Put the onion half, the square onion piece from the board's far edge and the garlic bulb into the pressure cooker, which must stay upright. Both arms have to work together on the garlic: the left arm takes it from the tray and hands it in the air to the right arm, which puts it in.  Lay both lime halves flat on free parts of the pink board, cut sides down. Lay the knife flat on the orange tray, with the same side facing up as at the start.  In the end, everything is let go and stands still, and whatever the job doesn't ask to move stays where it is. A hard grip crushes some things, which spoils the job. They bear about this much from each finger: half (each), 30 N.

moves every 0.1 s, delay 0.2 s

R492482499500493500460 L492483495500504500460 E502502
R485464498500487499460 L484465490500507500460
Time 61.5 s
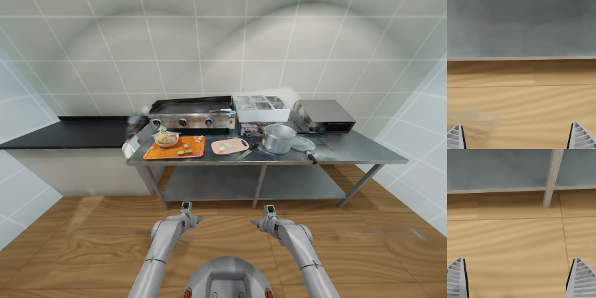C536 R563715341496587549600506498119e556609225 L454713349502586552600498500119e440609228 E500536

R482451495499482498460 L475452484500509501466
R481446493499480498485 L473447481500511501491
R481442495500479497493 L472444480500512501500
R480440498500479497500 L471444480500512502500
R480440499503478499500 L472445480500512502500
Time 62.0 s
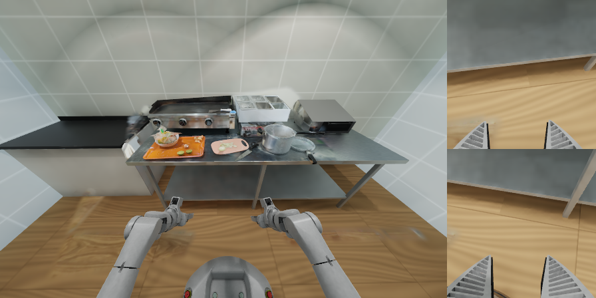C536 R553694340483587546597506525059e567610223 L446692344510585552599497486065e427605222 E500536

R492463502500487498500 L484468487499507501500
R491464500498488496500e584473556 L484468487499507501500
R489451500498484495500e590458575 L481455484500510500500
R484430499499477494500e592444589 L473444482500512502500
R484415498499472493500e587429599 L476446479499512502500
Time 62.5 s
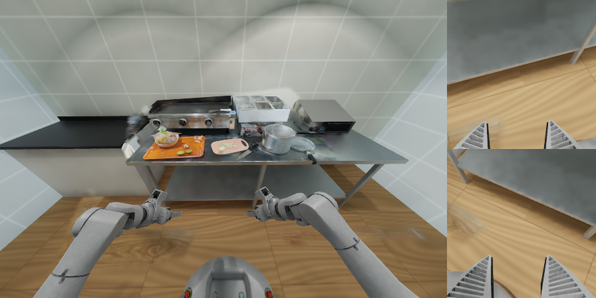C536 R542675338470586541587506550059e590606233 L435669338517585550596498471065e408593217 E500536

R485406498500470493500e577417603 L476447479499512502500
R489402500501469493500e563408601 L477448479499513501500
R493403507502472493500e545404592 L478447480500513501500
R493412511503476494500e527414575 L480454481499511501500
R490420514504479496500e513424560 L483462482498510501500e485452489
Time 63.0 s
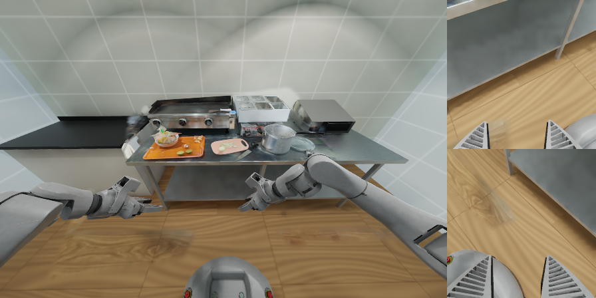C536 R528649333460588524562507578059e614586263 L421639330526585547588500452065e392571211 E500536

R495445515505488498500e506451535 L490480490499506500500e491468493
R501471517505497499500 L498498494499503500500
R501495505 L502502497
hold
B505500500
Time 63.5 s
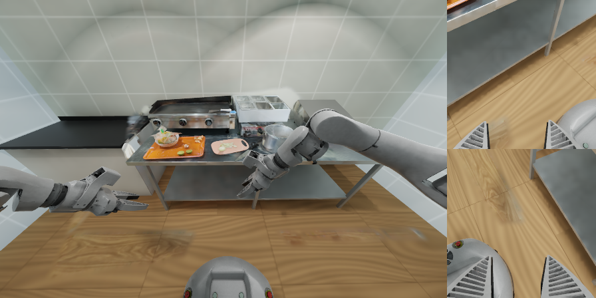C536 R525626336459589518544502590059e620563283 L416627325530585543582500443065e387556207 E500536

B510500500
B515500500
B519500500
B521500500
B522500500
B522500500
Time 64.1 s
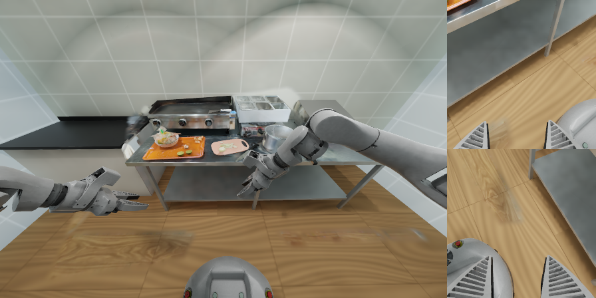C536 R525626337459590518544502590059e620563284 L416627325530585543582500443065e387556207 E500536

B522500500
B522500500
B522500500
B523500500
B523500500
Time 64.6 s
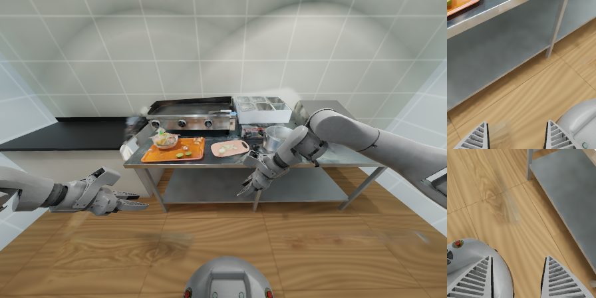C536 R520623340459590518543502590059e615560287 L411623327530585543582500443065e382553209 E500536

B523500500
B523500500
B522500500
B522500500
B522500500
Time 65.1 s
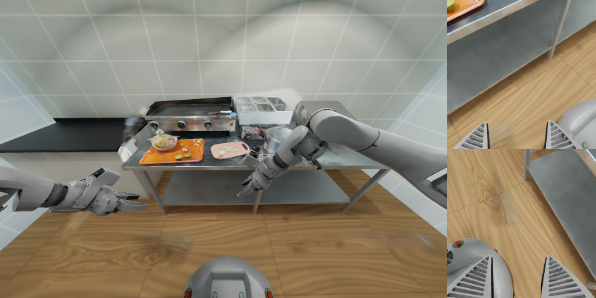C536 R521624340459590517543502590059e616561288 L412625327530585543582500443065e384554209 E500536

B522500500
B523500500
B523500500
B523500500
B523500500
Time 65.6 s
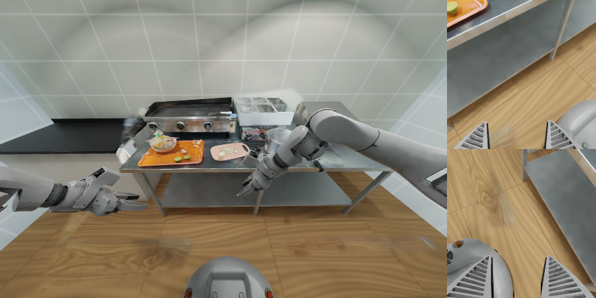C535 R522625341459590518544502590059e616563287 L412626328530585543582500443065e384555210 E500536

B522500500
B522500500
B522500500
B522500500
B522500500
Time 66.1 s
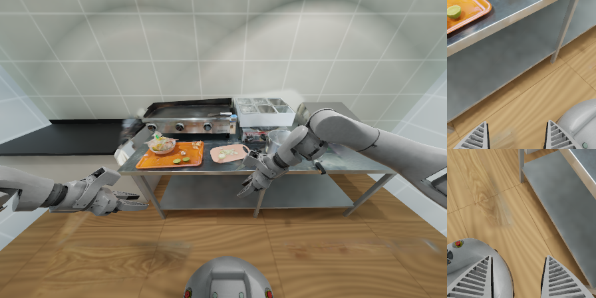C535 R520622338459590518543502590059e615559285 L411623325530585543582500443065e383552206 E500536

B523500500
B523500500
B523500500
B523500500
B522500500
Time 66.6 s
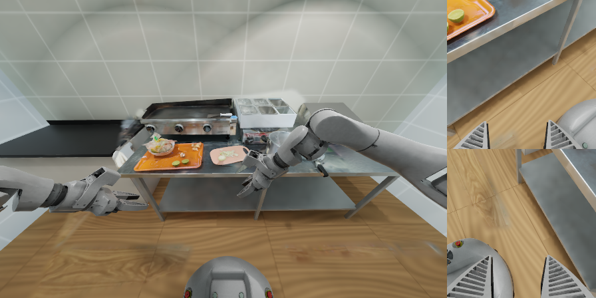C536 R518625340459590518545502589059e612562286 L409626329531585543581500442065e379555211 E500536

B522500500
B522500500
B522500500
B522500500
B523500500
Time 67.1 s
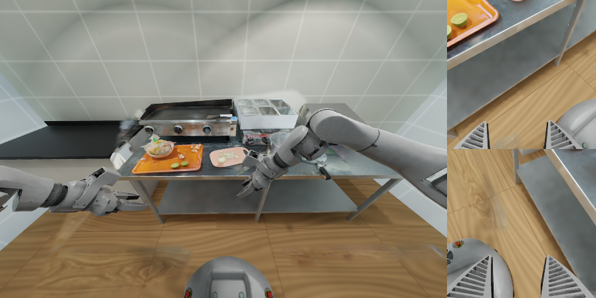C536 R520625339459590517543502590059e615562286 L411626325530585543583500444065e383555207 E500536

B523500500
B523500500
B523500500
B522500500
B522500500
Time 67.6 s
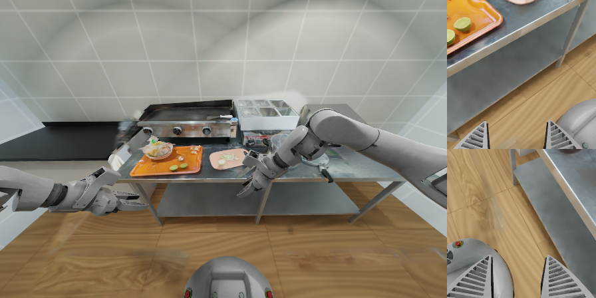C535 R522623340459590518543502590059e617560287 L413623327530585543582500443065e385553208 E500536

B522500500
B522500500
B522500500
B523500500
B523500500
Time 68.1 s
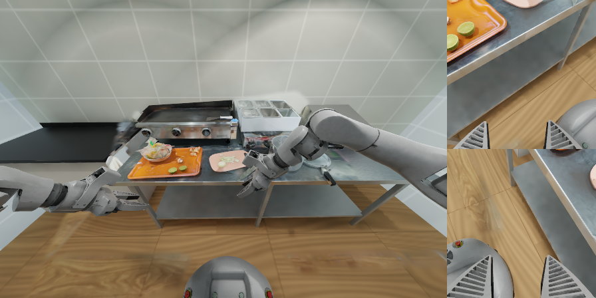C536 R522623338459590517543502590059e618560286 L414624325530585543583500444065e386553206 E500536

B523500500
B523500500
B522500500
B522500500
B522500500
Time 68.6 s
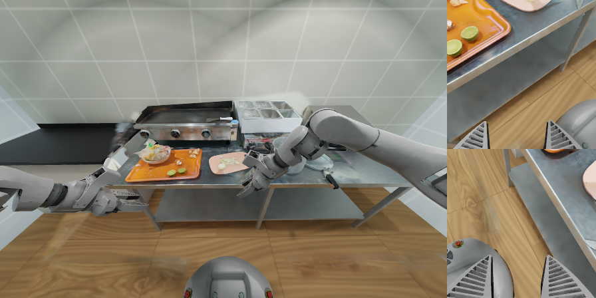C536 R522623341459590518543502590059e617560288 L413624328530585543582500443065e385553210 E500536

B522500500
B522500500
B523500500
B523500500
B523500500
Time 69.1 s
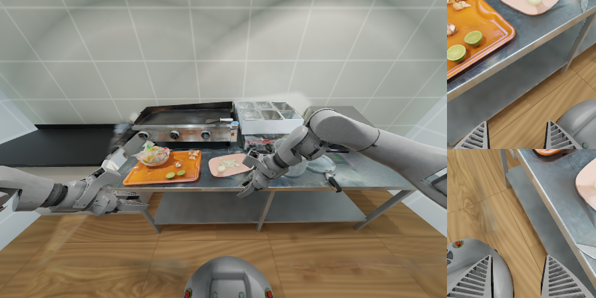C535 R523622341459590517543502590059e618559289 L414623328530585543583500443065e386552210 E500536

B523500500
B522500500
B522500500
B522500500
B522500500
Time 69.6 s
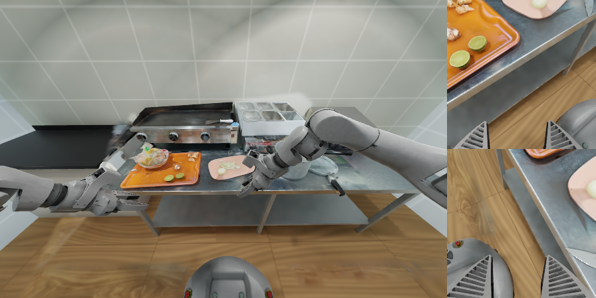C536 R522624338459590518544502590059e617561285 L413624327531585543582500442065e383554208 E500536

B522500500
B523500500
B523500500
B523500500
B523500500
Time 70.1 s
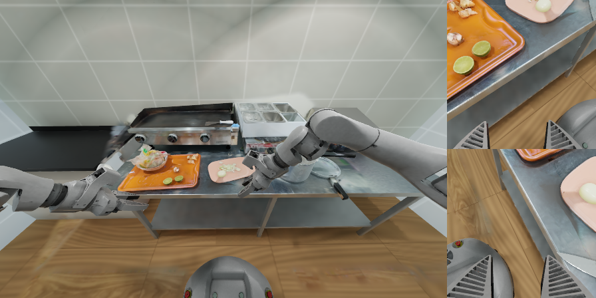C535 R522622341459590517542502591059e617559290 L413623327530585544583500444065e386552209 E500536

B522500500
B522500500
B522500500
B522500500
B522500500
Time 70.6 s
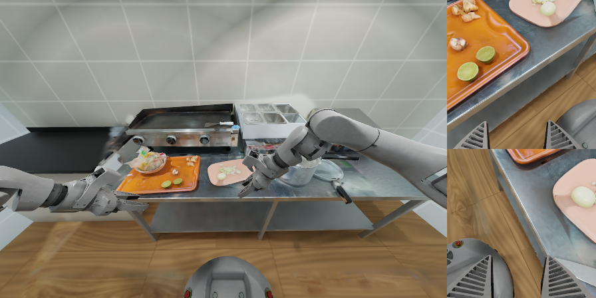C536 R523623338459590517543502590059e618560285 L414623325530585543582500443065e385553206 E500536

B523500500
B523500500
B523500500
B523500500
B522500500
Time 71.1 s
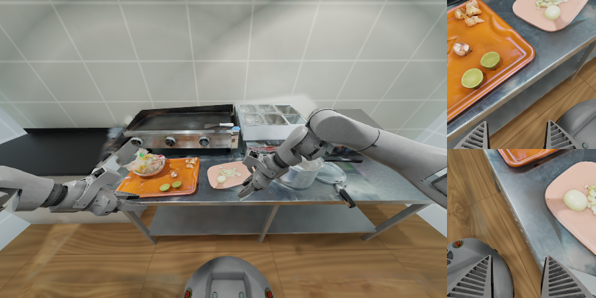C536 R518625340459590518544502590059e612562287 L409626327530585543582500443065e380555209 E500536

B522500500
B522500500
B522500500
B522500500
B523500500
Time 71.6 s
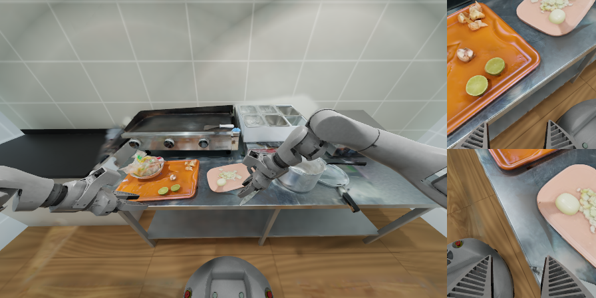C536 R520623341459590517543502590059e615560289 L411624327530585543583500444065e383553209 E500536

B523500500
B523500500
B523500500
B522500500
B522500500
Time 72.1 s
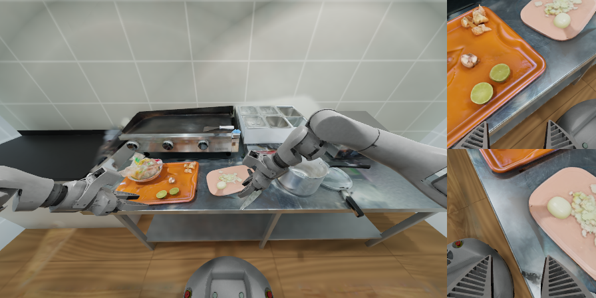C536 R522620341459590518543502590059e616557288 L413621328530585543582500443065e384550210 E500536

B522500500
B522500500
B522500500
B523500500
B523500500
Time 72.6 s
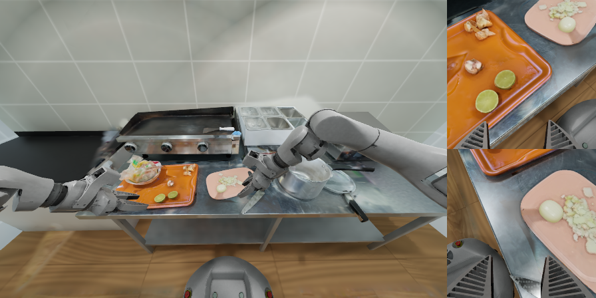C536 R521625341459590518543502590059e615563288 L412626328530585543582500443065e383555209 E500536

B523500500
B523500500
B522500500
B522500500
B522500500
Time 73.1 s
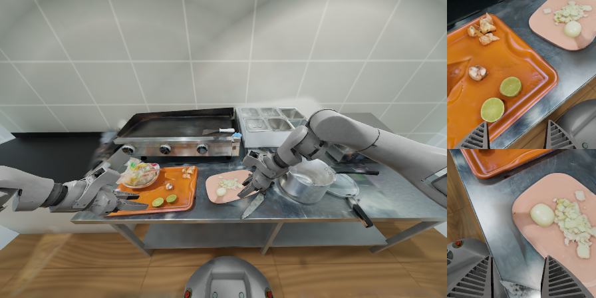C536 R524624340459590518544502590059e618561286 L415625328531585543582500442065e385554209 E500536

B517500500
B513500500
B508500500
hold
hold
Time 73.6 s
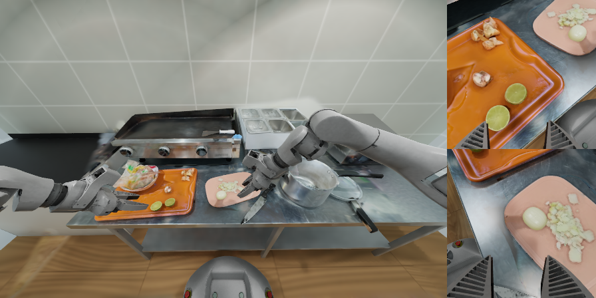C535 R523621342459590517543502590059e617559290 L414622329530585543582500443065e385551210 E500536

hold
hold
R492508515500499499476
R484517529499497498476
R475521541499496497489
R470520548499496497500e464489538
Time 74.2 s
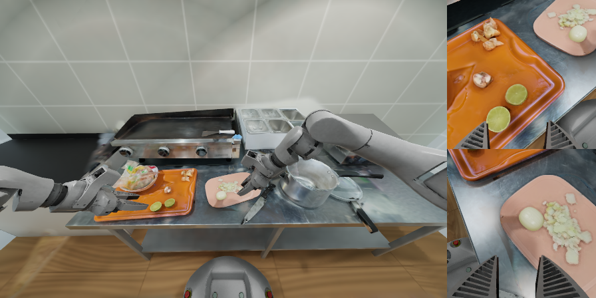C535 R521625345460590517542502591039e614559292 L414622329530585543582500443065e385551210 E500536

R467519551499496498500e462482539
R468515559501496498500
R467516557501496497500
R466519553500496497500
R466520551500495497500
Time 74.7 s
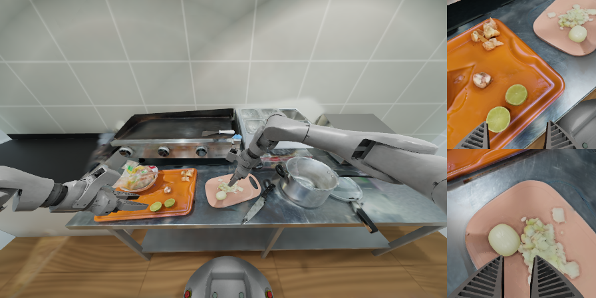C535 R510639368466593511537503593033e595556308 L414622329530585543582500443065e385551210 E500536

R466521550500495497500
R473520537500497498500
R479520523500498499500
R489524509
R494528500
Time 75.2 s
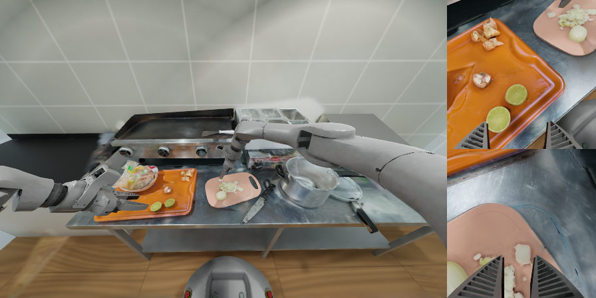C535 R498650391471595508532502595033e567554317 L414622329530585543582500443065e385551210 E500536

R497519496
R498509496
R499503497
R500502498
R500502498
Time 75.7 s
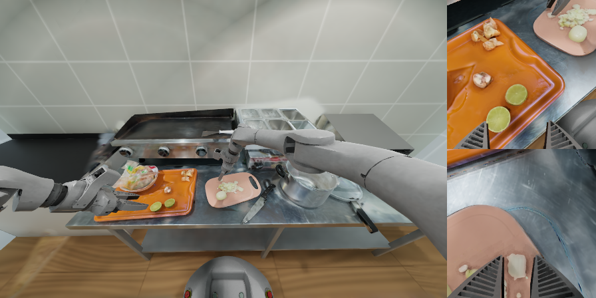C535 R496657392471595508531502595033e559557316 L414622329530585543582500443065e385551210 E500536

R501503498
R501502499
hold
hold
hold
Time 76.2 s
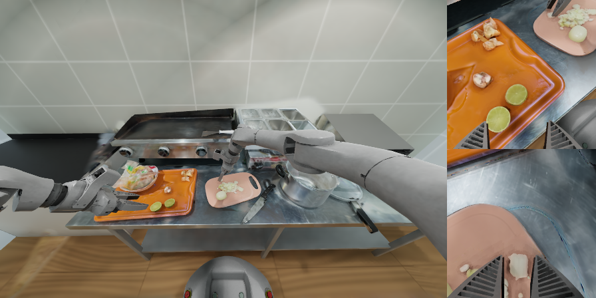C535 R496658392471595507531502595033e559558315 L414622329530585543582500443065e385551210 E500536

hold
R499500499
R499502498
R499503499
R499504500
R498503501
R497503499
R498503499
R498504500
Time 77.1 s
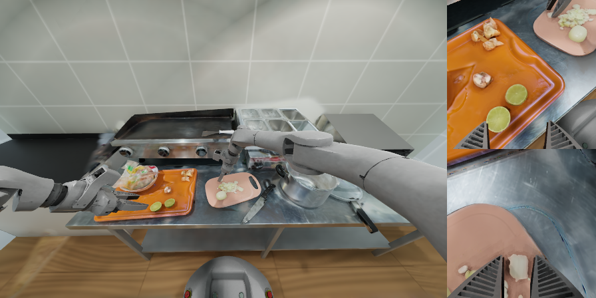C535 R495659392471595508531502595033e558558315 L414622329530585543582500443065e385551210 E500536

R498504500
R497504499
R498504499500499500495
R498503500500499500495
R498503500500500500495
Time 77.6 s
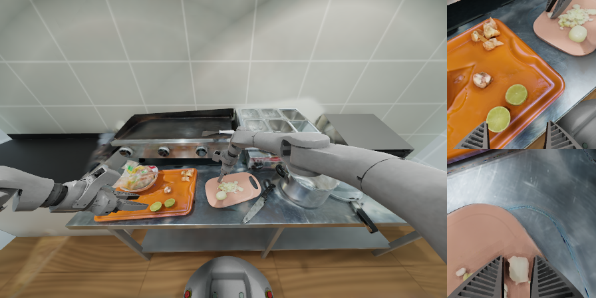C535 R495661392471595507531502595032e556559315 L414622329530585543582500443065e385551210 E500536

R500503499500500500495
R500503499500500500495
R501503500500500500495
R501502500500500500495
R501501499500500499495
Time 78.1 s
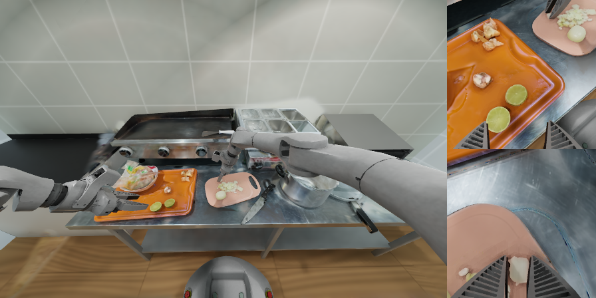C535 R494661392470595507530502595024e555559314 L414622329530585543582500443065e385551210 E500536

R502501500500501499495
R502501500500501499495
R502501500500500500495
R502501500500500500507
hold
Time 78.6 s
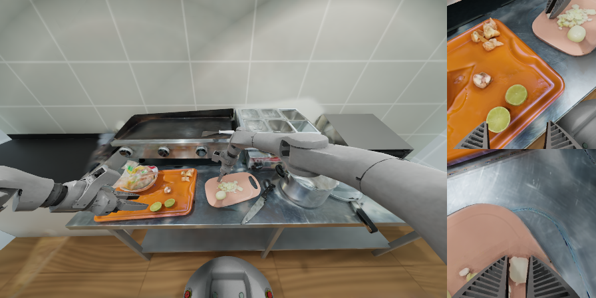C535 R494661392470595507530502595022e556559314 L414622329530585543582500443065e385551210 E500536

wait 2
R500500500
hold
R500499500
R500498500
R500497500
R500498501
R499498502
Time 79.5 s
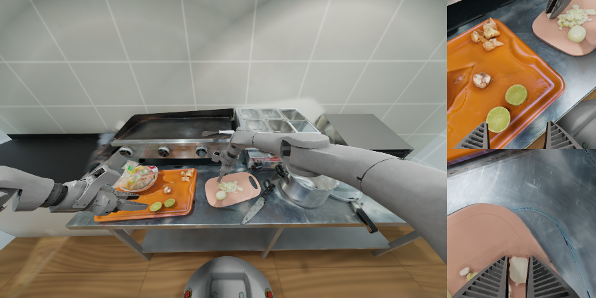C535 R494661392471595507530502596022e556559315 L414622329530585543582500443065e385551210 E500536

R499498502
R498498502
R498498501
R499499501
hold
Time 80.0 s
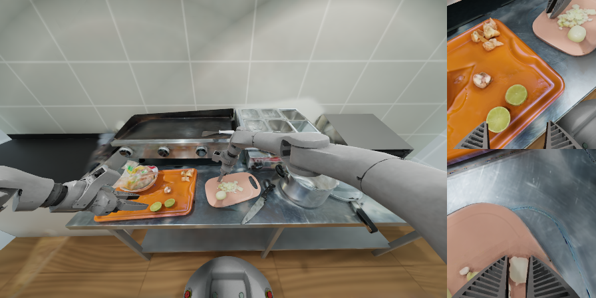C535 R494661392471595507530502595022e556559315 L414622329530585543582500443065e385551210 E500536

hold
hold
hold
R500487500
R500473500
R513464500500503500500
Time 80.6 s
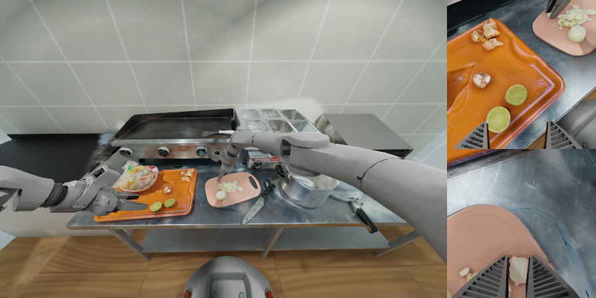C535 R494660392470595507530502595022e558558315 L414622329530585543582500443065e385551210 E500536

R525463498500506500500
R543463495500509499500
R554463492499512498500
R561463491499514497500
R561463491499514498500
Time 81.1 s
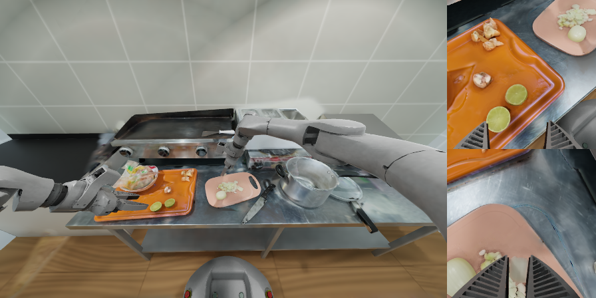C535 R503642389471595509538503592022e574551318 L414622329530585543582500443065e385551210 E500536

R560464489499513498500
R561465489499513498500
R560466488498513498500
R561463492499514497500
R563463496501515497500
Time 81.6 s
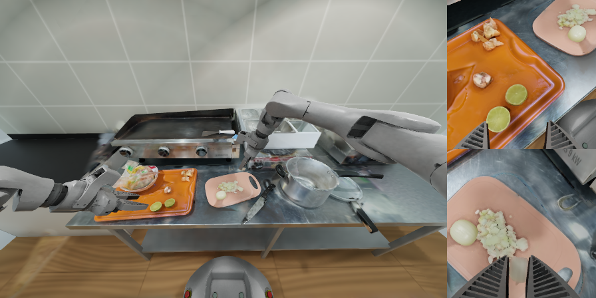C535 R530624382475596512558505581022e596543313 L414622329530585543582500443065e385551210 E500536

R565464497502514498500
R568474493501514498500
R568480492500514498500
R568488490500514498500
R567492490500514499500
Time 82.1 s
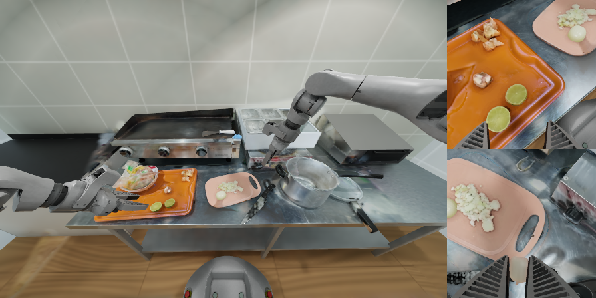C535 R560610376482597515576504565022e615528302 L414622329530585543582500443065e385551210 E500536

R567497488500514499500
R567497488500514499500
R568501487499513498500
R566503488499513499500
R550523492498510499500
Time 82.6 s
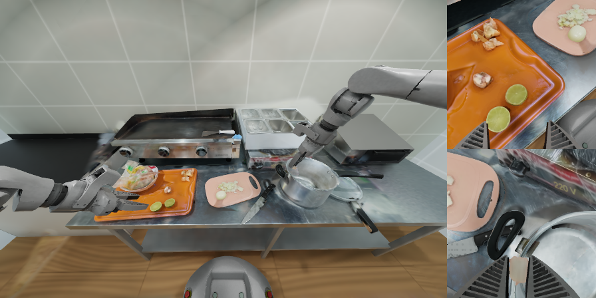C535 R593609369488598517589503546022e626525287 L414622329530585543582500443065e385551210 E500536

R536545493496508498500
R517564494493504497500
R507570495493501497500e490512518
R500570496493499497500e488513521
R497561502495499498500
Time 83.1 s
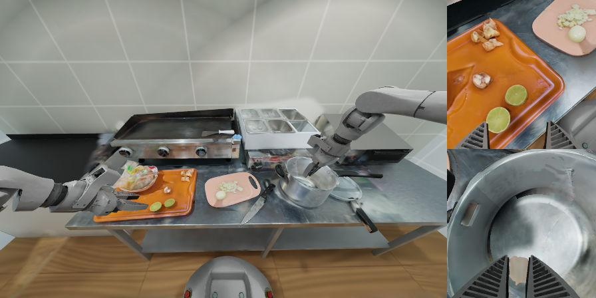C535 R612627366493599513595502533022e628529283 L414622329530585543582500443065e385551210 E500536

R497553499496499499500
R499546495496499499500
R500539496
R500537496
R501524496499500499514
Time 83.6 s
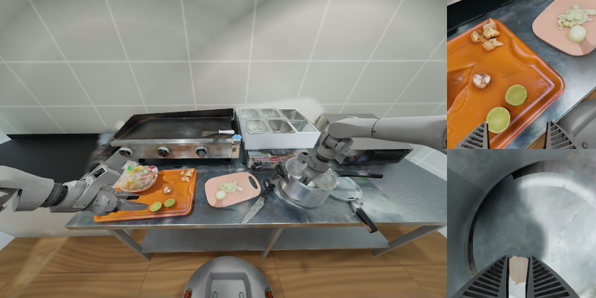C535 R611652366495600506594502533022e623535291 L414622329530585543582500443065e385551210 E500536

R501511496499500499514
R500504497500500500510
R499503498
R500503498
R500503498
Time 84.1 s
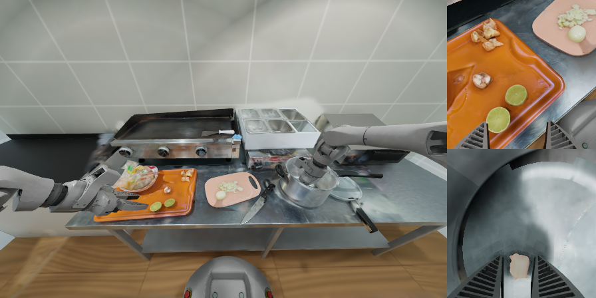C535 R611659366496600506594502533034e622539292 L414622329530585543582500443065e385551210 E500536

R500502499
hold
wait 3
R500480500
R500459500
R501439503502500501500
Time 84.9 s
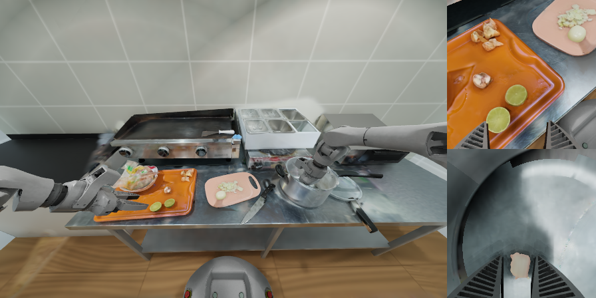C535 R611659365496600505594502533034e622538292 L414622329530585543582500443065e385551210 E500536

R501431505505500501500
R501427505506501502500
R501427504507501502500
R493431503507497502500
R484434502507493502500
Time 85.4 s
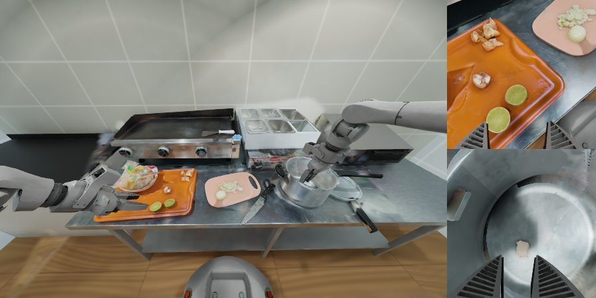C535 R611630365494599510594502533034e627528286 L414622329530585543582500443065e385551210 E500536

R463454501504484501530
R446472501502477499530
R434488499500473498517e489477519
R432495500500472497500e485476524
R432493503502472497500
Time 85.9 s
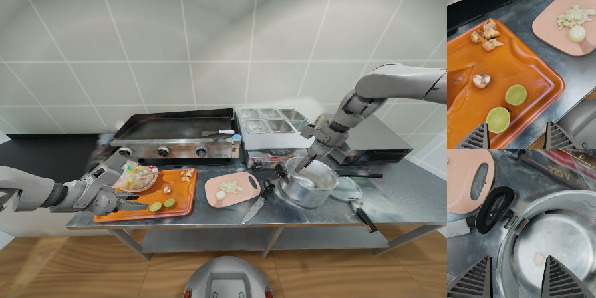C535 R594609364489598514583502555062e628520284 L414622329530585543582500443065e385551210 E500536

R432496501501472498500
R433503498499471497500
R433510497499471497500
R435520496499470497500
R437526495499470497500
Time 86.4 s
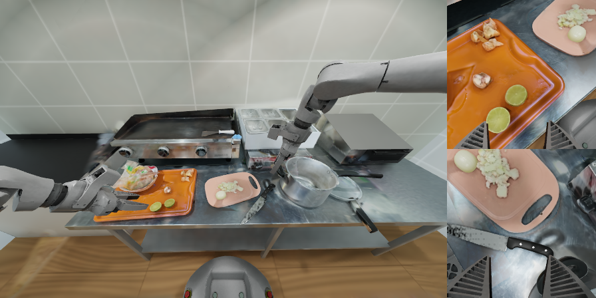C535 R561608365487599509548498588063e617512297 L414622329530585543582500443065e385551210 E500536

R440533495498471497500
R443538495498472497500
R445542495499472497500
R445543494499472497500
R445543493498472497500
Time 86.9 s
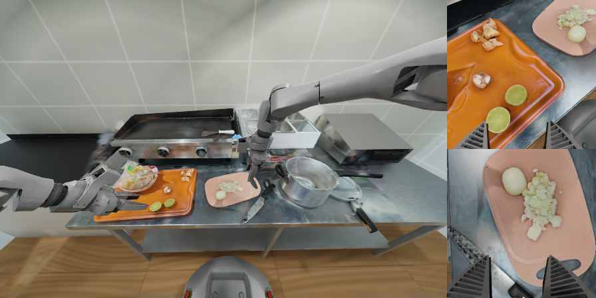C535 R531622365489599502499498600063e598513313 L414622329530585543582500443065e385551210 E500536

R444543494498472497500e449535518
R447543494498473498500e450540513
R448543491498475498500
R467540494499484498500
R483537494499492499500
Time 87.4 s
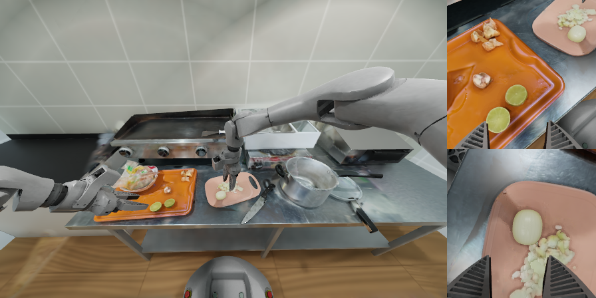C535 R505642364494600497453500588063e576527321 L414622329530585543582500443065e385551210 E500536

R496522497
R499509499
R501502501
hold
hold
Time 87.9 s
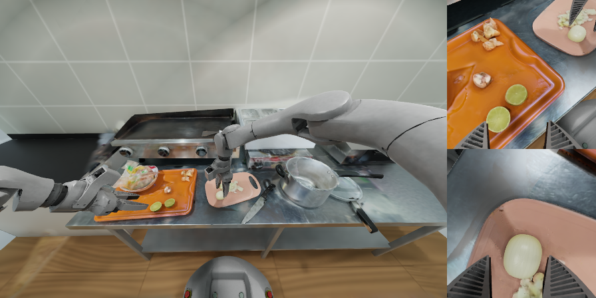C535 R498653363496600495444502583063e566536322 L414622329530585543582500443065e385551210 E500536

R501501502
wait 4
R499504501500505500500
R497508501500510500500
R497511500500507500500
R498512500
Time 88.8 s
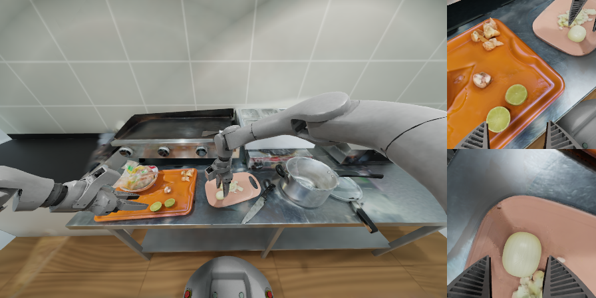C535 R498654363496600495447502585063e566537322 L414622329530585543582500443065e385551210 E500536

R498512500
R499512500
R499507499500501500495
R499503499500501500495
R499501500500500500495
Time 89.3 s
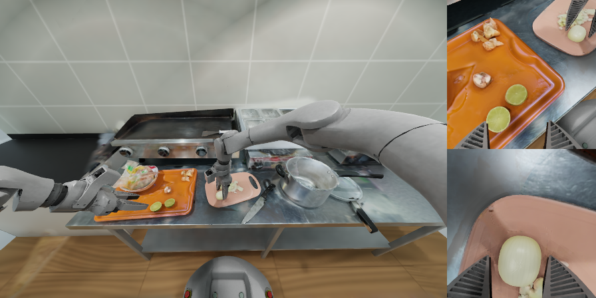C535 R498659363496600496451502587062e564541321 L414622329530585543582500443065e385551210 E500536

R499500499500500501495
R499500500500500501495
R500500501500500500495
R500499501500500500495
R499500499499500500495
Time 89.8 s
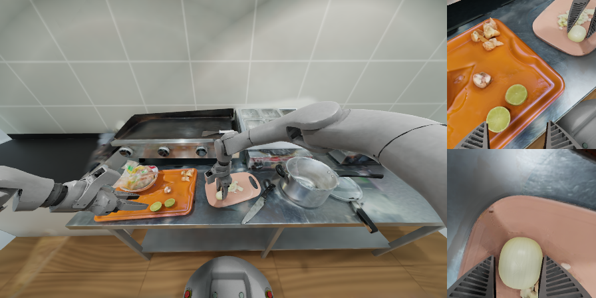C535 R498660363496600496451501587052e564541321 L414622329530585543582500443065e385551210 E500536

R500500499499500500495
R499500500500500500495
R499500499500500500495
R500500500500500500495
R500500500500500500495
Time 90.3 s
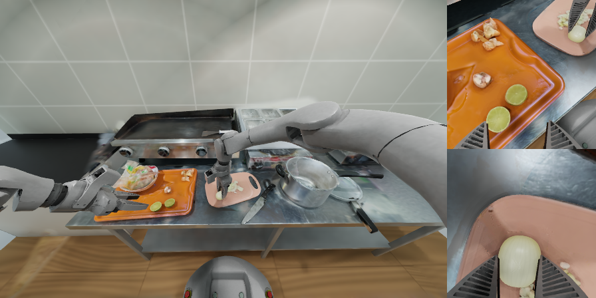C535 R498660363496600496451502587043e564541321 L414622329530585543582500443065e385551210 E500536

R500500500500500500495
R500500500500500500507
hold
hold
hold
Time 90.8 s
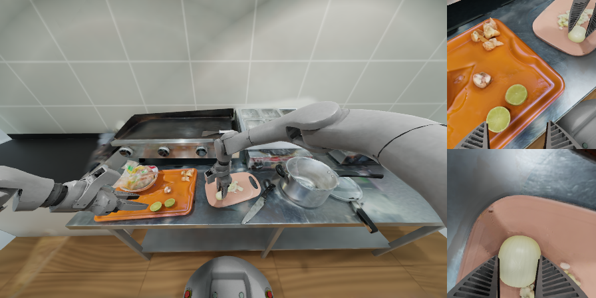C535 R497660363496600496451502587043e564541321 L414622329530585543582500443065e385551210 E500536

R500486501
R501472501
R515463505501506501500
R529462506501512501500 Le497492501
R547461509502519501500 Le497490501
R556461510502523502500
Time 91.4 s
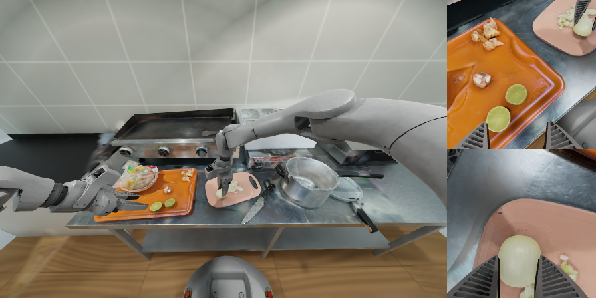C535 R500650362495600495455502589043e570534321 L414622329530585543582500443065e385551210 E500536

R562461510502524502500e560482485
R563461510502524502500e557487480
R564463507501525501500
R563462507501525502500
R562461508502525502500 Le498491501
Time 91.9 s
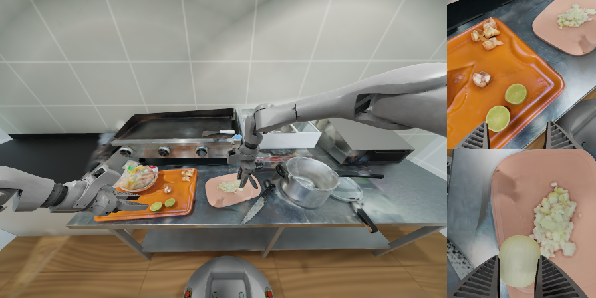C535 R527632363491600499492500600043e595523315 L414622329530585543582500443065e385549210 E500536

R562462508502525502500 Le497491501
R563464508502525502500 L499502499
R564466508502525502500
R566473508502525502500
R568478508502525502500
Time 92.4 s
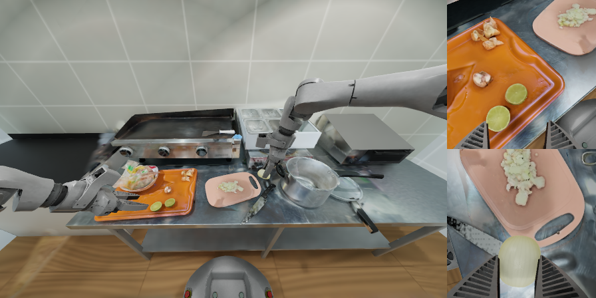C535 R557615364488599505534500594043e615518301 L414622329530585543582499443065e384547210 E500536

R570486507501526502500
R571492506501526502500 Le498492501
R572497504501525502500 Le498491501
R572499503501525502500
R572501504501525502500
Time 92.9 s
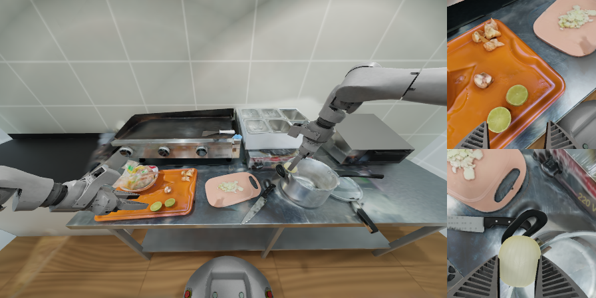C535 R590608367489599512570500571043e626520287 L413622329530585544582500443065e384546210 E500536

R571502504501525502500
R561520503499521501500 L503507505
R551541500497517500500 L506515510499500501500
R528559499495509499500 L511522516e494500522
R511568499494503498500 L512525520e493502525
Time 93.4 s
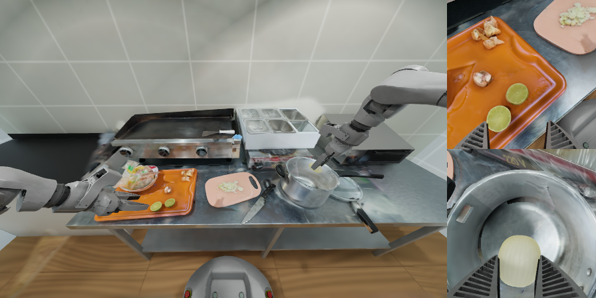C535 R622612369492598516592502538043e630525281 L414625330530585543582500443065e383546212 E500536

R501572498493500497500 L512528521499500501500
R501573496493500497500 L512527523
R500561496495500498500 L511525524
R501548496496500498500 L511524525500500501500
R501539498 L509519522
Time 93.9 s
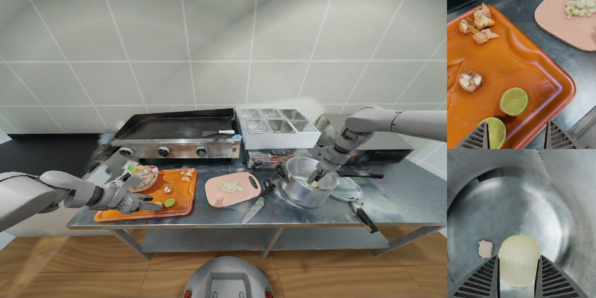C535 R627643369495600508595502532043e625535289 L421640338529587540582499443065e381548224 E500536

R500537499 L506513521
R500524498499499500514 L503506512
R500510499500499500513 L500499507e499495506
R501502500500500500508 L500498502e498494503
R502501499
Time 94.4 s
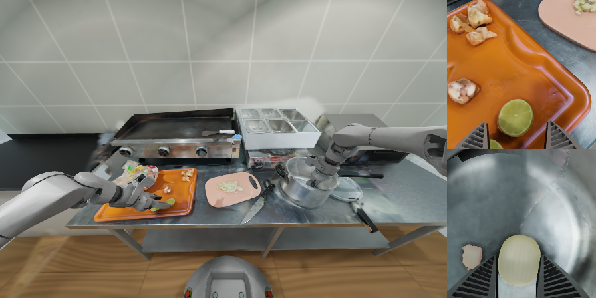C535 R627658368496600505595502533051e621542293 L424648345528587540582499443065e381552233 E500536

R502501499
hold
hold
hold
hold
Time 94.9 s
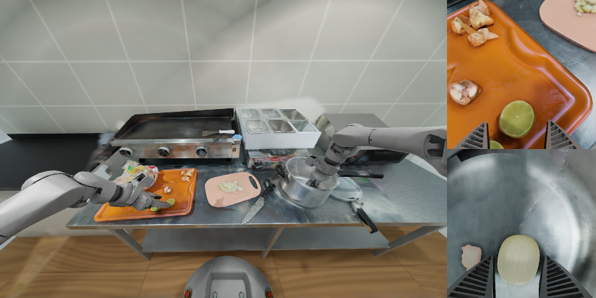C535 R627658368496600505595502532054e621542293 L424648345528587540582500443065e381550233 E500536

hold
R501484501 L502507504
R501467501 L504513507
R501449503502500500500 L503512508
R501442503504500501500 L502509509
R502438503506500502500 L502509508
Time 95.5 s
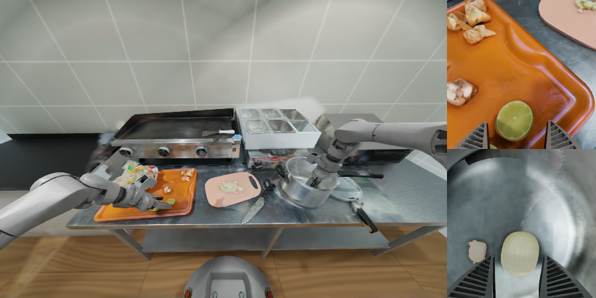C535 R627651368496600505594502533054e622539291 L426652346528587540582499443065e381551235 E500536

R502438503506501502500 L502508508
R502438503506501502500 L502508507
R501438503507500502500 L502509507
R500443504507500502500 L501509507
R500450503506501502500 L501508508
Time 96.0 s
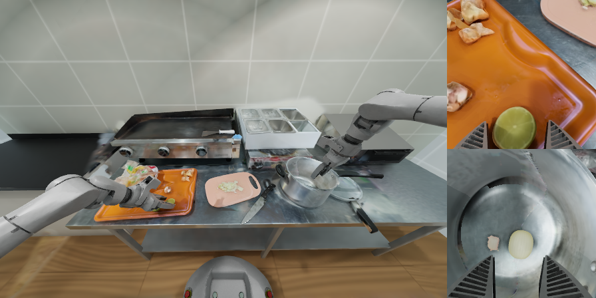C535 R627623368494599512594502533054e629528283 L428657349529587540582499443065e381553239 E500536

R500470503503501501500 L499505506500499501495
R500487503 L498501504500499501495
R500496502 L497500501500499501495
R501497501 L499502499500500500495
R501498501 L500502499500500500495
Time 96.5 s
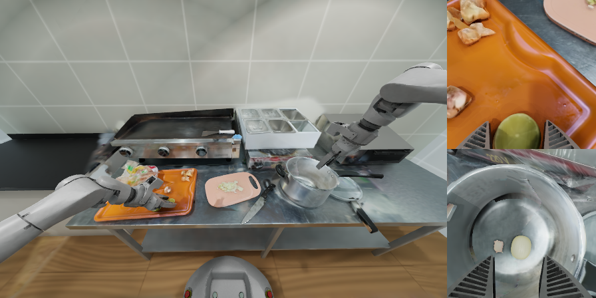C535 R627608368492598518594502533054e631524279 L428659351528587541583500444060e382555241 E500536

R501498501 L499501500500500500495
L498501500500500500495
L499501500500500500495
L499501500500500500495
L499500500500500500495
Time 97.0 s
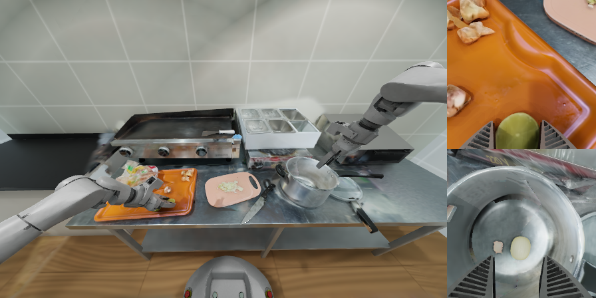C535 R627608369492598518594502533054e631524279 L428659351528587541583500444051e382555241 E500536

L499500500500500500495
L500500500500500500507
hold
hold
hold
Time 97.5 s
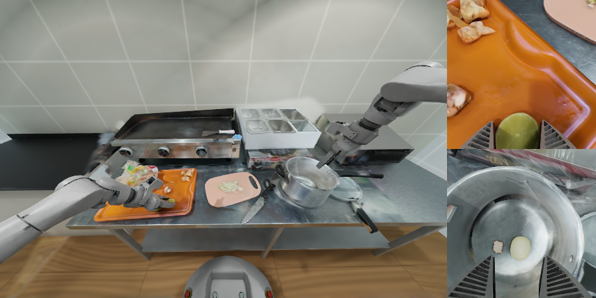C535 R627607369492598518594502533054e631524279 L428659351528587541583500444051e382555241 E500536

R480497504502498503509 L499485498
R459494508504495506509 L497470496
R443494510504493508506 L504460490498499496500
R437494512505492508500 L508456488496498492500
R435493513505492508500 L516459490495496485500
R434493513505492508500 L522464492495494479500
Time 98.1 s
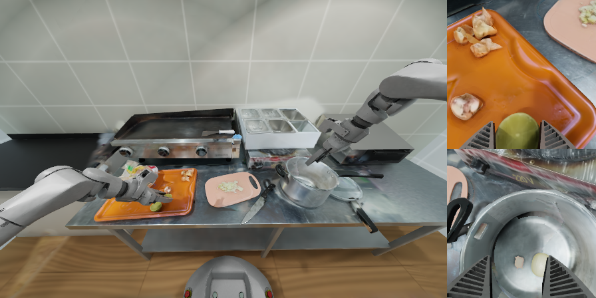C535 R611605372482596522592508539062e631524279 L427645351530586541584497445051e381552238 E500536

R433493511506491509500 L523469497495492477500
R432493509506490510500 L523472499495492477500e501502496
R432493505507489512500 L523471500495492477500e500499497
R432492502508488513500 L520474501495492478500
R431491494509487516500 L522474500495492477500
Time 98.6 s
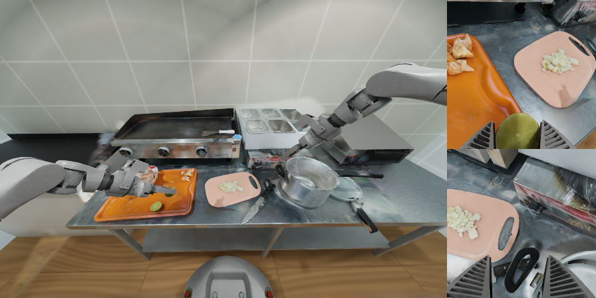C535 R578600377463589528583517554062e630525280 L438628348556573539581462456051e381554234 E500536

R431491491510486518500 L522472500495492477500
R434492486511484519500 L522471500495492477500e502505493
R435494481511483519500 L523471501495492477500e501500491
R437494477512483521500 L519476500495492478500
R438494475512482522500 L521475500495492477500
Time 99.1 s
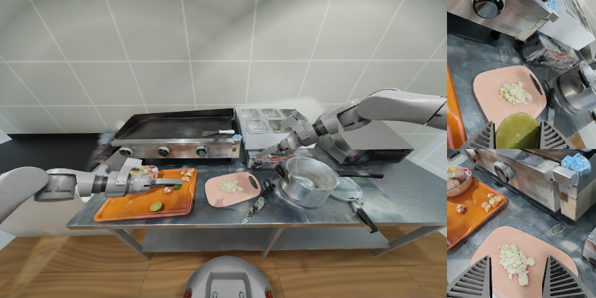C535 R545595374433568529559526576062e632531275 L450614348575550543564429471051e383559231 E500536

R442495472512482522500 L523474500495492477500e504506487
R444495471512482521500 L523473499495492477500e503502485
R445495469512482521500 L520477498495492478500
R445495468512481521500 L522475498495492477500
R444497468511481521500 L523473499495492477500
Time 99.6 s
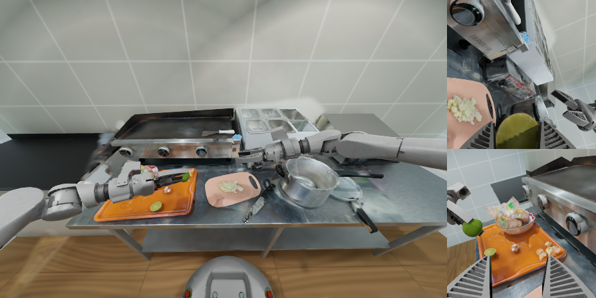C535 R516590363407532515523521595062e630542275 L460600348583522551534407485050e386563226 E500536

R443497468511481522500e462551535 L523472499495492477500
R448495471511483520500e456554530 L520475499496493479500
R453502470508485518500 L517478499497494482500
R471503482504491510500 L509487500498497490500
R487501493500497504500 L503494500499499496500
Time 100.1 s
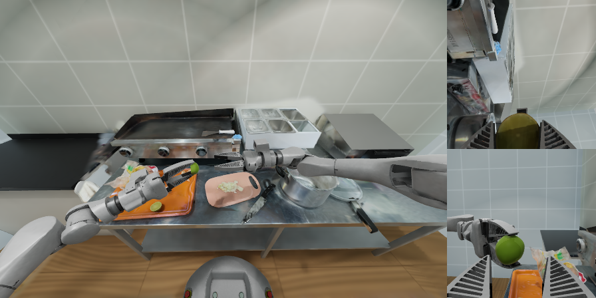C535 R491587350401498487487501599062e616559290 L470588348579496561498400495050e392571217 E500536

R498498500 L500497500
R499498500 L501498500
R499498500 L501497500
R499498500 L501497500
L501498500
hold
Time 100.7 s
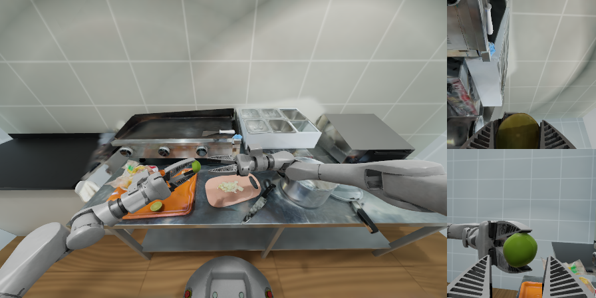C535 R486588347402493482482498598062e609566293 L472586348578492563492400497050e394573215 E500536

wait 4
R488499498
R475498495
R473499492
R476500493
R478500495
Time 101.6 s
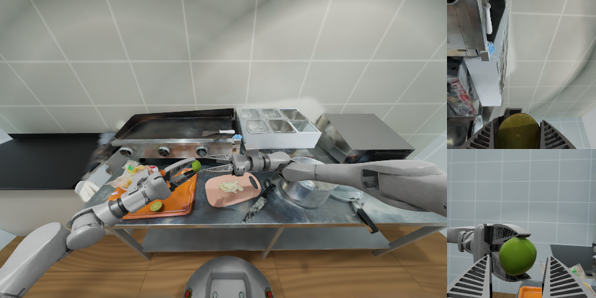C535 R480586346402491483483498599062e608566294 L472586347578492563492400497050e394573215 E500536

R478500495
R487501496501499499495
R495502498501499499495
R500502500500500499495e500503498
R501502500500500499495e500503498
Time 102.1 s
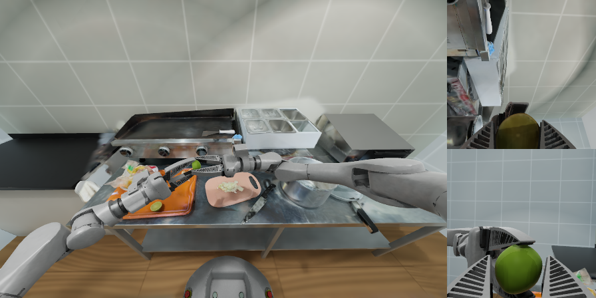C535 R471586344402491482482498598059e605567296 L472586347578492563492400497050e394573215 E500536

R501505499500500499495
R501505499500500499495
R501502500500500500495
R500501500500500500495
R500501499500500500495
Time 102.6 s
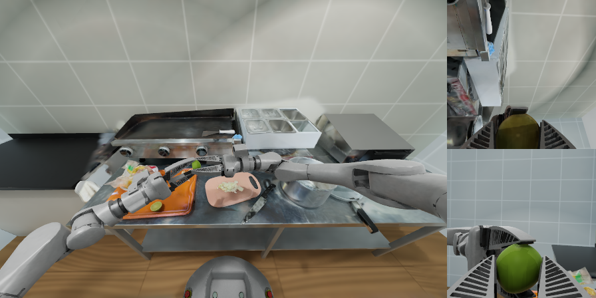C535 R471586344402492482483498598050e605568296 L472586348578492563492400497050e394573215 E500536

R500500500500500500495
R500500500500500500495
R500500500500500500507
hold
hold
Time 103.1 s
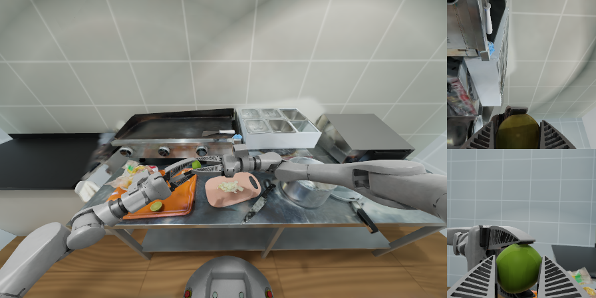C535 R471586344402492482483498598049e605568296 L472586347578492563492400497050e394573215 E500536

hold
L500500500500500500516
L499500500500500500516
L499500500500500500510
hold
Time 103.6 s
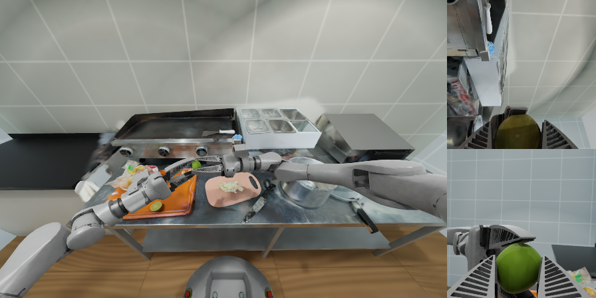C535 R471586344402492482482498598049e605568296 L472586347578492563492400497059e394572215 E500536

R516509504500500495500 L486503489
R532517508501500490500 L473505478
R529531512503502480500 L465522478500502511500
R517539513504502473500 L463535482499504520500
R512539515504502470500 L466538490499505525500
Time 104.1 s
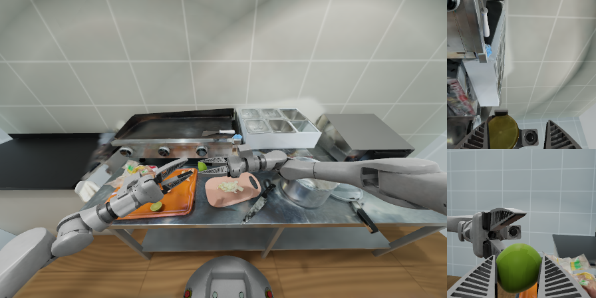C535 R478592345402503482482500598049e608564295 L464586343578492562494400495065e393569212 E500536

R511538516505502470500 L472540495499505527500
R511539514505502469500e498474514 L473538498500506527500e482469511
R510539513505502469500e490478519 L472538497500506527500e483466511
R509542510503502470500 L470539498500505528500
R509542510504501470500 L471538498500505527500
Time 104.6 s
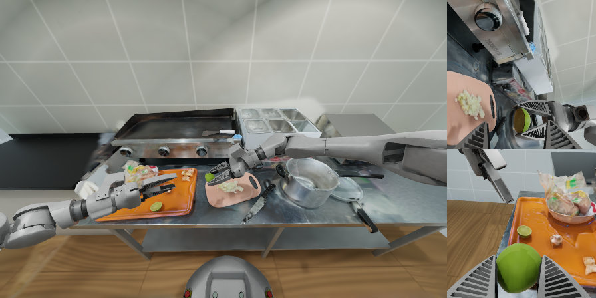C535 R485614351416553488486502599049e611549300 L448604340578527556537407493065e387558214 E500536

R508540511504500469500 L472537499500505527500
R508540511504500469500 L472537498500505527500e493477506
R507541512505501469500 L472536497501506527500e493477505
R507543510505501469500 L471538497500506528500
R503540506503500477500e437511514 L471537498500505528500
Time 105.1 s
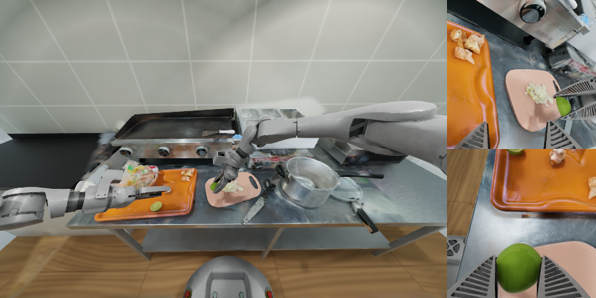C535 R491636356456589493491503600049e594540314 L432622340561560551575435487065e382548217 E500536

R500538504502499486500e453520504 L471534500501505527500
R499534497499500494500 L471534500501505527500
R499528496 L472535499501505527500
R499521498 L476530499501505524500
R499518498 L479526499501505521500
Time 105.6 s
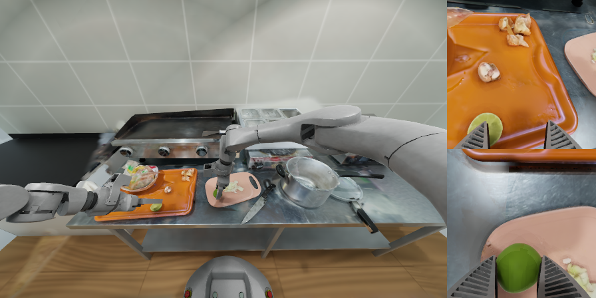C535 R493654359483599497493502600049e571544320 L416640339529583548595477480065e381542220 E500536

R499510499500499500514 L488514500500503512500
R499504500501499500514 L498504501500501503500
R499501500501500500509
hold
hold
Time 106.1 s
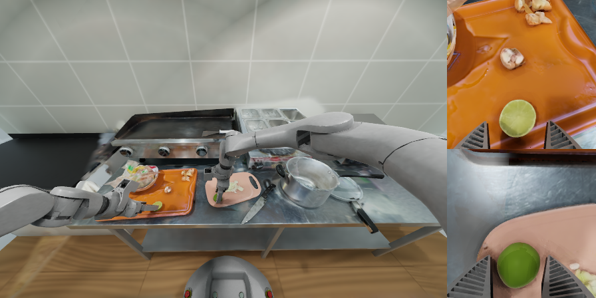C535 R492660358483599497492501600061e570548319 L409648339512587548597500476065e380541224 E500536

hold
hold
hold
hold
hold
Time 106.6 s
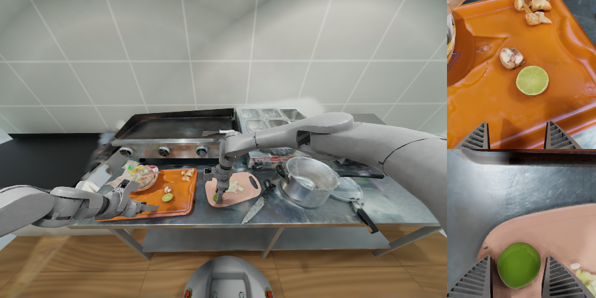C535 R492660358483599498493501600061e570548319 L410648339512587548597500476065e380541224 E500536

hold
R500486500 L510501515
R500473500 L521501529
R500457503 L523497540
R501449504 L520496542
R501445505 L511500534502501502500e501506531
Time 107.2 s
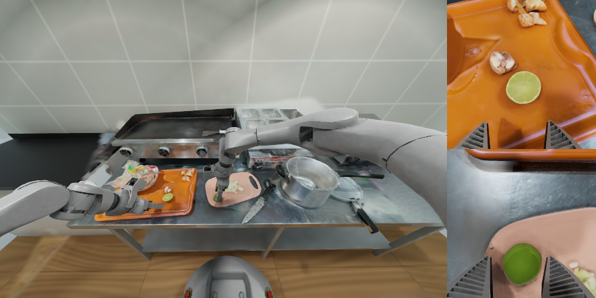C535 R492653357483599497493502600061e571544320 L416651344513588546597498476065e379541232 E500536

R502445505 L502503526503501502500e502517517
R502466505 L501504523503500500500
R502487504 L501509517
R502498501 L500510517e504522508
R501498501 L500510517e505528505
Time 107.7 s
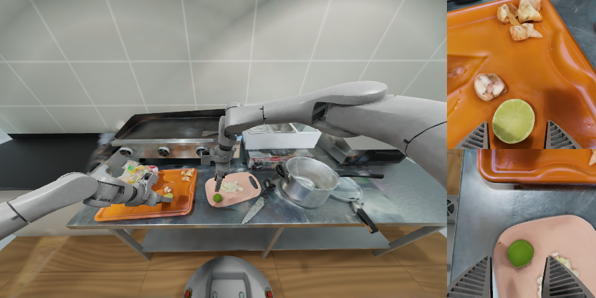C535 R492633358483599497493501600061e573532322 L421656354513588546597499475065e380544245 E500536

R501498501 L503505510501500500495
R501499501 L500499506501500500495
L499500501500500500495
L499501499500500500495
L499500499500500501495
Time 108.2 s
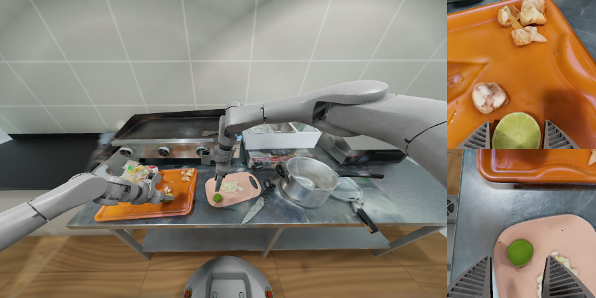C535 R492632358483599498493501600061e573531322 L422659359513587548597500475059e381550248 E500536

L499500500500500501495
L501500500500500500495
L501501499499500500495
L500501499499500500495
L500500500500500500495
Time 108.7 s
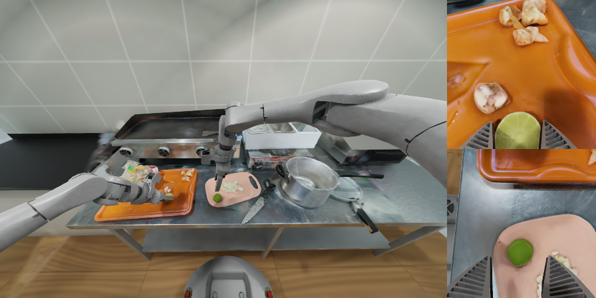C535 R492632358483599498493501600061e573531322 L421659359512587548597500475053e381550248 E500536

L500500500500500500507
hold
hold
hold
hold
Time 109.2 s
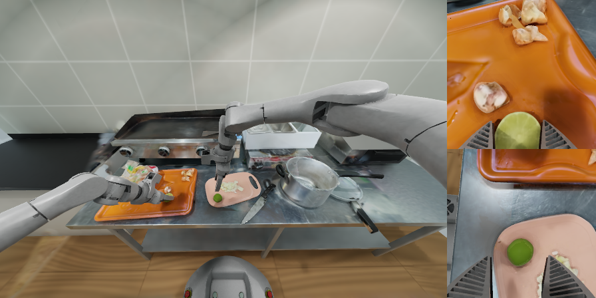C535 R492632358483599498493501600061e575532321 L421659359512587548597500475052e381550247 E500536

R499492498499499507500 L500479496
R497485496498499514500 L499459492
R496477496498499521500 L508450486499499491500e497494476
R497475495497499524500 L520451481497498482500e499502472
R498474494496500525500 L529459482497496474500
R498474494496500525500 L532466487497495471500
R498475493497500525500 L531469490497494469500e502506480
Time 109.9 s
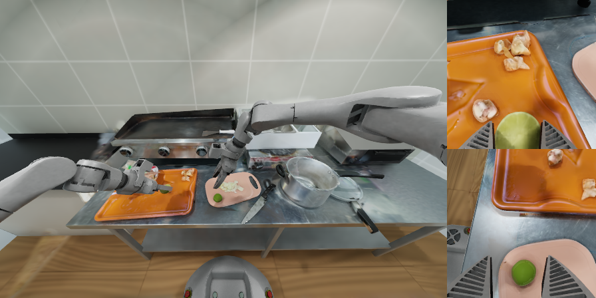C535 R490623356455589494489502599061e594534315 L427635357526583549596483477053e380547239 E500536

R498475493497500525500 L530467493498494469500e502503482
R498474492496499525500e527531469 L529468494499493470500
R499475493496499525500e520533471 L530467494499493470500
R501480492496500525500 L530465495499493469500
R500479491496500525500 L529464496499493469500e506513485
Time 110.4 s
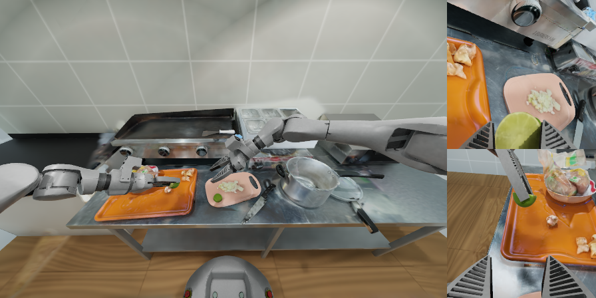C535 R488608353422561488486501599061e612545301 L444617352562560550574435486052e381552229 E500536

R499476492497499524500 L530465496499494469500e507513485
R498476493497499524500 L529468495498494469500
R498476494497499525500 L529466496498493469500
R497477492496499525500 L529464497499493469500
R496481492497499522500 L527466496499494472500
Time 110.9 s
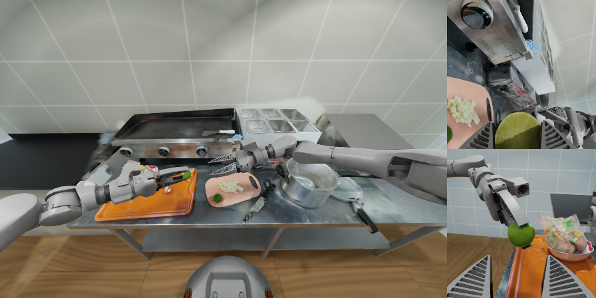C535 R487595350404522484483499599061e614559293 L461599349580521556529405494052e386561222 E500536

R496484493498499519500 L523469497499495475500
R498492496498499510500 L512482499500497486500
R499499497499500503500 L502494501501498495500
Re499505497 L499498502
L500501501
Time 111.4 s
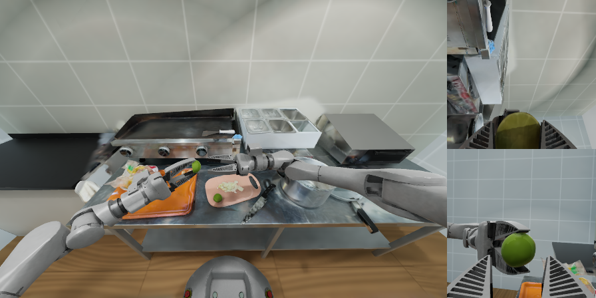C535 R486587347402493482482498598061e608571290 L472586347578491562492400496052e393572216 E500536

R500504499
R500503499
hold
hold
hold
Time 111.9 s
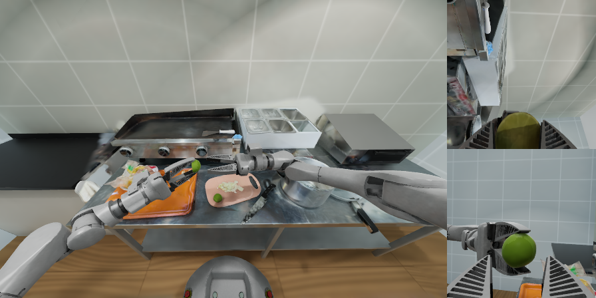C535 R486587347402492482482498598061e608571290 L472586347578491562491400496052e394572215 E500536

hold
hold
R488500497
R476500495
R473498493
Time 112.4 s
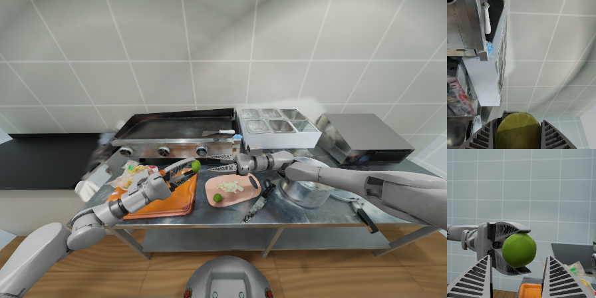C535 R485587347402492482483498598061e608572290 L472586347578491562491400496052e394572215 E500536

R476498493
R477497494
R477496495
R486496497500499500495
R494498498500499500495
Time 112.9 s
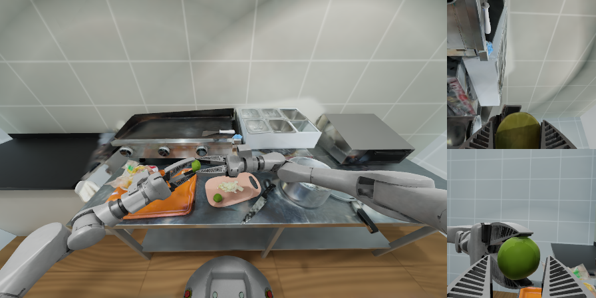C535 R474587345402492483483498599061e605573291 L472586347578491562491400496052e394572215 E500536

R498499499500500500495
R499499499500500500495
R500499500500500500495
R500500500500500500495
R500500500500500500495
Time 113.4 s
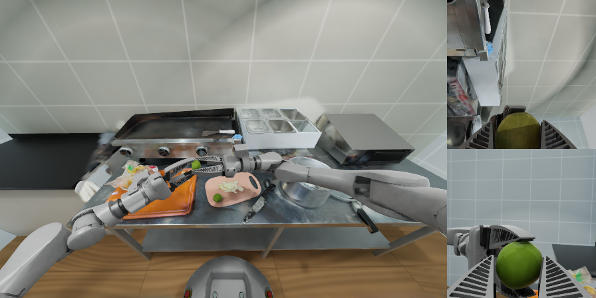C535 R472586344402492482482498598052e604573292 L472586347578491562491400496052e394572215 E500536

R500500500500500500495
R500500500500500500495
R500499500500500500495
R500500500500500500495
R500500500500500500507
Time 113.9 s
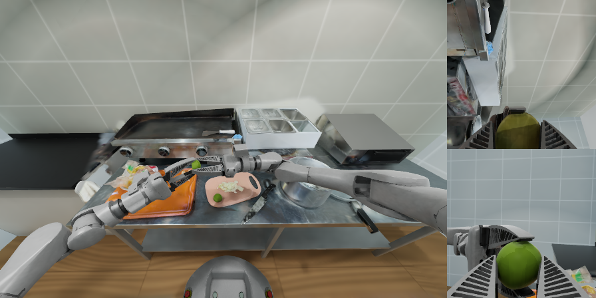C535 R472586344402492482482498598048e604573292 L472586347578491562491400496052e394572215 E500536

hold
hold
hold
L499500500500500500516
L499500500500500500516
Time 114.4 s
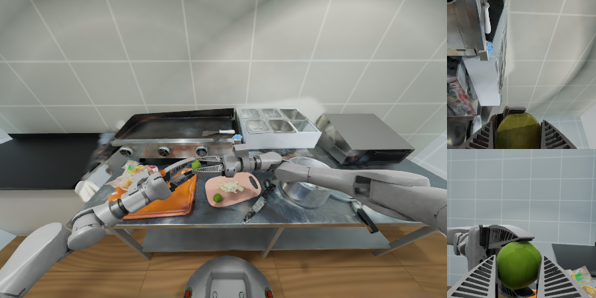C535 R472586344402492482482498598048e604573292 L472586347578491562491400496052e394572215 E500536

L499500500499500500510
hold
R517505505501500498500 L488502490
R535510511501500495500 L476503480
R542523525502502485500 L469519482499502509500
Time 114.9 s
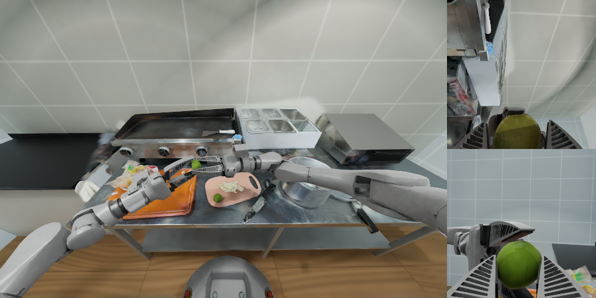C535 R472587344402493482482498598048e604572292 L471585347577490563491400496066e393571215 E500536

R540535534503503476500 L466530489499504517500
R539538538504502472500 L470533501500505522495
R539537538504502472500 L476534508500505524495
R538536539504502472500 L477532513500505524495
R538537538504502472500e494479518 L477532513500505525500e482472524
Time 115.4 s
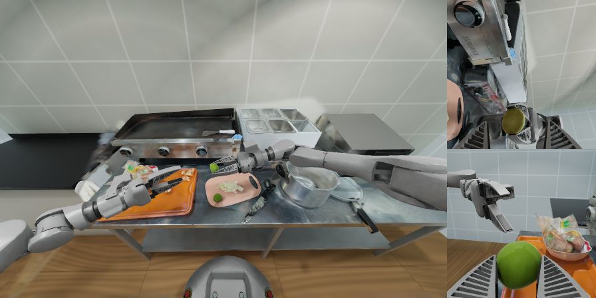C535 R491603356405527484483501599048e610562295 L455596343580509560515401495063e389564215 E500536

R536536538504502473500e488481520 L476532513501505525500e484470523
R535536536503502473500 L475533513501505525500
R535536536504502472500 L475533514500505525500
R533534537504502473500 L474531516501504525500
R533534536504501473500 L475531515501504525500
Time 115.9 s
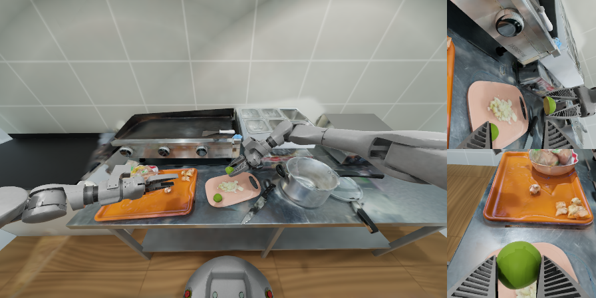C535 R512624373430570489488503599048e605552304 L443613350573542553555417491059e382552226 E500536

R533535536503501472500 L476531514501505525500
R530535535503501473500 L476530515501505525500
R528535533504501475500 L476530515501505524500
R516534522503500483500 L476529515501505524500
R505533511501500491500 L475528516502505525500
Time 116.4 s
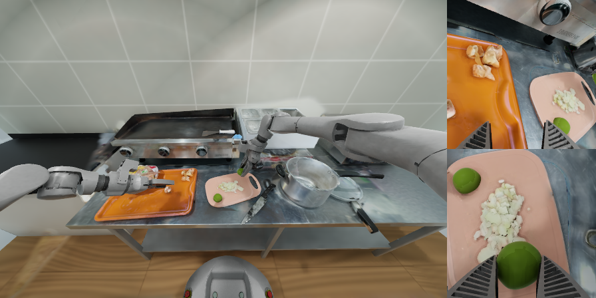C535 R531643390471596495492503600048e588547315 L430630357552570549584448486059e379545236 E500536

R500531501499500496500 L475527517502505525500e501500523
R497526497 L475527517501505525500e502507524
R497521496 L480517520502504521500
R498519497 L481511521503504518500
R498512498500499500515 L488503515503502511500e502509509
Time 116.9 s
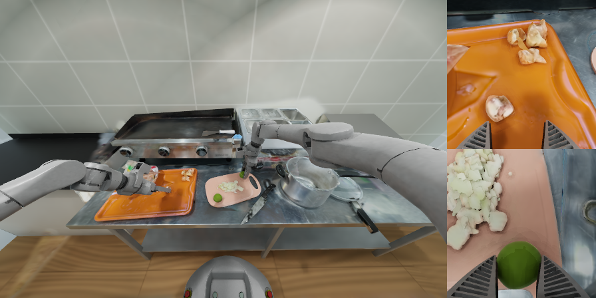C535 R534656396484599497494502600048e571554317 L417648362522586546597487478059e380542247 E500536

R496506497500499501515e501501500 L496493511503501504500e501509501
R497502498500499501510 L502498501
R500498502
R499498502 L499501498
L499501498
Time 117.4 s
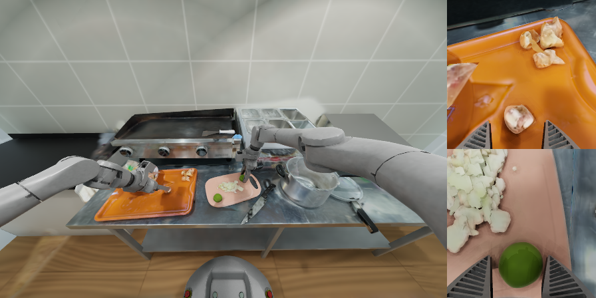C535 R534660394484599497493502600061e569556316 L414649367513587548597500475059e380544251 E500536

R498499500
hold
hold
hold
hold
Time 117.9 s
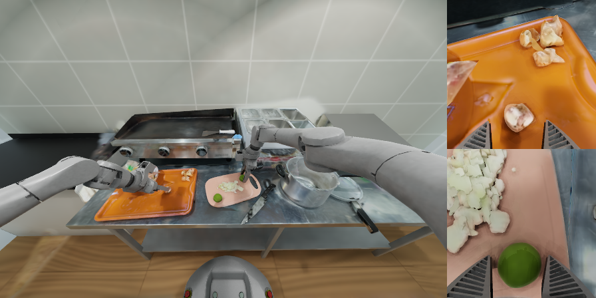C535 R534660395484599497492502600061e569556316 L414649366512587548597500475059e380545252 E500536

R501486501 L501509506
R501473501 L503519511
R503458502 L503515518e506525510
R503451502 L503509520e506524508
R504446502 L506514512
R503446502 L504515511
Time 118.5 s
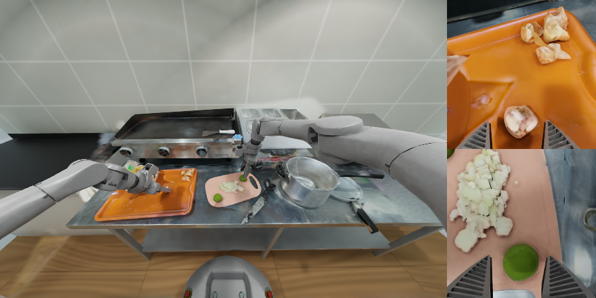C535 R533648394483598496492502600061e576549318 L414656369512587548597501474059e382550255 E500536

R503467502 L502507510501499499495
R502488502 L501499508501499499495
L500498504501500500495
L500500502500500500495
L500500501500500500495
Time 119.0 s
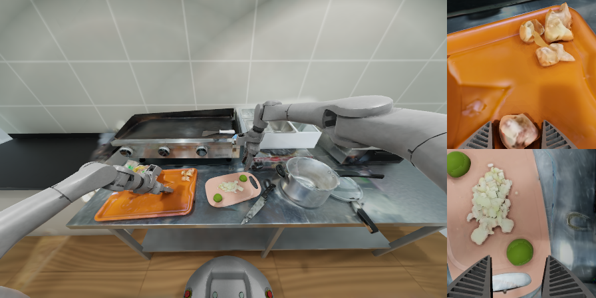C535 R534632395483599497492502600061e582538319 L415661372512587548597500475053e383555257 E500536

L500500501500500500495
L500500500500500500495
L500500500500500500495
L500500500500500500495
L500500500500500500495
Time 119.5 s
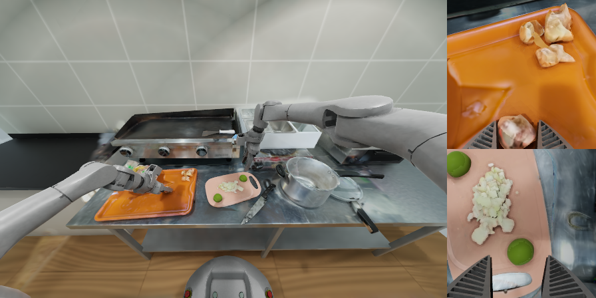C535 R534633395483599497492502600061e582538319 L415661373512587548597500475044e383555258 E500536

L500500500500500500495
L500500500500500499507
hold
hold
hold
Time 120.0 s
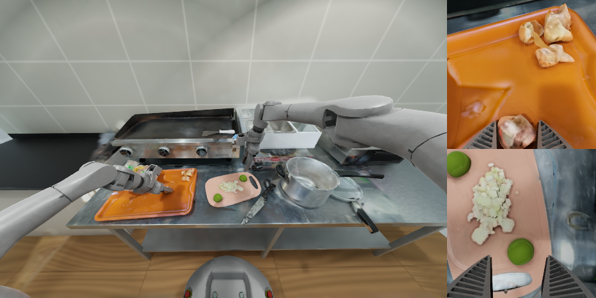C535 R534633395483599497492502600061e582538319 L416661373513587548597500475044e383554257 E500536

hold
R493493493499500506495 L499482493
R485486486499500512495 L499465486
R482481482499499517500 L504460469499500498500
R480478478498499520500 L510463455497500495500
R480478476498499522500 L522472454495499485500e497498460
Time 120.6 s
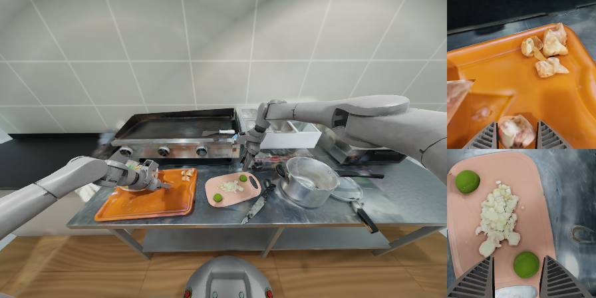C535 R529628391472596495492502600056e588538317 L415649372514585550597499476044e381550253 E500536

R480481474498499522500 L533478460495497476500e500509465
R479482473497499521500e530509480 L537474474496495471500
R478482473497499521500e525511480 L535475481496495471500
R478480475498499521500 L534471487498495471500
R478481474498499522500 L534469489499495470500e502505482
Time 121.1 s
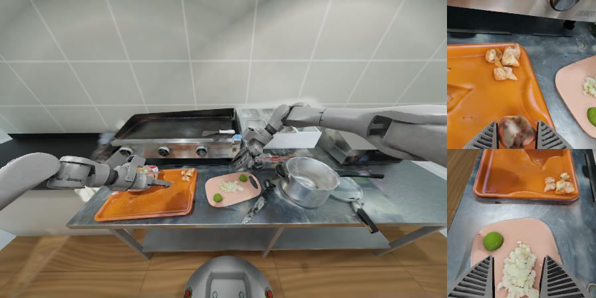C535 R516616379438578491489502599056e605541308 L428629358540577549592465481044e380548237 E500536

R478482473497499522500 L534469489498495470500e502502483
R478482472497499522500 L531470490498494472500
R477482472497499522500 L532467491498494471500
R477482472497499522500 L532466492499494470500
R476482472497498521500 L532466492499494471500e509516483
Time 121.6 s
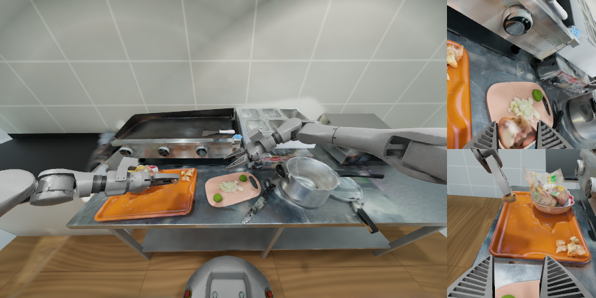C535 R504603366413548487486501599056e612550300 L446612352569550552563423489044e382554228 E500536

R476481472497498522500 L532465492499494471500e510517482
R475481471497498522500 L533466491499495471500
R475482471497499522500 L533465491499495470500
R477484474497499519500 L529467493499495473500
R480488477497499516500 L525470494500495476500
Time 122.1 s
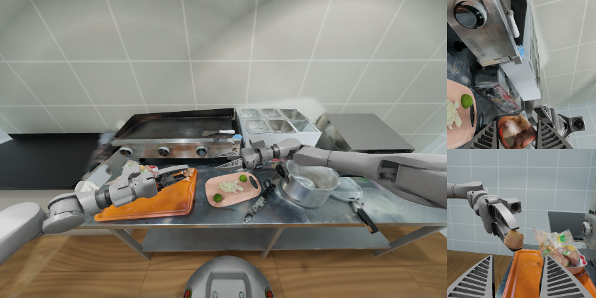C535 R492591354402510484483499599056e612562293 L463595348580511559517402495043e387563220 E500536

R488494486499499509500 L514481497500497487500
R496501493 L504492499500499495500
L500497500
R499502499
hold
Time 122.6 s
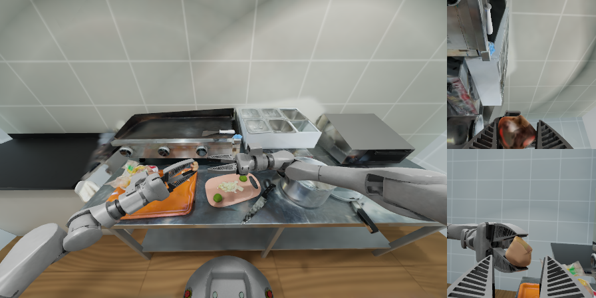C535 R486587347402493482483498598056e608570291 L471586346578492562492400497043e393571214 E500536

hold
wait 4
R486500497
R472501495
R469500492
R473500493
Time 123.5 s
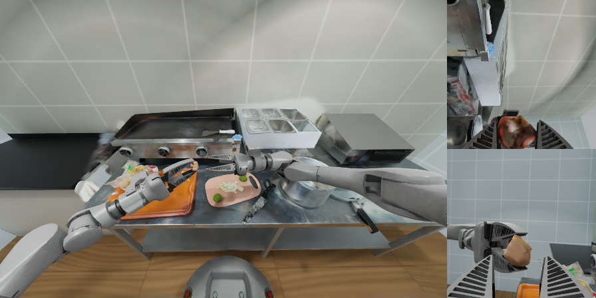C535 R483587347402492483483497599056e607570291 L471586346578491562492400496043e393571214 E500536

R476499494
R477498495
R486499497500499500495
R494500498500499499495
R499501500500500499495
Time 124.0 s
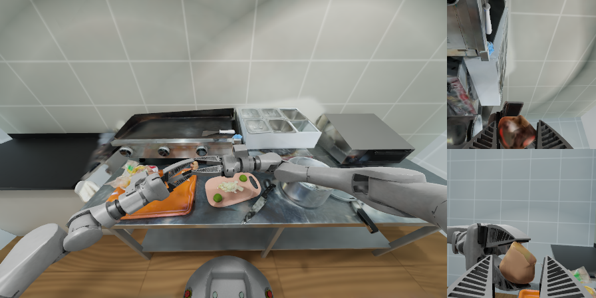C535 R471587344402492483483498598055e603572294 L471586346578491562491400496043e393571214 E500536

R500500500500500499495
R501501500500500499495
R500501500500500500495e500503498
R500501501500500500495e499503498
R500502500499500500495
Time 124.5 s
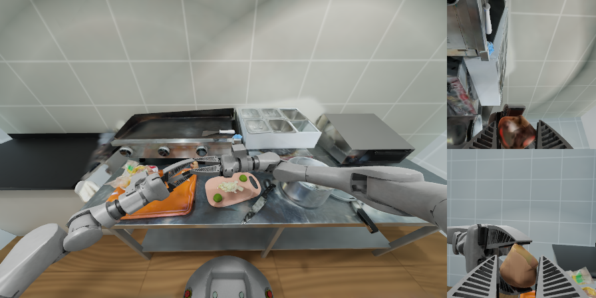C535 R470586344402492482482498598044e603572294 L471586346578491562491400496043e393571214 E500536

R500501500499500500495
R500501500500500500495
R500501500500500500495
R500500500500500500507
hold
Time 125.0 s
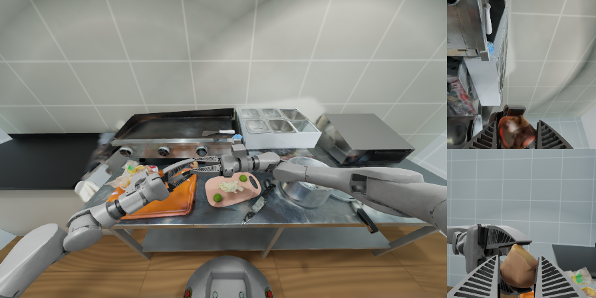C535 R470586344402492482482498598042e603572294 L471586346578491562491400497043e393571214 E500536

hold
hold
L500500500500500500516
L500500500500500500516
L500501500500500501510
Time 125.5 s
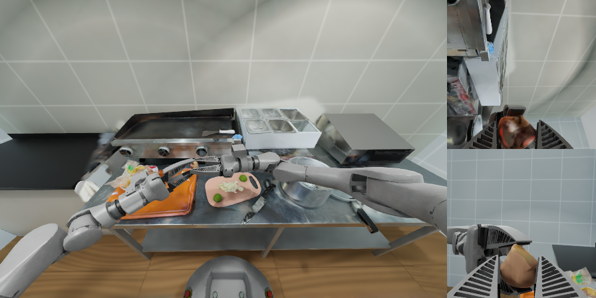C535 R470587344402492482482498598042e603572294 L471586346578491562491400497046e393571214 E500536

hold
R520501504500501499500 L494501495
R540504507499501498500 L487502490
R557506514498505492500 L487506487500501501500
R564508518497508485500 L489510486500501502500
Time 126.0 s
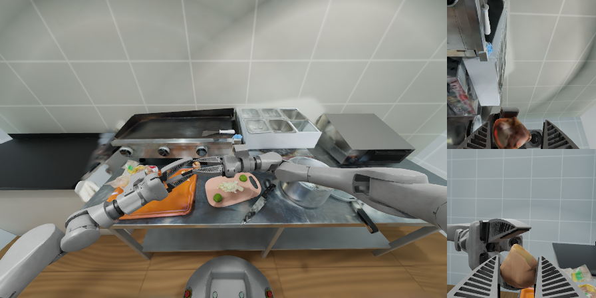C535 R474588344402493482482499598042e606571292 L469585345578491562492400496058e393571214 E500536

R568508520496509482500 L508516492502503509500
R568507521496509481500e536467473 L527522499504505514500
R567508521496509480500e529471473 L541520505506506517500
R567510518495509480500 L545520509508507519500
R568510517495509481500 L548519510508507519500
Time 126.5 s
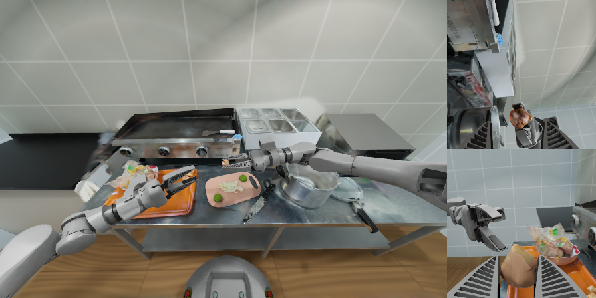C535 R505592353402519494496508600042e623557282 L474593341582500558505400492058e393570214 E500536

R567505519497509481500 L547518512508507519500
R566505520497509481500 L547517512508507519495
R566504520496509481500 L546517513508507519495
R566504519496509481500 L545517513509507519495e504514542
R566503520496509481500 L545516514509507520495e508516546
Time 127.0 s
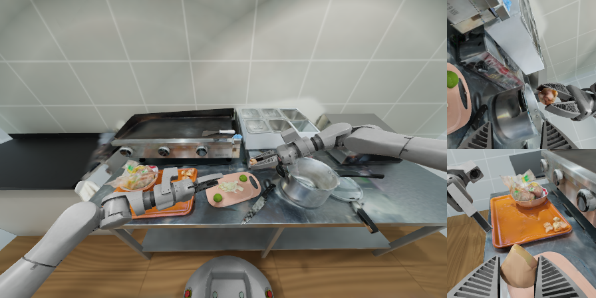C535 R538598360414551505515516598042e631545273 L499605344585523547536409479054e392575228 E500536

R565503520496509481500 L546514514509507519495
R564503520497509482500 L546513515509507519495
R562503519497509482500e496496512 L546513516509507519500
R562504519496509482500e494497516 L546511517510507518500
R560513513494509482500 L546511517509507518500
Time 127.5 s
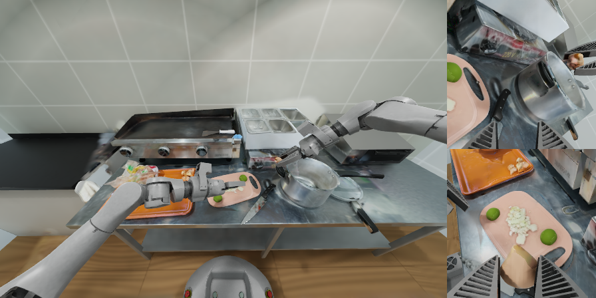C535 R572601369438578512535513593042e631539275 L523619347579547540561429464044e399582252 E500536

R560508516495509482500 L546513517508507518500
R559505518496508482500 L545514520509507518500
R559508518495508482500 L543516520509507518500
R546524516495506484500 L534514519507506514500
R536531519498505486500 L526512518506505511500
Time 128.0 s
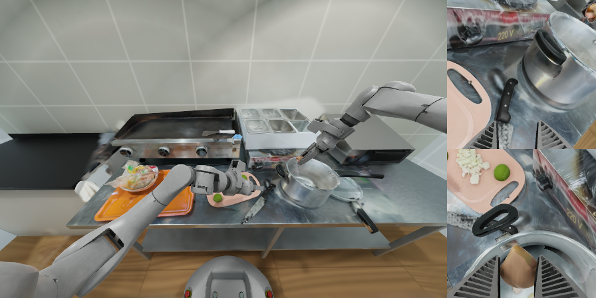C535 R605608376470595511553507584042e628538284 L546630352565566538574458447043e418587280 E500536

R517552509497502490500 L518516517505504511500
R505565500495501493500 L516518515504504511500
R498570497495500495500e485520514 L514519516504504511500
R496569497495499496500e483521514 L513519516504503510500
R496553500497499497500 L512519516504503510500
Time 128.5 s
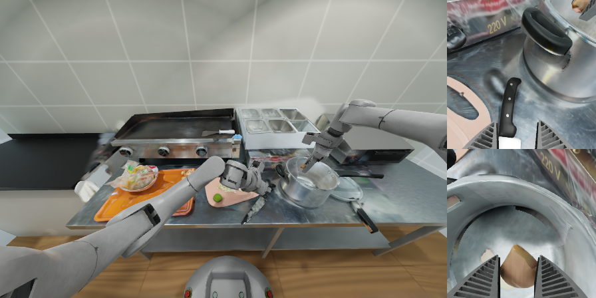C535 R618631381490599506559501580042e621541293 L557640359553576538575479438043e436583296 E500536

R495543499 L513520515504504510500
R496538498 L513519516504504510500
R497535498499499500500 L512518516504504510500
R496521499499499500515 L507509510502502506500
R495508499500499500515 L503501505
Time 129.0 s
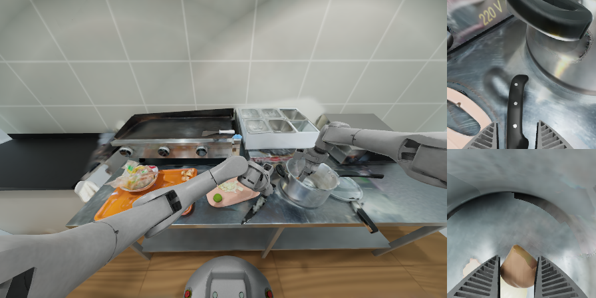C535 R618654381494600503559501581042e615550297 L563652365541582540573496432043e449577304 E500536

R496501501500500500510 L500500502
L499500502
L498500502
R498500499 L498500502
hold
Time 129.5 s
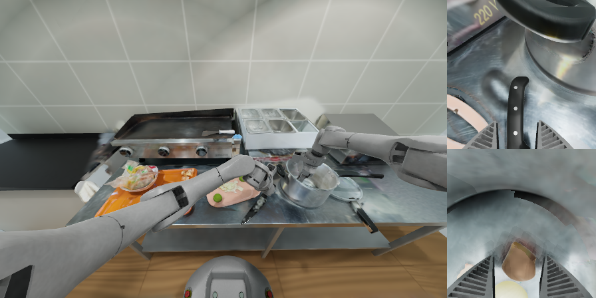C535 R618658381495600502559501581055e613552298 L565653367539583541572499431043e454574306 E500536

hold
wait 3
R500483500 L502506502
R500466500 L504511504
R503450504502500501500 L506511503
R504443504503500502500 L506508503
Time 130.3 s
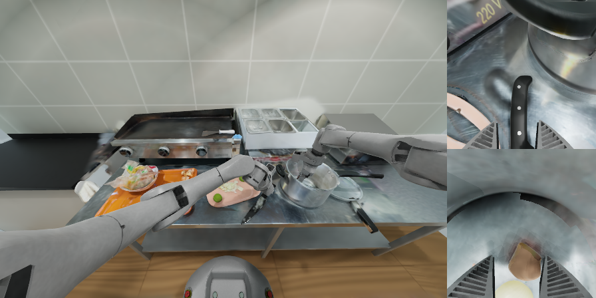C535 R616655380494600501559503581055e614550297 L564655368539583541573500431043e454574306 E500536

R504439504504500503500 L505507501
R504439504505500504500 L505506501
R504439504505500504500 L505506501
R504439504505500504500 L505506501
R503444505505500504500 L505506500
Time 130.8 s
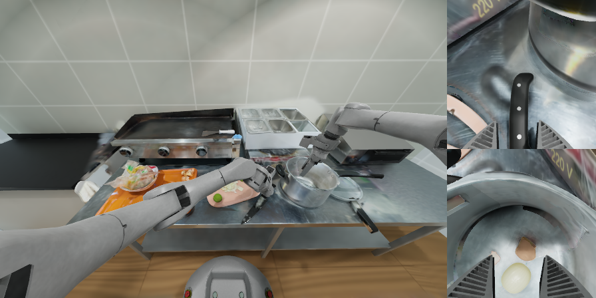C535 R616628380488599505558503581055e622539293 L565659369538583541573500431043e456573307 E500536

R504451504504501503500e507476493 L505506500
R503471504e504483497 L504504500501501499493
R501482507 L503501500501501499493
R500495503 L502499500500500499486
R500498502 L503498500500500499486
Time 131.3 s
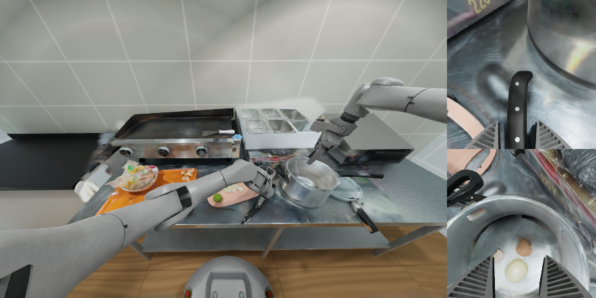C535 R617608380483598509559502581055e625530289 L566662370539583541572500431038e457573307 E500536

R500498502 L503498499500500499486
R500498502 L502499499500500499486
R500498502 L502499499500500499493
R500498501 L501500499500500500493
L501500499500500500493
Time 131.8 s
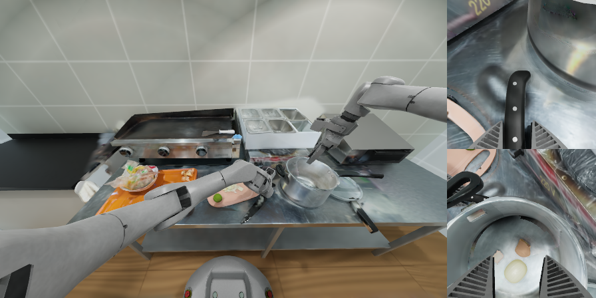C535 R617608380483598510559502581055e625530289 L567662370539582541572500431029e456573307 E500536

hold
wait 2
L496482496
L492464493
L479453486
L468451479500502501490
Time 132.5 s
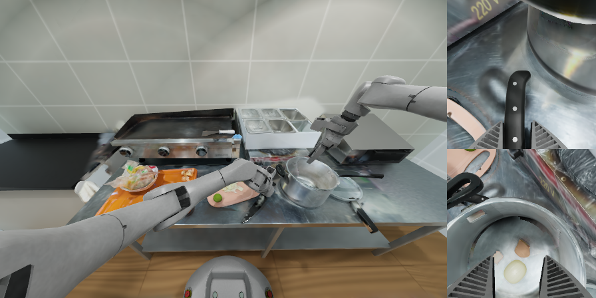C535 R617607381483598510559502581055e625530289 L566656369540582542573500431029e454574306 E500536

L450473482500506501490
L438494488500509501490e432489497
L425506495500509502490e422476496
L422504502501508501490
L421505504501507502490
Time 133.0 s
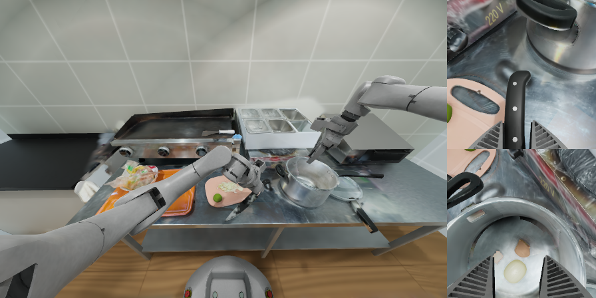C535 R617607381483598510559502581055e625530289 L547642360544582536566498425029e434574303 E500536

L422505502501508502490
L423504502502508501490e437451474
L422505501501508501490e445450469
L421502504502507501490
L422503503501507502490
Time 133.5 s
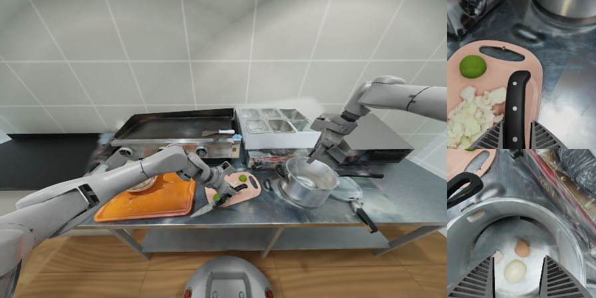C535 R617607381483598510559502581055e625530289 L512644358550582528552498415029e401556293 E500536

L424504499500508502490
L424503501501508501490
L424504501501508501490
L424505499501507501490
L425505498501507501490e492490479
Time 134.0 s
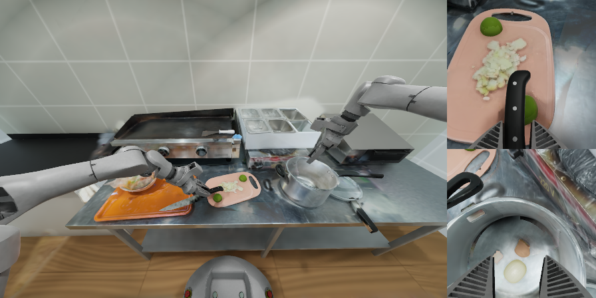C535 R617607381483598510559502581055e625530289 L478646357553582520537499407029e385539278 E500536

L425506497500508501490e495497484
L427512491499509501490
L428510492499509500490
L436509497500507500490
L445514499501506501490
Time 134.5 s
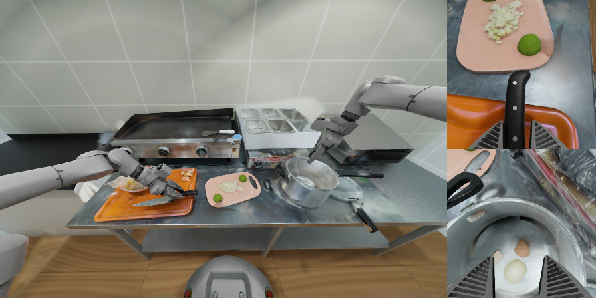C535 R617607381483598510559502581055e625530289 L442648355556582512522499402029e383535271 E500536

L470519501501504500490
L490523502
L501521500
L500518499
L499511500500500501516
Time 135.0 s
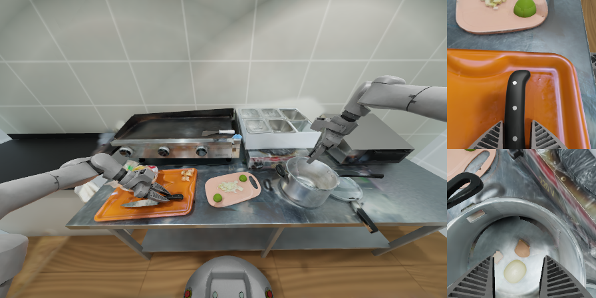C535 R617607381483598510559502581055e625530289 L425656354557582508515500401029e385541275 E500536

L499505500500500501516
L499501499500500500512
L499501499
hold
hold
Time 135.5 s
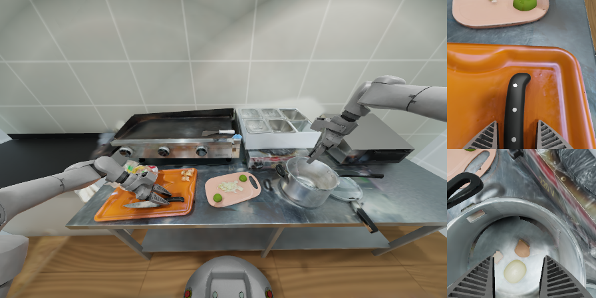C535 R617607381483598510559502581055e625530289 L425660354556582509515500401043e385543276 E500536

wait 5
L501482500499500501500
L502463501
L513448509500499508500
L522446512499499515500
L526450513499500517500
L525456514499500516500
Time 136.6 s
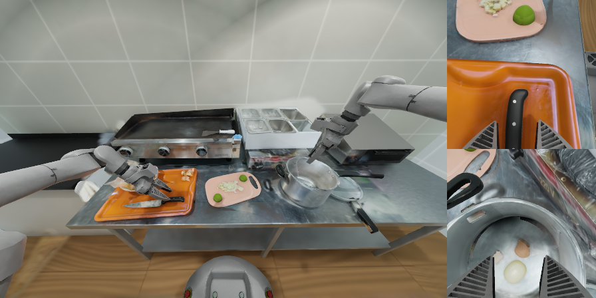C535 R617607381483598510559502581055e625530289 L429647355550586506515499401043e383536273 E500536

L517473510500500509500
L509487507
L500497503
L499498502
L499498501
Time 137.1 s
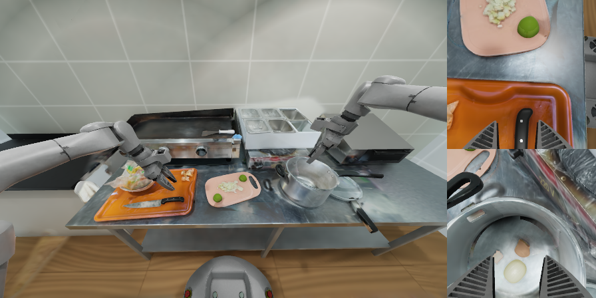C535 R617607381483598510559502581055e625530289 L437634358535594505515500401043e383530274 E500536

hold
hold
hold
hold
hold
hold
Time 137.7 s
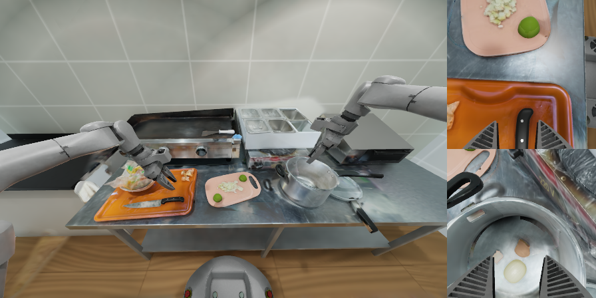C535 R617607381483598510559502581055e625530289 L437633358535594505515500401043e383530274 E500536

hold
hold
hold
hold
hold
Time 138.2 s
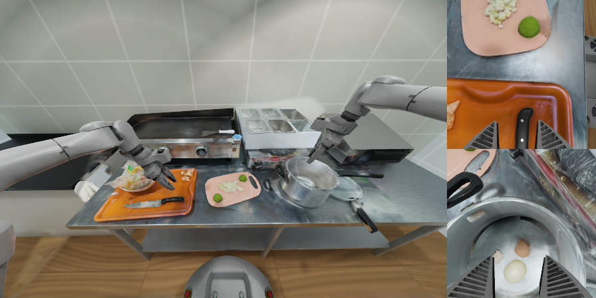C535 R617607381483598510559502581055e625530289 L436633358535594505515500401043e383530274 E500536

hold
hold
hold
hold
hold
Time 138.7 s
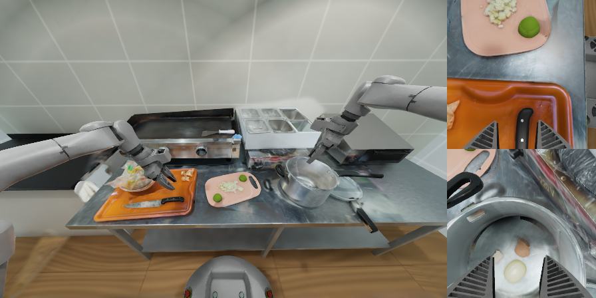C535 R617607381483598510559502581055e625530289 L436633358535594505515500401043e383530274 E500536

done
